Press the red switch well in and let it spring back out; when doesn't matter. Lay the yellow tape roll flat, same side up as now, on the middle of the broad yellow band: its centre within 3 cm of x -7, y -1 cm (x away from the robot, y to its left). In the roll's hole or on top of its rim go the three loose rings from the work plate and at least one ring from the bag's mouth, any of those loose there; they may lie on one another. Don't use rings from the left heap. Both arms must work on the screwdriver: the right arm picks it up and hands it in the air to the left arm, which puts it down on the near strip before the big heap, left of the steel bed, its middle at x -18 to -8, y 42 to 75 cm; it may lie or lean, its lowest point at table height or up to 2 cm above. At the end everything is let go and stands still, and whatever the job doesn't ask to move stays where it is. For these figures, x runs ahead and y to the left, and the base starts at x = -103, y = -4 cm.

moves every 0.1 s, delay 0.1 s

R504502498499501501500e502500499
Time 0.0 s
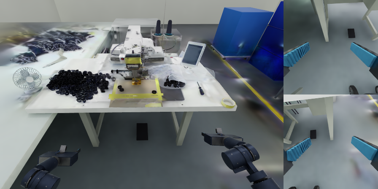C539 R605679374501569572600503496091e611636248 L392693355496569572600505501092e390639229 E500539

R512508490496505504500e505500497 L504502499
R525513481493511508500e511499495 L504502499
R536518473491515512500e517499492 L502502499
R544520465489519515500e521498490 L502502499
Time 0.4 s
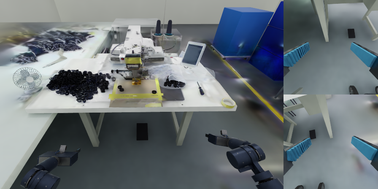C539 R615683368502575566597515480091e616635246 L391693355496569572600505501092e390639229 E500539

R550519455486524518500e526496488 L502501499
R551515449485527520500e530494487
R550509445485528521500e532492485
R546501441485529521500e533490483
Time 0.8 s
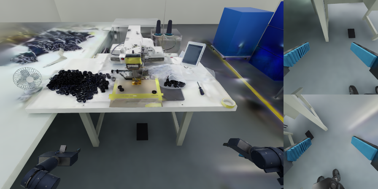C539 R638689348500587549572534439091e628633241 L392693355496569572600505501092e390639229 E500539

R539493440486530521500e534488481
R534484441486529521500e534485480
R528476441486527520500e534482481
R521469445487525518500e531481481
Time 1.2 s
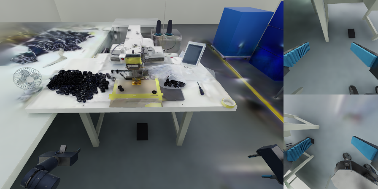C539 R654681321486594530519533407091e645625233 L392693355496569572600505501092e390639229 E500539

R516464446487523517500e529480482
R512460449488520515500e528478483
R507460453488516512500e525478484
R506460458489514510500e521479487
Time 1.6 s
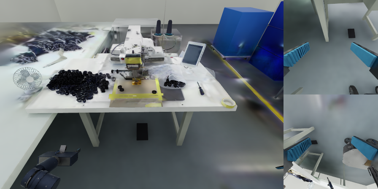C539 R659666302474594521487518403091e655618226 L392693355496569572600505501092e390639229 E500539

R504462461490511508500e518480488
R502468466491508505500e514483489
R500474472493506504500e511486491
R500481479495504503500e508490493
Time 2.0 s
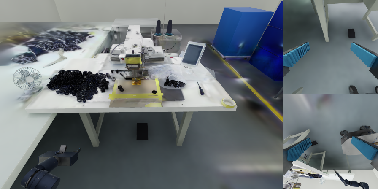C539 R661651288467593514471504404091e662611222 L392693355496569572600505501092e390639229 E500539

R500491488497502501500e504495497
R500497494e501498499
R499501497
R499502497
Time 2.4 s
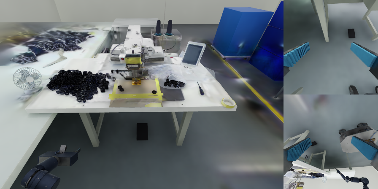C539 R661648286467593513469502405091e663608221 L392693355496569572600505501092e390639229 E500539

R499502497
R499501498
R499501498
hold
hold
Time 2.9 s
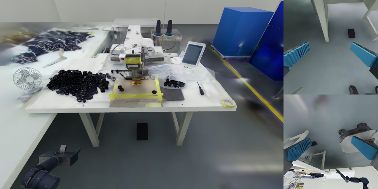C539 R661648285467594512469502405091e663608221 L392693355496570572600505500092e391639231 E500539

L503497502e501500502
L512488509500500498500e503500509
L523476517501501496500e505500518
L533464523501502495500e507499525
L542452526501502494500e510498533
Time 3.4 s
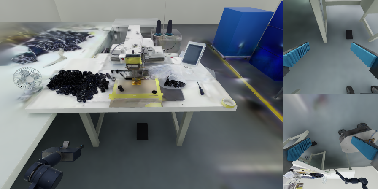C539 R661648285467594512469502405091e663608221 L403681363502569572600499499092e393639239 E500539

L550441527502503494500e512495539
L555432523502505494500e514492544
L556426517502507495500e515488547
L557420510502508495500e516484549
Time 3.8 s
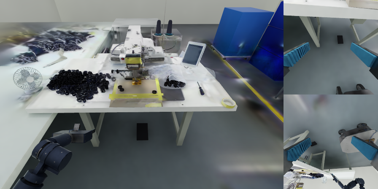C539 R661648285467594512469502405091e663608220 L424656371512567573599491492092e398636255 E500539

L554419501502509497500e516479549
L551420491502509499500e517475548
L545424484502509500500e517472545
L537430480503510502500e516471541
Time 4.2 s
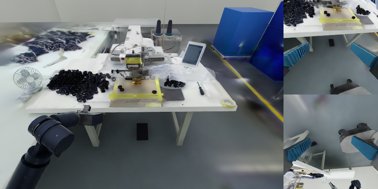C539 R661648285467594512469502405091e663608220 L447619367524565572597489477092e406625276 E500539

L530438475503509504500e515470536
L521448474503508504500e513472530
L515458476504507505500e511475524
L510468480503505505500e510479518
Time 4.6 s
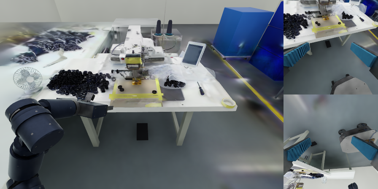C539 R661648285467594512469502405091e663608220 L456600357528563572594496466092e410615287 E500539

L506478485502504503500e508483513
L503487491e504490507
L501495497e501496503
hold
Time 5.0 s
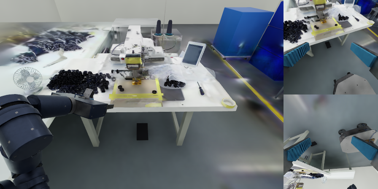C539 R661648285467594512469502405091e663608221 L458594353529563572593499463092e413610292 E500539

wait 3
B505500501
B510500502
B515500502
B518500501
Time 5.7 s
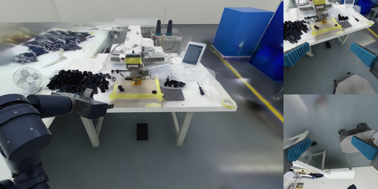C539 R661648287467594512469502405091e663608222 L458594355529563572593499463092e413610293 E500539

B520500501
B520500502
B520500502
B520500502
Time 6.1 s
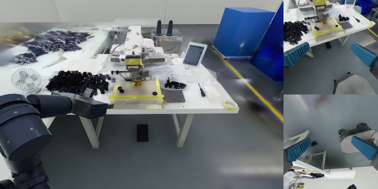C539 R660648287467594513468502405091e662608222 L457593357530563572592499462092e412609297 E500539

B520500501
B520500501
B520501501
B520501502
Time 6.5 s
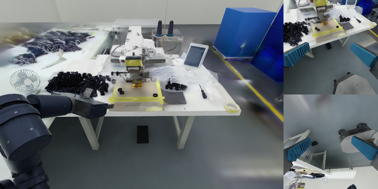C539 R661646285467594512469502405091e663607221 L458592354530563572593499463092e413608293 E500539

B520501502
B520501502
B520501502
B520501501
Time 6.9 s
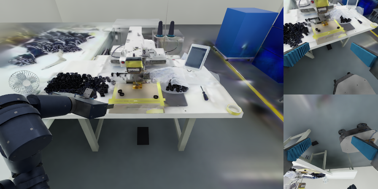C538 R660649288467594513468502405091e662609224 L458595358530563572593499462092e412611297 E500539

B520501501
B520501501
B520501502
B520501502
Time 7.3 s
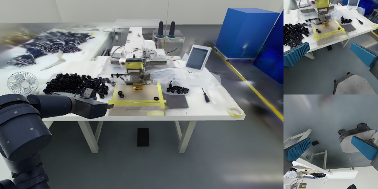C539 R664649283467594512468502405091e666610219 L461595352530563572593499462092e416611291 E500539

B520501502
B520501501
B520502501
B520502501
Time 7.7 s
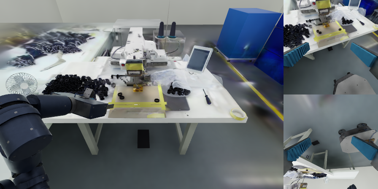C540 R661650284467594513468502405091e663611219 L459596354530563572592499462092e413612294 E500539

B520502502
B520501502
B520501502
B520501502
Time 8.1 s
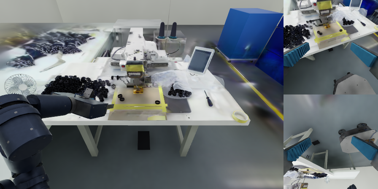C539 R660647282467594512469502405091e662607218 L457593351529563572593499463092e412609290 E500539

B520501501
B520501501
B519501502
B519501502
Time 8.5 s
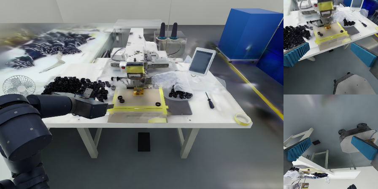C539 R660653286467594512469502405091e663613221 L456599353529563572593499463092e412615292 E500539

B519502502
B520502501
B520502501
B520501502
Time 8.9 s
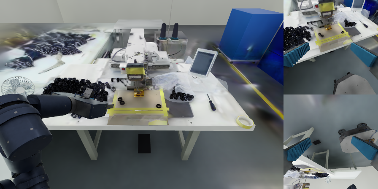C540 R662651287467594512469502405091e665612222 L459597354529563572593499463092e414613292 E500539

B520501502
B520501502
B520501501
B520501501
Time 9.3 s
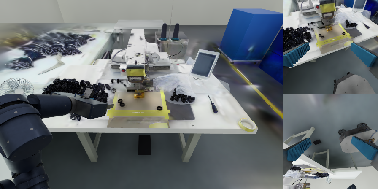C539 R662651287467594512469502405091e665611222 L459597355529563572593499463092e414613294 E500539

B520501501
B520501502
B520501502
B520502502
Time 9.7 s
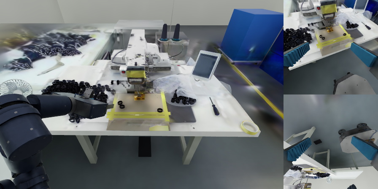C540 R662651286467594512469502405091e665611221 L459597355529563572593499463092e414613293 E500539

B520502501
B520502501
B520501501
B520501502
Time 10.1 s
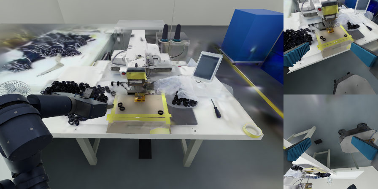C540 R668650290467594512470502405091e672611226 L464596356528563572593499464092e420612294 E500539

B520501502
B520501502
B520501502
B520501501
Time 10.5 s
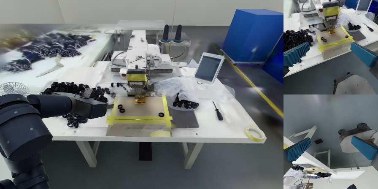C539 R663648288467594512468502405091e665609223 L460594357530563572593499463092e415610296 E500539

B520501501
B520502501
B520502502
B520502502
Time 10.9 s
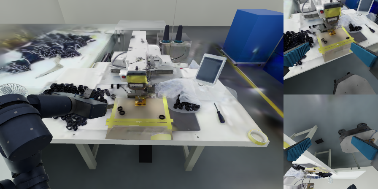C540 R661650286467594512469502405091e664611221 L458596354529563572593499463092e413612293 E500539

B520501502
B520501502
B520501501
B520501501
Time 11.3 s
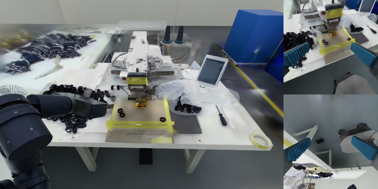C539 R662646289467594512468502405091e664606225 L459592358530563572593499463092e414608297 E500539

B520501502
B520501502
B520501502
B520502501
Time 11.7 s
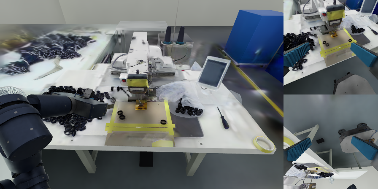C539 R663653286467594513468502405091e665613222 L460598356530563572593499462092e414615295 E500539

B520502501
B520502502
B520501502
B520501502
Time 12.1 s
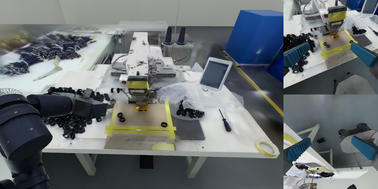C539 R660651287467594512468502405091e662612222 L457597356530563572593499462092e411613294 E500539

B520501501
B520501501
B520501501
B520501502
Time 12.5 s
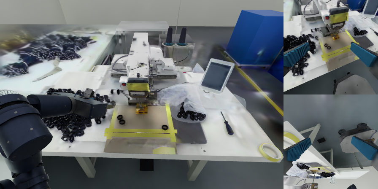C540 R656648286467594512469501405091e659608221 L453593353529563572593499463092e408610292 E500539

B520501502
B520501502
B520502501
B520502501
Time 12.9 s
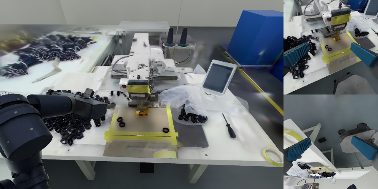C540 R661653285467594512468501405091e663613220 L458599354530563572593499462092e413615293 E500539

B519502502
B519501502
B520501502
B520501501
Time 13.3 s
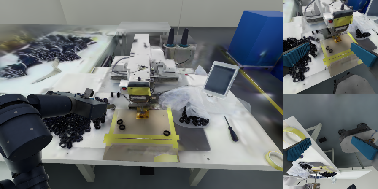C540 R663651288467594512469501405091e665611223 L459597355529563572593499463092e415613294 E500539

B520501501
B520501502
B520501502
B520501502
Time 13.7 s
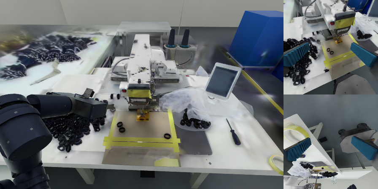C539 R662651285467594512469501405091e665612221 L459597352529563572593499463092e414613291 E500539

B520501501
B520502501
B520502501
B520502502
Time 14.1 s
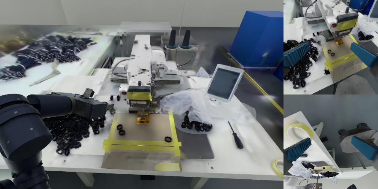C540 R661650285467594512468501405091e664610221 L458596354530563572593499463092e413612293 E500539

B520501502
B520501502
B520501501
B520501501
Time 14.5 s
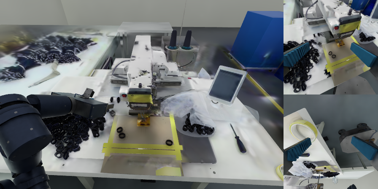C539 R662651290467594512469501405091e665611225 L459597357529563572593499463092e414613296 E500539

B520501501
B520501502
B520501502
B520502502
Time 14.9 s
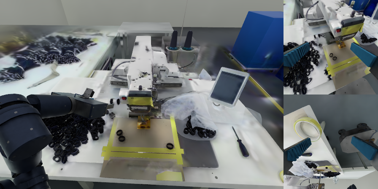C539 R664649290467594512469501405091e666610225 L460595358530563572593499463092e415611297 E500539

B520502502
B520502502
B520501501
B515501501
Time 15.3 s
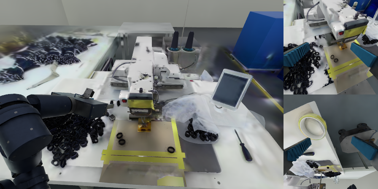C539 R663648287467594512469501405091e665609222 L459594355529563572593499463092e414610293 E500539

B510501501
B505501500
hold
hold
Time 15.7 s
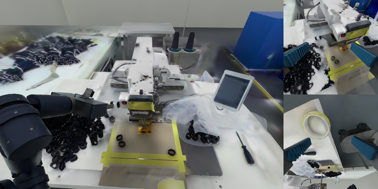C539 R662649285467594512468501405091e663610220 L459595354530563572593499463092e413611292 E500539

hold
R501510501e497503500
R502530503e491510497
R501533502e489512495
R500517500e494506497
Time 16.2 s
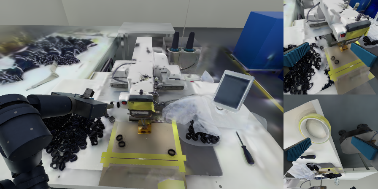C539 R662659285467594512468501405091e661612219 L459595354530563572593499463092e413611292 E500539

R499503500
hold
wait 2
R500503501500500500495
R500505502500500500495
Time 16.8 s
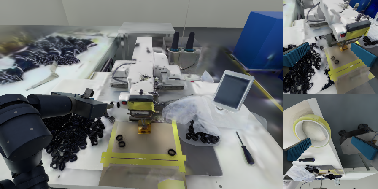C539 R662659285467594512468501405088e660614219 L459595354530563572593499463092e413611292 E500539

R500508501500500500490
R500511501500500500490
R500511500500500500490
R500509500500500500490
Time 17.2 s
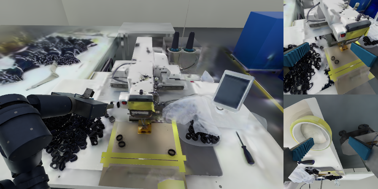C539 R662663286467594512468501405074e659614219 L459595354530563572593499463092e413611292 E500539

R500508500500500500490
R500506500500500500490
R500502500500500500490
R500500500500500500490
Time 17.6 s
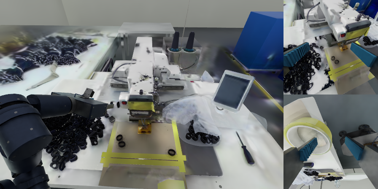C539 R662666286467594512468501405057e659615218 L459595354530563572593499463092e413611292 E500539

R500500500500500500490
R500500500500500500490
R500500500500500500490
R500500500500500500490
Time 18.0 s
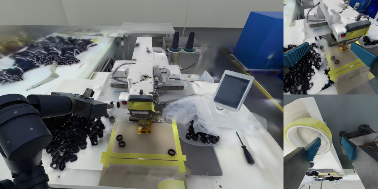C539 R662666286467594512468501405041e659615218 L459595354530563572593499463092e413611292 E500539

R500500500500500500490
R500500500500500500490
R500500500500500500490
R500500500500500500490
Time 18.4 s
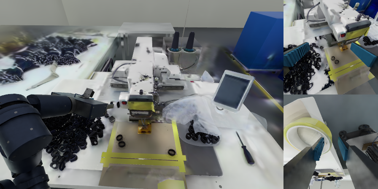C539 R662666286467594512468501405027e659615218 L459595354530563572593499463092e413611292 E500539

R500500500500500500490
R500500500500500500490
R500500500500500500490
R500500500500500500492
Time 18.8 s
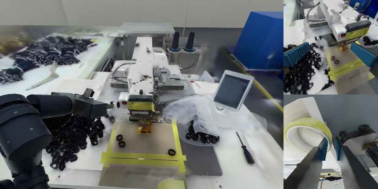C539 R662666286467594512468501405011e659615218 L459595354530563572593499463092e413611292 E500539

R500500500500500500494
R500500500500500500495
R500500500500500500495
R500500500500500500495
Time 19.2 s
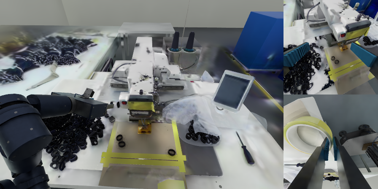C539 R662666286467594512468501405008e659615218 L459595354530563572593499463092e413611292 E500539

R500494500500500500505
R500488500
R500486500
R500485500
R500485500
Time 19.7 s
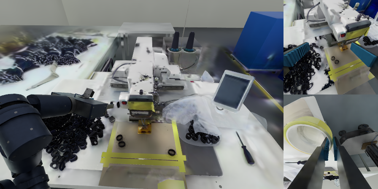C539 R662661286467594512469501405009e660614219 L459595354530563572593499463092e413611292 E500539

R500492500
hold
hold
hold
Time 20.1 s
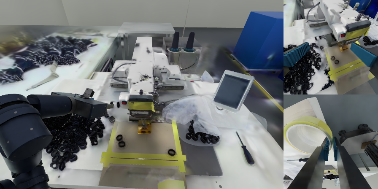C539 R662659286467594512469501405009e660614220 L459595354530563572593499463092e413611292 E500539

R495499503500500501500e499501503
R481499510499501504500e497505510
R464497520499501507500e493510520
R448494527498501509500e489513529
R438489530497500510500e487513537
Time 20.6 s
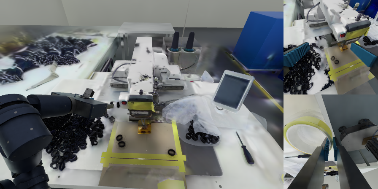C539 R648658293459591511466496406009e658616228 L459595354530563572593499462092e413611292 E500539

R432483532497498509500e484512544
R429478530496497508500e482509548
R430474526496496506500e482504549
R438473519496496504500e482500547
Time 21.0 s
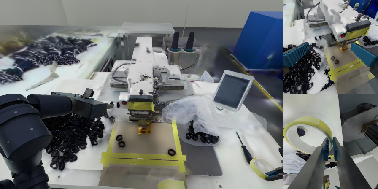C539 R618649305448585503470485406009e651620246 L459595354530563572593499463092e413611292 E500539

R447473514497495502500e482497543
R457476510498496500500e485494537
R470482506498497499500e488494528
R482489503e493496517
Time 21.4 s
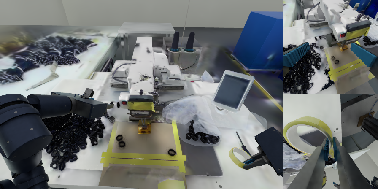C539 R599639309447585496475480405009e645619261 L459595354530563572593499463092e413611292 E500539

R494496501e497498506
hold
hold
hold
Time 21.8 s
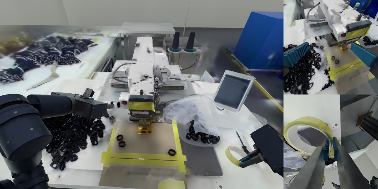C539 R597638310447585496476480405009e642618265 L459595354530563572593499463092e413611293 E500539

hold
R495501502e498500503
R483504507499499500500e492500508
R466508512497498500500e484500515
R451511515497498500500e477501521
R437514517497497499500e469500525
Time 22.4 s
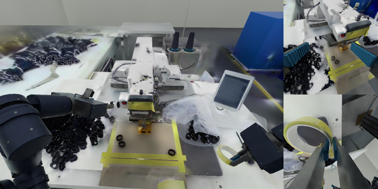C539 R584642314448585492478477405009e636618270 L459595354530563572593499462092e413611292 E500539

R426515517498496498500e463498528
R419516514500496497500e458495528
R415516510502495496500e454493527
R416516506504494495500e452490526
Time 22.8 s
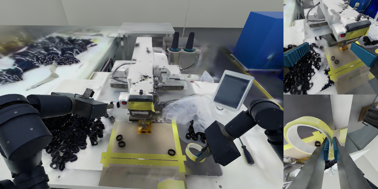C539 R550649320453587488482477404009e620616281 L459595354530563572593499463092e413611292 E500539

R416515502506494494500e450487523
R424513499508494494500e452485519
R430511497510494495500e454485514
R442509496510495496500e461486510
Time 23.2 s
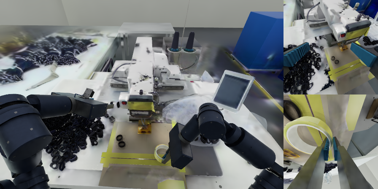C539 R517655320461592494489489401009e600611290 L459595354530563572593499463092e413611292 E500539

R452506495509495496500e466487507
R465504497507496498500e474489504
R480502498504498499500e487494502
R493500499e495498501
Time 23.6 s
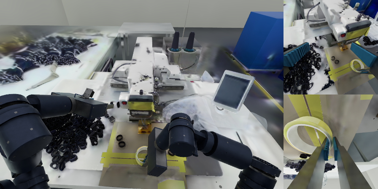C539 R501658318465594501494499400009e589607292 L459595354530563572593499463092e413611292 E500539

hold
hold
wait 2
R500506501
R500511501
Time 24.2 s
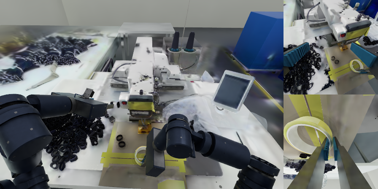C539 R501658319465594502493500400009e588607292 L459595354530563572593499463092e413611292 E500539

R500512501
R500511501
R500510501
R500509501
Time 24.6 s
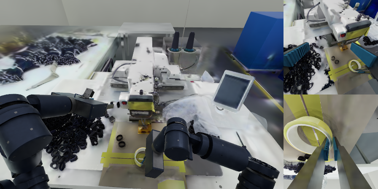C539 R500662319465594502493500400009e588608291 L459595354530563572593499463092e413611292 E500539

R500505501500500500514
R500501500500500500513e498504496
Re498504497
hold
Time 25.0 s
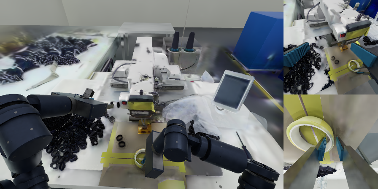C539 R500664319465594502493500400022e588609290 L459595354530563572593499463092e413611292 E500539

hold
hold
R501494500
R500488500
R500486501
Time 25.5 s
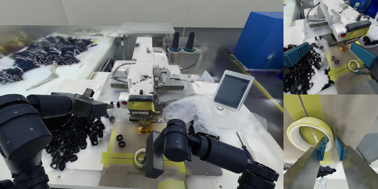C539 R501662319465594502493500400022e588609290 L459595354530563572593499463092e413611292 E500539

R500490500
R500490500500500500526
R500487500500500500526
R500492500500500500509
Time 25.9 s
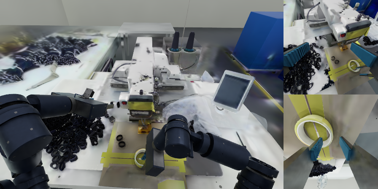C539 R501657319465594502493500400048e587607291 L459595354530563572593499463092e413611292 E500539

R500498500e496504496
Re496505496
hold
hold
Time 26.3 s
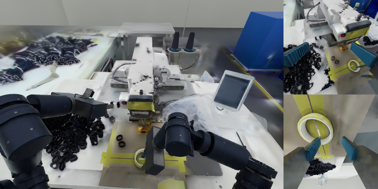C539 R501656319465594502493500400048e587608291 L459595354530563572593499463092e413611292 E500539

hold
R510501506e508501501
R536505520e527503502
R565509533e548505502
R582508537e558503500
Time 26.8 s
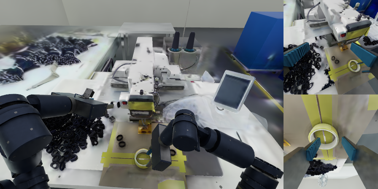C539 R515658327465593502494500400048e596608291 L458595354530563572593499463092e413611292 E500539

R578504532e553500497
R553501520e535499496
R521501508e514500498
R504501501
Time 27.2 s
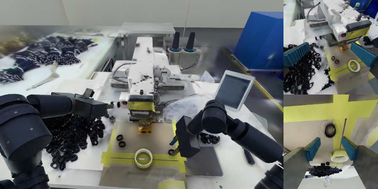C539 R538659337465594503493500400048e612609290 L459595354530563572593499462092e413611292 E500539

hold
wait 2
L503503504e500501499
L510510513e498504497
L517518523e497507495
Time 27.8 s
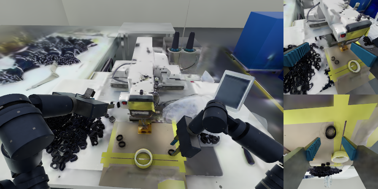C539 R538659337465594502493500400048e613609290 L462598357530563572593499462092e413612292 E500539

L519524528500500501500e497509493
L516526525e497509493
L509519516e497507495
L503508506e498503497
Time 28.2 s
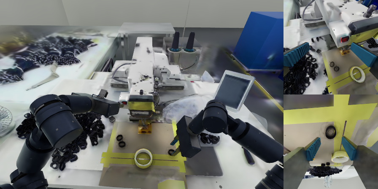C539 R538659337465594502493500400048e613609290 L468606366529563572593500462092e413614290 E500539

hold
hold
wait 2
L500500502
L500501504
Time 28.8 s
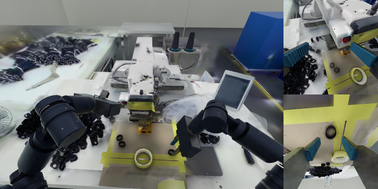C539 R538659337465594502493500400048e613609290 L468607367529563572593500462092e412615290 E500539

L500502503
L500502503
L500502503
L500501503
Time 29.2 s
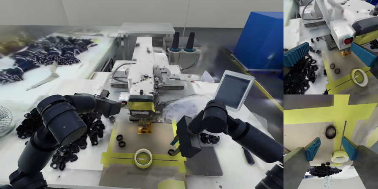C539 R538659337465594502493500400048e613609290 L468607368529563572593500463092e412615290 E500539

L500501502
L500501502
L500501502
L500501502
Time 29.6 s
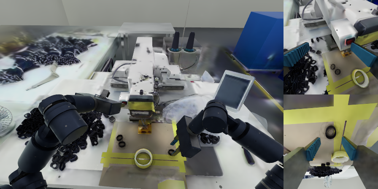C539 R538659337465594502493500400048e613609290 L467608369529563572593500463092e412615290 E500539

L500501502
L500501502
L500502502
L500501501
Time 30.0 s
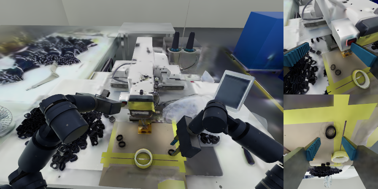C539 R538659337465594502493500400048e613609290 L467608370529563572593500463092e411615290 E500539

L500501501
L500501502
L500501502
hold
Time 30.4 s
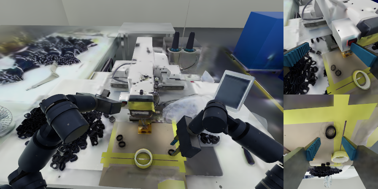C539 R538659337465594502493500400048e613609291 L467609370529563572593500462092e411615289 E500539

hold
hold
hold
L500496496
L500492491
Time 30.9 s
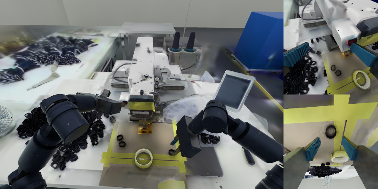C539 R538659337465594502493500400048e613609290 L467608369529563572593500462092e411615290 E500539

L499491490
L500494494
L500493494500501500460
L499490492500501500460
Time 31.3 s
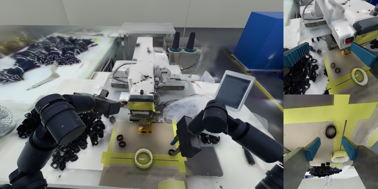C539 R538659337465594502493500400048e613609290 L467606367529563572593500462074e412614290 E500539

L500489492501500500475
L500489492500500500492
L500491494500500500495
L500496498
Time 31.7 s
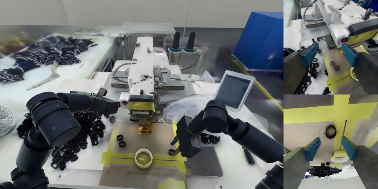C539 R538659337465594502493500400048e613609290 L467601363529563572592500462051e413612291 E500539

hold
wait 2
L502508500498499500500e502501499
L506530499491496500500e506504495
L510556495484492502500e512507491
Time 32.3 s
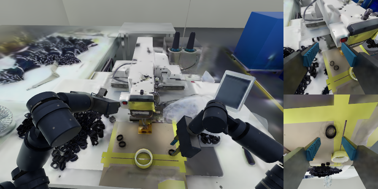C539 R538659337465594502493500400048e613609290 L468607363527567569594499465050e415613290 E500539

L511575489480489503500e515509488
L510585482478486504500e517510486
L507585474477486506500e518508486
L505576470480488507500e517507486
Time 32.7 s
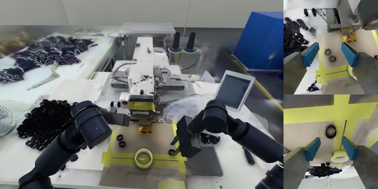C539 R538659337465594502493500400048e613609290 L471646355508589544599497488050e422617285 E500539

L502558473485490506500e513505489
L501536481491494504500e508503493
L500512493497498501500e503502497
L501502498
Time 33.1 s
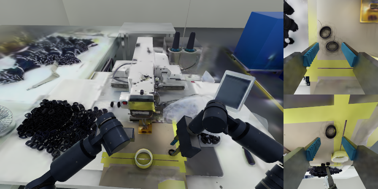C539 R538659337465594502493500400048e613609290 L472658348501594534600500496050e425618282 E500539

hold
hold
hold
L502502501
L505505502
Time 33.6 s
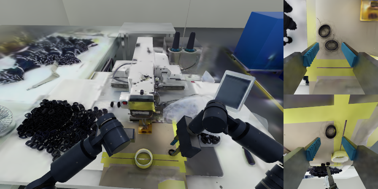C539 R538659337465594502493500400048e613609290 L473659348501594534600500496050e426618281 E500539

L504508501
L501509500
L499510500
L500509500
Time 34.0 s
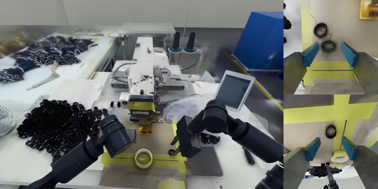C539 R538659337465594502493500400048e613609290 L474662348502594534600499495050e426619281 E500539

L500508500
L500507500e495501502
L500504500500500500495e495500503
L499501500500500500495
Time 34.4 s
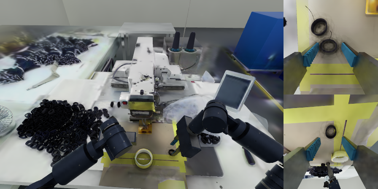C539 R538659337465594502493500400048e613609290 L474665348502594534600500496047e425620281 E500539

L500500500500500500490
L500500500500500500495
L500500500500500500490
L500500500500500500495
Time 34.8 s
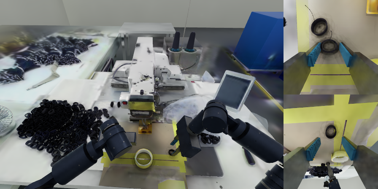C539 R538659337465594502493500400048e613609290 L474665348502594534600500496036e424620281 E500539

L500500500500500500490
L500500500500500500495
L500500500500500500490
L500500500500500500495
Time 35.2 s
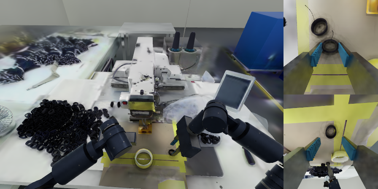C539 R538659337465594502493500400048e613609290 L474665348502594534600500496034e424620281 E500539

L500500500500500500495
L500493500500500500495
L500488500500500500505
L500486500
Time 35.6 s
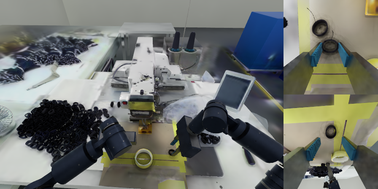C539 R538659337465594502493500400048e613609290 L473663348502594534600500496034e424619281 E500539

L500486500
L500490500
L500496500
hold
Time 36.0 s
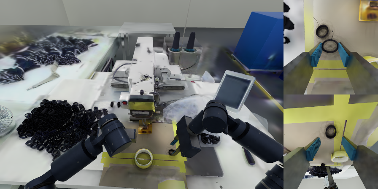C539 R538659337465594502493500400048e613609290 L473659348502594534600500496034e425618283 E500539

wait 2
L502500499500502500500e500499501
L509499497499508500500e500498502
L517497494499516500500e501496504
L524495491499522500500e500495505
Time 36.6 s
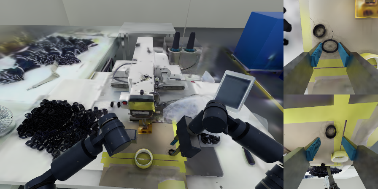C539 R538659337465594502493500400048e613609290 L479658346507594532598500478034e425616284 E500539

L527494488499527500500e500494506
L529493484499530500500e500494507
L531493482500531500500e500493507
L529493482501529500500e500493507
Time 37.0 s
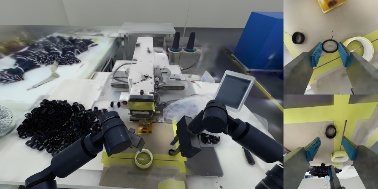C539 R538659337465594502493500400048e613609290 L491656340519595526581500441034e425614286 E500539

L525493481501527499500e499494506
L520493483501524499500e499495505
L515495487500518499500e500496504
L509497492500510499500e500497502
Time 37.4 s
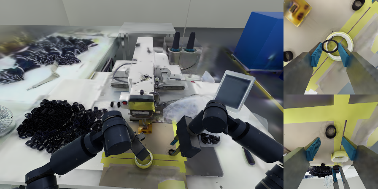C539 R538659337465594502493500400048e613609290 L501653333529594518554500416034e425612288 E500539

L503499497500503500500e500499501
hold
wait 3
L501506500
L501511500
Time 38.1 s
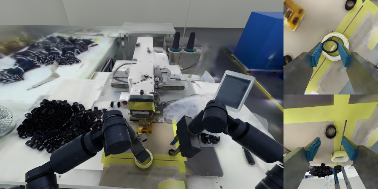C539 R538659337465594502493500400048e613609290 L501654333529594518552500415034e425613288 E500539

L500511500
L501510500e504508491
L501510500e505509489
L501508499
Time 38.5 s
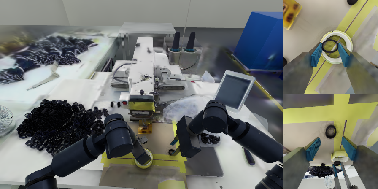C539 R538659337465594502493500400048e613609290 L501658333529594518552500415034e425614286 E500539

L500504500500500500514
L500501500500500500507
hold
hold
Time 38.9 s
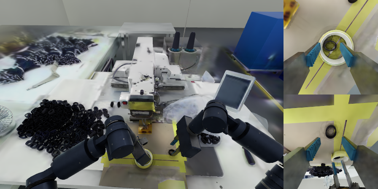C539 R538659337465594502493500400048e613609290 L501659333529594518552500415042e426615285 E500539

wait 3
L500496500
L500492500
L500488500500500500507
L500486500500500500507
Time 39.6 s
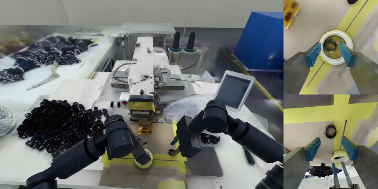C539 R538659337465594502493500400048e613609290 L501657333529594518552500415047e427614285 E500539

L500486500
L501486500e506497500
L501491500e505499499
L500497500
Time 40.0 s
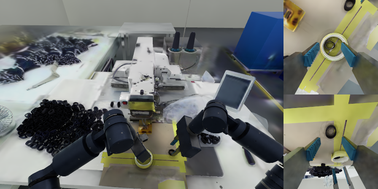C539 R538659337465594502493500400048e613609290 L502652332529594517552500415049e428613286 E500539

hold
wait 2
L482507516500497500500e487503503
L439520551499490500500e460505511
L405522575500484500500e442503515
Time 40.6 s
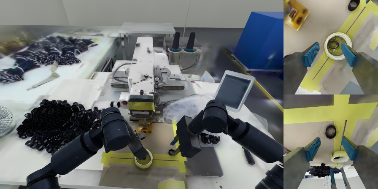C539 R538659337465594503493500400048e613609291 L490655342528594518557499418049e422613288 E500539

L416512563501485500500e451499511
L462503526501493500500e479499505
L493499505
hold
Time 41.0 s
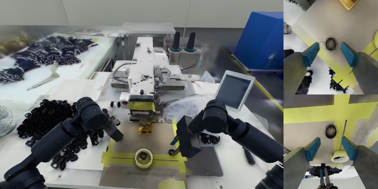C539 R538659337465594502493500400048e613609290 L468658358525594523568501426049e409614291 E500539

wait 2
L503502501
L505505502
L503508501
L501510500
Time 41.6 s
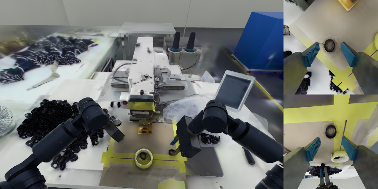C539 R538659337465594502493500400048e613609290 L470661359525594524568500426049e409614291 E500539

L500510500
L500509500
L500509500
L500508500
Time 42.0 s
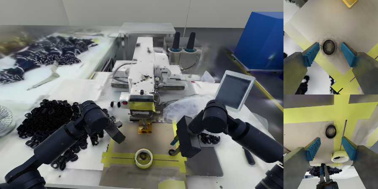C539 R538659337465594502493500400048e613609290 L470664359525594523568500426049e409615290 E500539

L500504499
L500501499500500500495
L500500500500500500495
L500500500500500500490
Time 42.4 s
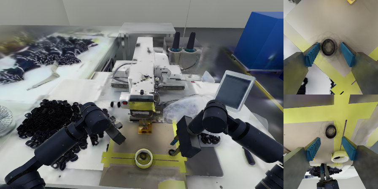C539 R538659337465594502493500400048e613609290 L470665358525594523568500426045e409615289 E500539

L500500500500500500490
L500500500500500500490
L500500500500500500490
L500500500500500500490
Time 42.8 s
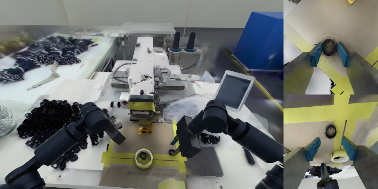C539 R538659337465594502493500400048e613609290 L470665358525594523568500426031e409615289 E500539

L500500500500500500490
L500500500500500500490
L500500500500500500495
L500500500500500500495
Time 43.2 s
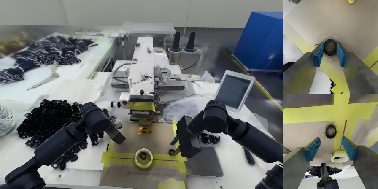C539 R538659337465594502493500400048e613609290 L470665358525594523568500426027e409615289 E500539

L500494500500500500495
L500488500500500500505
L500486500
L500486500
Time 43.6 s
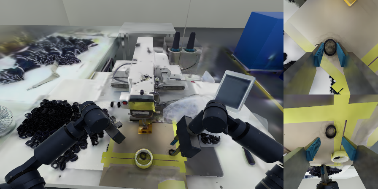C539 R538659337465594502493500400048e613609290 L470661358525594524567501426027e409614290 E500539

L500490500
L500495501
hold
hold
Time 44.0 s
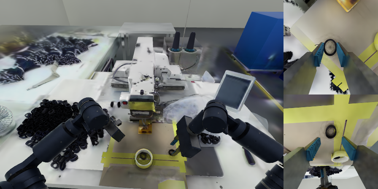C539 R538659337465594502493500400048e613609290 L470659359525594524567501426027e411613291 E500539

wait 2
L525496480499509500500e511500498
L573484433499527500500e534499494
L597471399500539500500e548497490
L573472416501532499500e540495491
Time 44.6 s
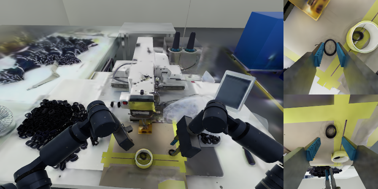C539 R538659337465594502493500400048e613609290 L496652334531594514538501408027e419613290 E500539

L529487463500514500500e518498495
L505499493
hold
hold
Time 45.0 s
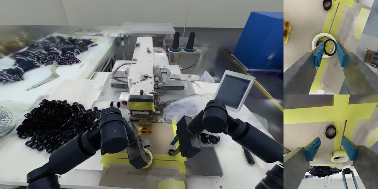C539 R538659337465594502493500400048e613609290 L504649325533594509526500404027e426612288 E500539

hold
L500506500
L500511500
L500512500
L500511501
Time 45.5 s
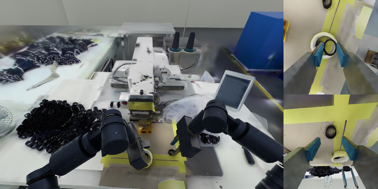C539 R538659337465594502493500400048e613609290 L504652325533594509527500404027e426613287 E500539

L500510501
L500509500e502507492
L500509500e503508491
L501507500
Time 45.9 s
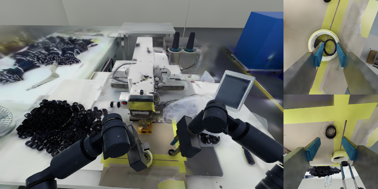C539 R538659337465594502493500400048e613609290 L503657325532594509526501404027e426615285 E500539

L500507500
L500506500
L500504500
L500502500500500499514
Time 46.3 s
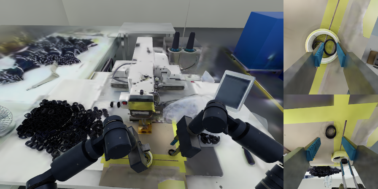C539 R538659337465594502493500400048e613609290 L504659325533594509527500404027e426616284 E500539

L500501500500500499507
hold
hold
hold
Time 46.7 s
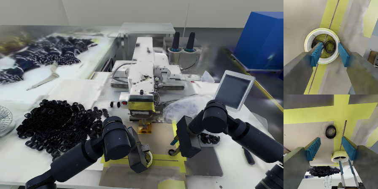C539 R538659337465594502493500400048e613609290 L504659325533594509526500404035e426617284 E500539

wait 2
L500496500
L500492500
L500488500500500500516
L500486500500500500516e507496500
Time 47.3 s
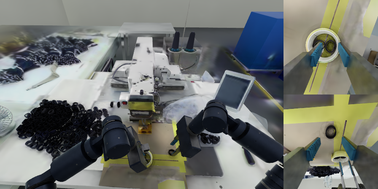C539 R538659337465594502493500400048e613609290 L503656325533594509526500404049e426616284 E500539

L500492500e506498499
L501497500
hold
hold
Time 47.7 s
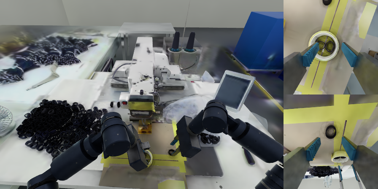C539 R538659337465594502493500400048e613609290 L504654325533594509526500404051e427615284 E500539

hold
L499500500500499500500e500500500
L498499500498497499500e497500501
L496497500496494498500e494500503
L494495499494491497500e491500504
L491493499493489496500e488500505
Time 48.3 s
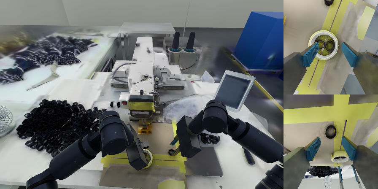C539 R538659337465594502493500400048e613609290 L502653325536593506537492407051e424615285 E500539

L489490499491487496500e486500506
L488488498489485495500e484499507
L487486498489483494500e481499507
L485484498488482495500e480498507
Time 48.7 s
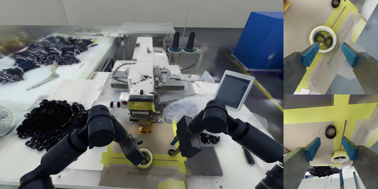C539 R538659337465594502493500400048e613609290 L496647324543590501556474422051e417615288 E500539

L484481498486482495500e480496508
L483477498486482494500e477496508
L482476497486482495500e476495508
L480474496485482495500e475494508
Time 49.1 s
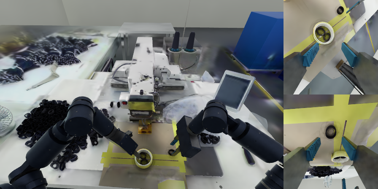C539 R538659337465594502493500400048e613609290 L490639322550586495571456445051e409613291 E500539

L480472494486482495500e474494506
L479471493486483496500e474493506
L478471492486484496500e475492506
L479472491487485497500e476492505
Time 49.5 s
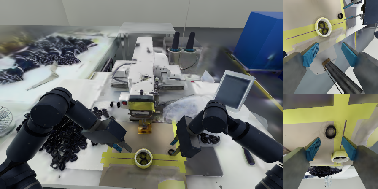C539 R538659337465594502493500400048e613609290 L481627319558581490577441477051e398610294 E500539

L479473490488486498500e477491504
L479474489488487499500e478491503
L480476488489488499500e479491503
L482479488490490499500e480492501
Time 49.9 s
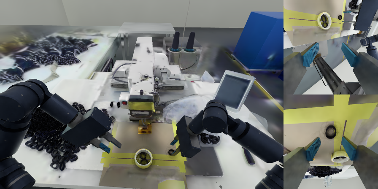C539 R538659337465594502493500400048e613609290 L472615314563577488578437505051e389607295 E500539

L483481488491491500500e482492501
L485484488493492500500e485493501
L487487490494494500500e487495500
L489490492495495500500e490495500
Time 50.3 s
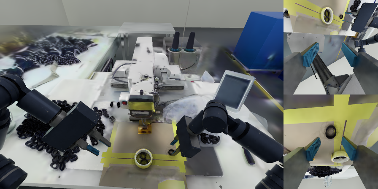C539 R538659337465594502493500400048e613609291 L466608308565575486576438522051e382604296 E500539

L492493494497496501500e492496500
L495496496498498501500e496497500
L498499499e498500500
hold
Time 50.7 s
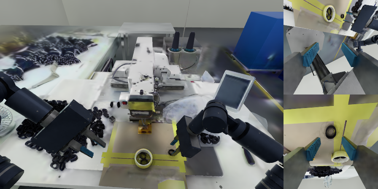C539 R538659337465594502493500400048e613609290 L464606307565575486575440526051e380602296 E500539

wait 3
R500505500
R500510500
R501511499
R500510499
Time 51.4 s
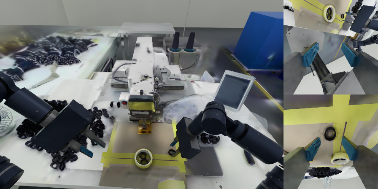C539 R538662336465594502493500400048e613610290 L464606307565575486575440526051e380602296 E500539

R500510499
R500508500
R501507500
R500505500
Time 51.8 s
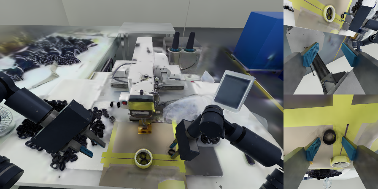C539 R538665336465594502493500400048e613611288 L464606307565575486575440526051e380602296 E500539

R500502500500500500495
R500500500500499500495
R500500500500499500490
R500500500500500500490
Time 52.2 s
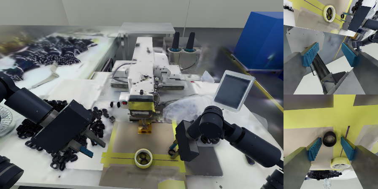C539 R538666336465594502494500400038e613612288 L464606307565575486575440526051e380602296 E500539

R500500500500500500490
R500500500500500500490
R500500500500500500490
R500500500500500500490
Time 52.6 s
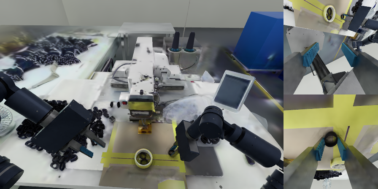C539 R538666336465594502494500400026e613612288 L464606307565575486575440526051e380602296 E500539

R500500500500500500490
R500500500500500500495
R500500500500500500495
R500494500500500500495
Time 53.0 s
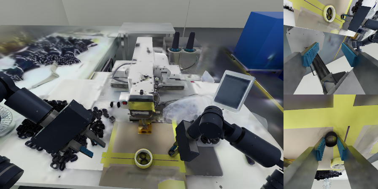C539 R538666336465594502494500400025e613611289 L464606307565575486575440526051e380602296 E500539

R500487500500500500505
R499485500
R500486500
R500491500
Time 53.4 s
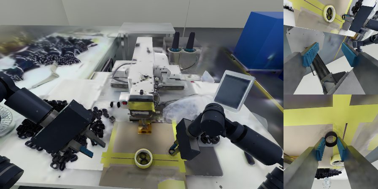C539 R538661336465594502494500400025e613610289 L464606307565575486575440526051e380602296 E500539

R500496500
hold
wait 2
R491499501e493500501
R469496502e474498506
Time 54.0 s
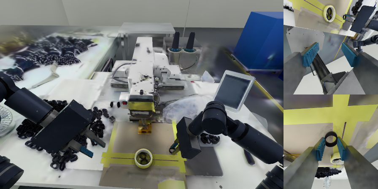C539 R536660336465594502494500400025e609609291 L464606307565575486575440526051e380602296 E500539

R445492501500499501500e454494509
R430488497e442489507
R427486492500498500500e437486504
R439487488501497500500e447486500
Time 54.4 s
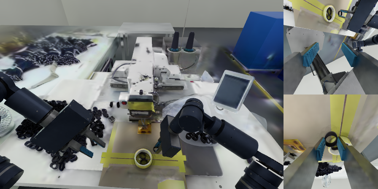C539 R507655334465594501496499400025e589605293 L464606307565575486575440526051e380602296 E500539

R462491490e467490498
R484496495e486495499
R497499499
hold
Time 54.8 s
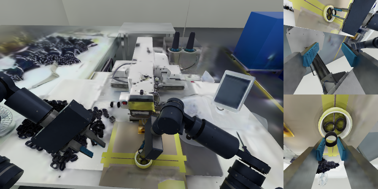C539 R500654332464593501497500400025e580603293 L464606307565575486575440526051e380602296 E500539

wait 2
R501505501
R502508502
R502508503
R502508502
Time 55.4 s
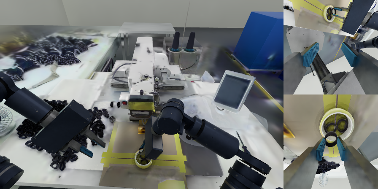C539 R500656333464593501497500400025e580603293 L464606307565575486575440526051e380602296 E500539

R501508501
R500507500
R500506500
R500505500
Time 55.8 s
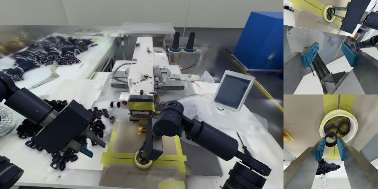C539 R500659333464593501497500400025e581604292 L464606307565575486575440526051e380602296 E500539

R500502500500499500514
R500500500500499500507
hold
hold
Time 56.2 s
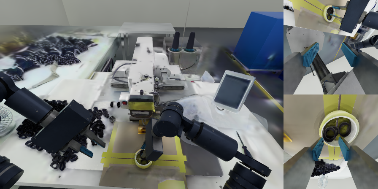C539 R501660333464593501498500400033e581605292 L464606307565575486575440526051e380602296 E500539

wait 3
R500496500
R500492500
R500489500500500500515
R500487500500500500515
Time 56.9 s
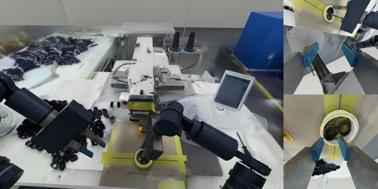C539 R501657333464593501498500400046e581604292 L464606307565575486575440526051e380602296 E500539

R500492500
R500497500e496501498
Re496502497
hold
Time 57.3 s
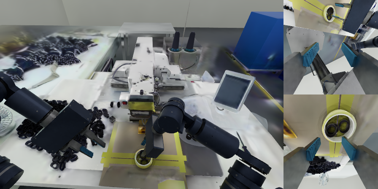C539 R501654334464593501497501400048e581603293 L464606307565575486575440526051e380602296 E500539

hold
hold
R516502510499503500500e508502501
R559504534499509500500e533508503
R607505555499515500500e559513503
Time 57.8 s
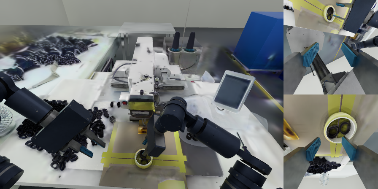C539 R518655343464593503489499401048e591606292 L463606307565575486575440526051e380602296 E500539

R634502557500519500500e570513498
R632499543501518499500e566510493
R592498523501512499500e544505492
R537499508500506500500e517501497
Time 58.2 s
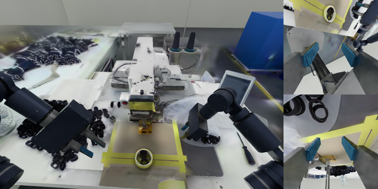C539 R563655359466593512468501405048e609609291 L464606307565575486576440526051e380602296 E500539

R506500501
hold
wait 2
R503503500
R506505500
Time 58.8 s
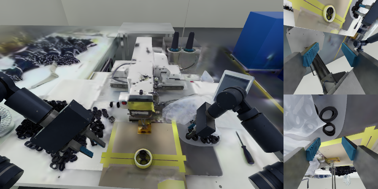C539 R564655359466593512468500405048e613610290 L464606307565575486575440526051e380602296 E500539

R504509500
R501512500
R500513500
R500512500
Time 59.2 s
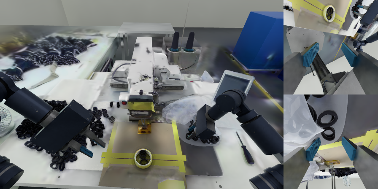C539 R565661359466593511468500405048e613611289 L464606307565575486575440526051e380602296 E500539

R500510500
R500505500500500500495
R500501500500500500495
R500500500500500500490
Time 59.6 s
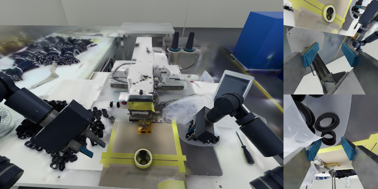C539 R565663359466593511468500405044e613612288 L464606307565575486575440526051e380602296 E500539

R500500500500500500490
R500500500500500500490
R500500500500500500490
R500500500500500500490
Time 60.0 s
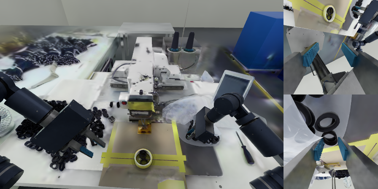C539 R565663359466593511468500405027e613612288 L464606307565575486575440526051e380602296 E500539

R500500500500500500490
R500499500500500500490
R500500500500500500490
R500500500500500500505
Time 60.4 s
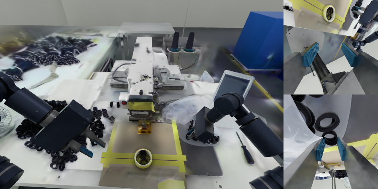C539 R565663359466593511468500405026e613612288 L464606307565575486575440526051e380602296 E500539

hold
R500494500
R500488500
R500486500
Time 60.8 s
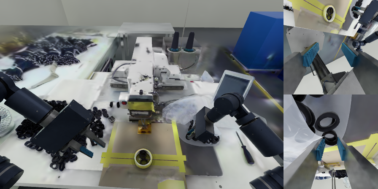C539 R565661359466593511468500405026e613611289 L464606307565575486575440526051e380602296 E500539

R500486500
R500486500
R500486501
R500490501
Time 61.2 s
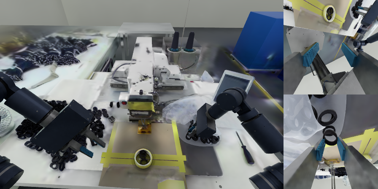C539 R565655359466593511468500405026e613609291 L464606307565575486575440526051e380602296 E500539

R500496500
hold
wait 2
R479501494500496500500e491500501
R429503475499487500500e467500504
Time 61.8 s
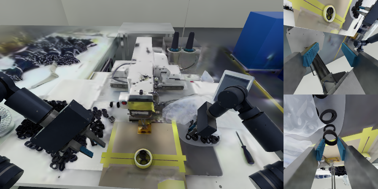C539 R562654358466594511470500405026e608608291 L464606307565575486575440526051e380602296 E500539

R379503448499477500500e442498504
R360499426500472500500e429495499
R380495422501475501500e435493494
R423494442501483501500e456494493
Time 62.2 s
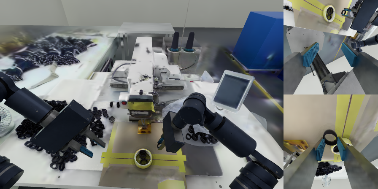C539 R505653327465594497509500400026e587607292 L463606307565575486575440526051e380602296 E500539

R469497475500493500500e481497497
R494500496
hold
hold
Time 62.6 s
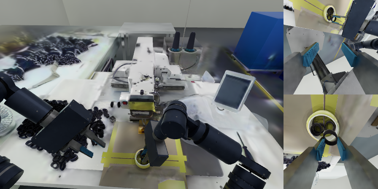C539 R501654324465594495512499401026e580606291 L464606307565575486575440526051e380602296 E500539

hold
R501504500
R501508501
R501508501
R501508501
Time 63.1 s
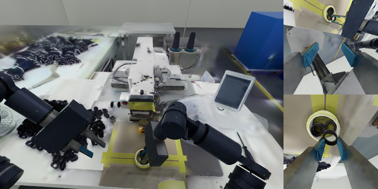C539 R502656324465594496511500401026e581607290 L464606307565575486575440526051e380602296 E500539

R501507501
R500506501
R500506501
R501504501
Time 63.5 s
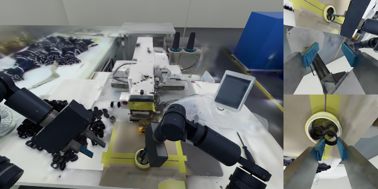C539 R502658325465594496511500401026e581608290 L464606307565575486575440526051e380602296 E500539

R501501500500500500514
R500500500500500500507
hold
hold
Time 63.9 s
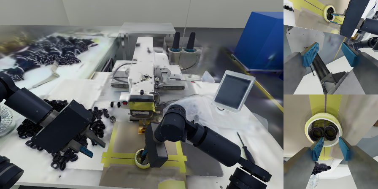C539 R502659325465594496511499401033e581608289 L464606307565575486575440526051e380602296 E500539

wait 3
R500496500
R500492500
R500489500500500500514
R500486500500500500515
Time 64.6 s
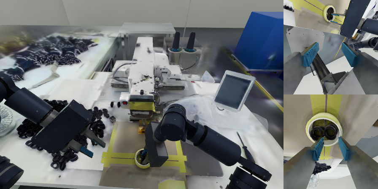C539 R502657325465594496511500401044e581607290 L464606307565575486575440526051e380602296 E500539

R500492500
hold
hold
hold
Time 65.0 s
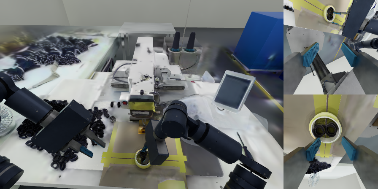C539 R503654325465594496510500401048e584607291 L464606307565575486575440526051e380602296 E500539

hold
R512499505499504499500e506503500
R545496518497517497500e520509499
R586493531495532494500e537516497
R614491533494541493500e546519493
R626492524494544492500e548518490
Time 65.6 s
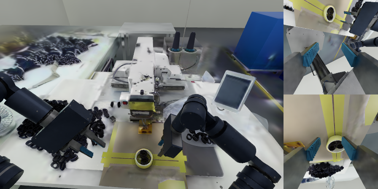C539 R534651336471596503469493405048e593611289 L464606307565575486575440526051e380602296 E500539

R612493512495540493500e540514489
R573496503497526496500e525509491
R529499500499510499500e510504496
R505500500
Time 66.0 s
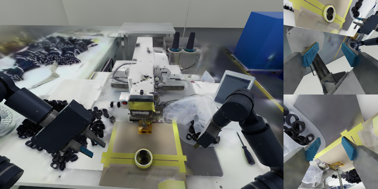C539 R568649339480598508433492426048e606616286 L464606307565575486576440526051e380602296 E500539

hold
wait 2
R519503505498508499500e506500500
R568511515495529496500e521502496
R620518515493551492500e536503491
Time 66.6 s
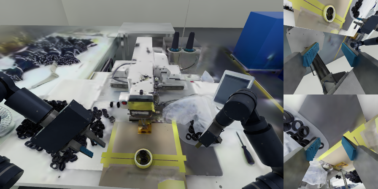C539 R580651342484598508420492440048e611617285 L463606307565575486575440526051e380602296 E500539

R642520500491560491500e542503487
R631517483491554492500e539502486
R586510480494535494500e526501490
R533503491498513497500e510500496
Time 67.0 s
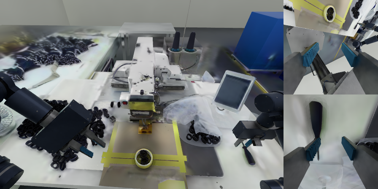C539 R633658337500600502401499513048e624617280 L464606307565575486576440526051e380602296 E500539

R506501498
hold
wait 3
R500505500
R501511500
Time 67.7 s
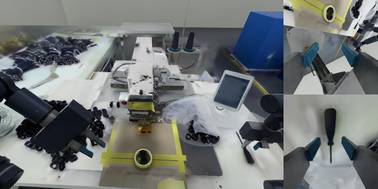C539 R634659337500600501401500515048e626618279 L464606307565575486575440526051e380602296 E500539

R501514499
R501515499
R500514499
R500513499
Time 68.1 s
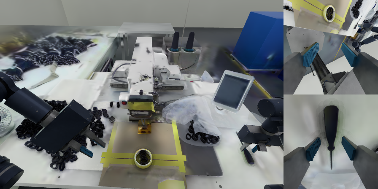C539 R634666336500600501401500515048e626620277 L464606307565575486575440526051e380602296 E500539

R501509500
R500503500500500500491e505499498
R500500500500500500491e505499499
R501500500500500500483
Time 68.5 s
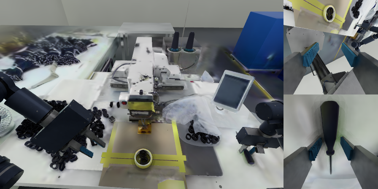C539 R634668336500600501401499515040e626621276 L464606307565575486575440526051e380602296 E500539

R500500500500500500483
R500500500500500500483
R500500500500500500484
R500500500500500500484
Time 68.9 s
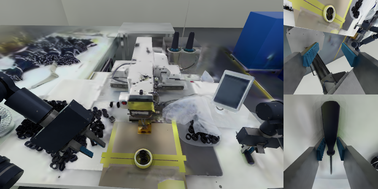C539 R634668336500600501401500515024e626620276 L464606307565575486575440526051e380602296 E500539

R500500500500500500491
R500500500500500500491
R500494500500500500491
R500488500
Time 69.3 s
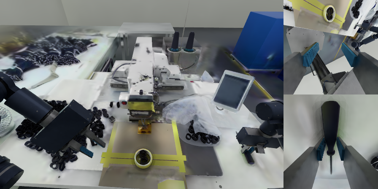C539 R634667336500600501401499515024e627620276 L464606307565575486575440526051e380602296 E500539

R500486500
R500486500
R500486500
R500486500
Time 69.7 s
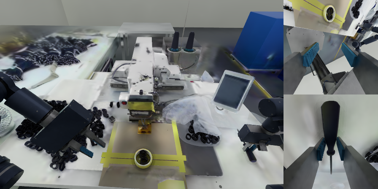C539 R634661336500600501401500514024e627618278 L464606307565575486575440526051e380602296 E500539

R500490500e508494502
R500491500e509494502
R501488500
R500486500
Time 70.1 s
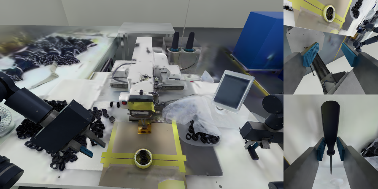C539 R634656336500600501401499515024e629616279 L464606307565575486575440526051e380602296 E500539

R500486500
R500486500
R500486500e509491504
R500491500e511492501
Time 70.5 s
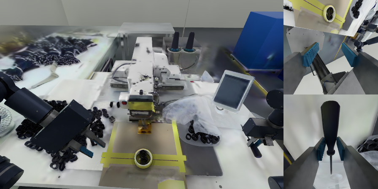C539 R633650336499600501401499515024e630614281 L464606307565575486575440526051e380602296 E500539

R500497500
hold
hold
hold
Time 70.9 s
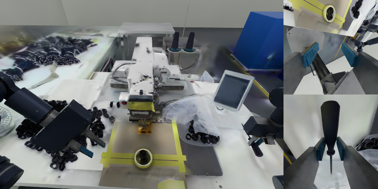C539 R633649336499600502401499515024e631613282 L464606307565575486575440526051e380602296 E500539

R489498501501499502490e498501500
R461495503504495507490e494504500
R430490501506489513490e489507499
R412485491506485517490e486509498
R409481480505484518490e485510497
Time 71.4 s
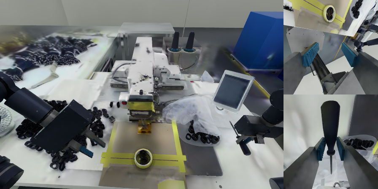C539 R608644336482598508402482501024e628614281 L464606307565575486575440526051e380602296 E500539

R424482474503486515490e487508497
R454489480501490509490e492505498
R482496491501495503490e497502499
R497499498
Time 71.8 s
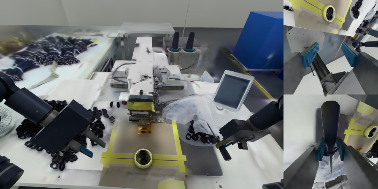C539 R586640328467594507406468485024e624617281 L464606307565575486575440526051e380602296 E500539

hold
hold
hold
R493500501500499501490e498499501
R475500504499496505490e493498504
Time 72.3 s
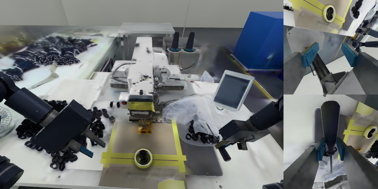C539 R583640328465594506407467484024e622616282 L464606307565575486575440526051e380602296 E500539

R452498506499493509490e488497508
R429494504498490513490e482495512
R412491500497488516490e476493514
R402487495496488518490e473492515
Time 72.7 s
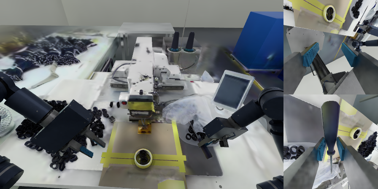C539 R556638329449586498417451474024e616615285 L464606307565575486575440526051e380602296 E500539

R394482489494488520490e469490515
R394478483492490521490e467488514
R396474479491493520490e466487513
R404473479490496518490e467486511
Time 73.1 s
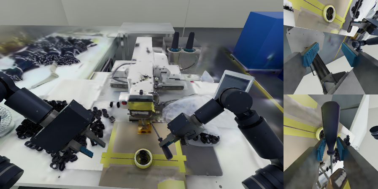C539 R505627322425563479443423472024e602609291 L464606307565575486575440526051e380602296 E500539

R412473479490497516490e467484510
R425477483490499513490e470485508
R437480488491501510490e473487505
R450484492493503508490e478489503
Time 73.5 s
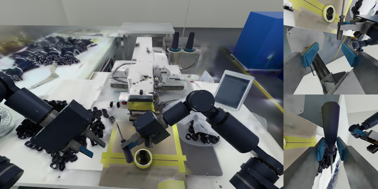C539 R477619316416546471457411483024e591604294 L464606307565575486575440526051e380602296 E500539

R465489494495503505490e485492502
R480494497497501503490e490495501
R493497499e496498500
R498499500
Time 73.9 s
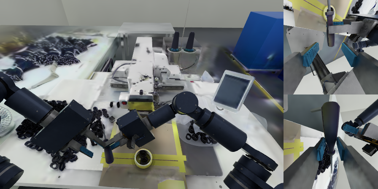C539 R467616314413540471462408488024e586602295 L464606307565575486575440526051e380602296 E500539

hold
hold
hold
L510512498e506509496
L529532494e518523490
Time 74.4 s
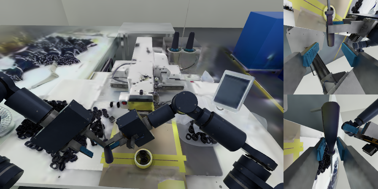C539 R467616314413540471462408488024e585602295 L467610306564575487576440526051e382605295 E500539

L533534492e521525488
L516517494e510512494
L503503498
hold
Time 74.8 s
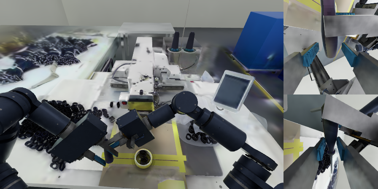C539 R467616314413540471462408488024e585602295 L473617304564575486576440526051e386610293 E500539

hold
hold
L500500500500500500491
L500500500500500500491
L500500500500500500483
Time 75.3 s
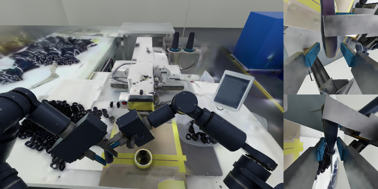C539 R467616314413540471462408488024e585602295 L473617304564575486576440526044e386610293 E500539

L500500500500500500483
L500500500500500500483
L500500500500500500483
L500500500500500500483
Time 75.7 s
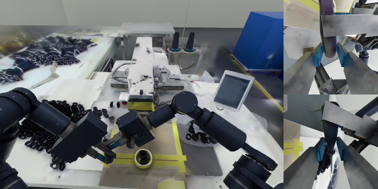C539 R467616314413540471462408488024e585602295 L473616304565575486575440526027e386610293 E500539

L500500500500500500491
L500500500500500500491
L500500500500500500491
hold
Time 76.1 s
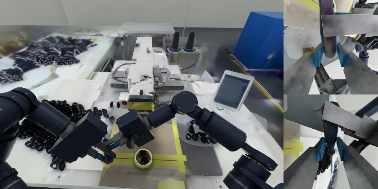C539 R467616314413540471462408488024e585602295 L473616304565575486575440526027e386610293 E500539

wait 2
R500500499500500500514
R500500500500500500514
R500500500500500500505
hold
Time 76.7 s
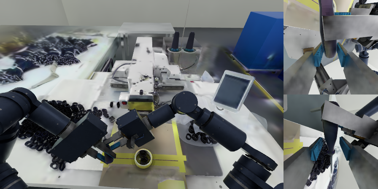C539 R466616314413540471462408488038e587601296 L473616304565575486575440526027e386610292 E500539

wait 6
R516493507e511498503
R545480517e531495508
R550477517e535494508
R526489510e518497504
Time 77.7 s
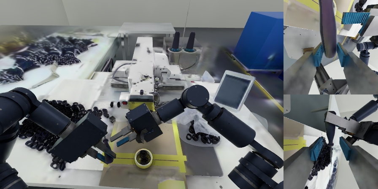C539 R481609320413540472462408488038e593600297 L473616305565575486575440526027e386610293 E500539

R505498502
hold
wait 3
L494505503498497501490e495501498
L478518513493490503490e481505491
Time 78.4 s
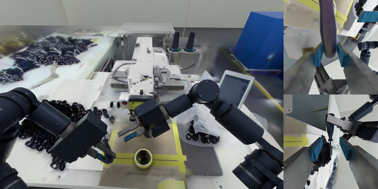C539 R481608320413540471462408488038e596600298 L472617305564575486575441528027e382610291 E500539

L455533525487481507490e465507482
L432546530482473510490e451506473
L411554529480467512490e441502464
L394555524479463514490e437495457
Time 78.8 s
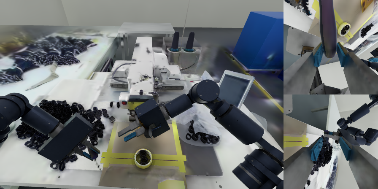C539 R481608320413540471462408488038e596600298 L439638318557582492559466574027e362610278 E500539

L382549516480462515490e438487455
L379538508484464515490e444479455
L389525500487468514490e453475460
L402514496490472513490e462473466
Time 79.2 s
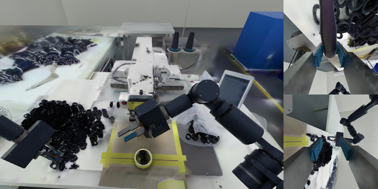C539 R481608320413540471462408488038e596600298 L390652320541591498517495598027e342604262 E500539

L427504496494479510490e474477476
L456500496497488506490e485485486
L484500498499496502490e494494494
L498501499
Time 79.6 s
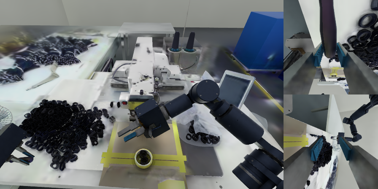C539 R481608320413540471462408488038e596600298 L374652319534594500502499600027e335598256 E500539

hold
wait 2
L500505500
L500512500
L500514500
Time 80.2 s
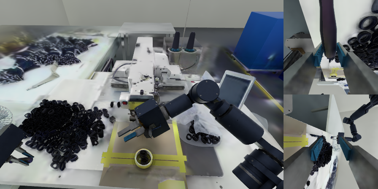C539 R481608320413540471462408488038e596600298 L374655319534594500501500600027e335599255 E500539

L500514500
L500509500
L500509500
L500512500
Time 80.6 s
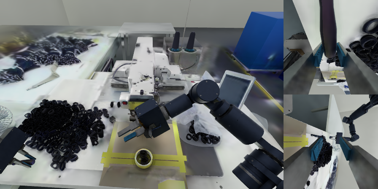C539 R481608320413540471462408488038e596600298 L374659319534594500501500600027e335601254 E500539

L500514499
L500514499
L501509500
L501503500500500500516
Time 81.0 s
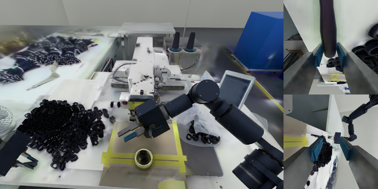C539 R481608320413540471462408488038e596600298 L374665319534594500501500600027e336602253 E500539

L500500500500500500516
L500500500500500500506
hold
hold
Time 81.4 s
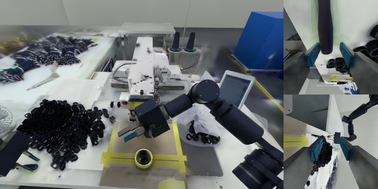C539 R481608320413540471462408488038e596600298 L374665319534594500501500600043e336603253 E500539

hold
L500494500
L500488500
L500486500
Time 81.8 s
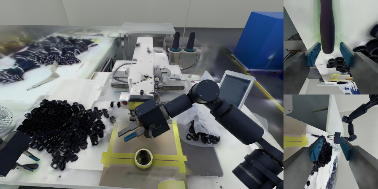C539 R481608320413540471462408488038e596600298 L375662319535594500502500600043e336602254 E500539

L500486500
L499491500
L500491500
L500487500
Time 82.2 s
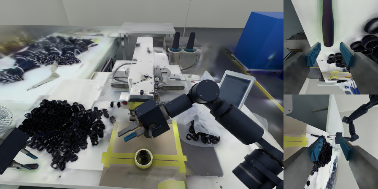C539 R481608320413540471462408488038e596600298 L375658319535594500502500600043e335600254 E500539

L500486501
L500486500
L500491500
L500497500
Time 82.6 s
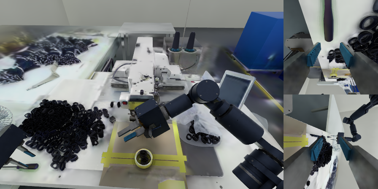C539 R481608320413540471462408488038e596600298 L375653319535594500502500600043e334598255 E500539

hold
hold
hold
hold
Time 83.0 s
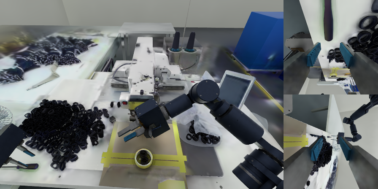C539 R481608320413540471462408488038e596600298 L375653319535594500502500600043e334598255 E500539

hold
hold
hold
hold
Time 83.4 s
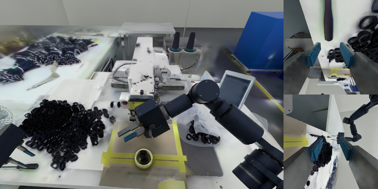C539 R481608320413540471462408488038e596600298 L375653319535594500501500600043e334598255 E500539

hold
hold
hold
hold
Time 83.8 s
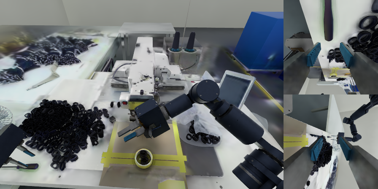C539 R481608320413540471462408488038e596600298 L375653319535594500501500600043e334598255 E500539

done
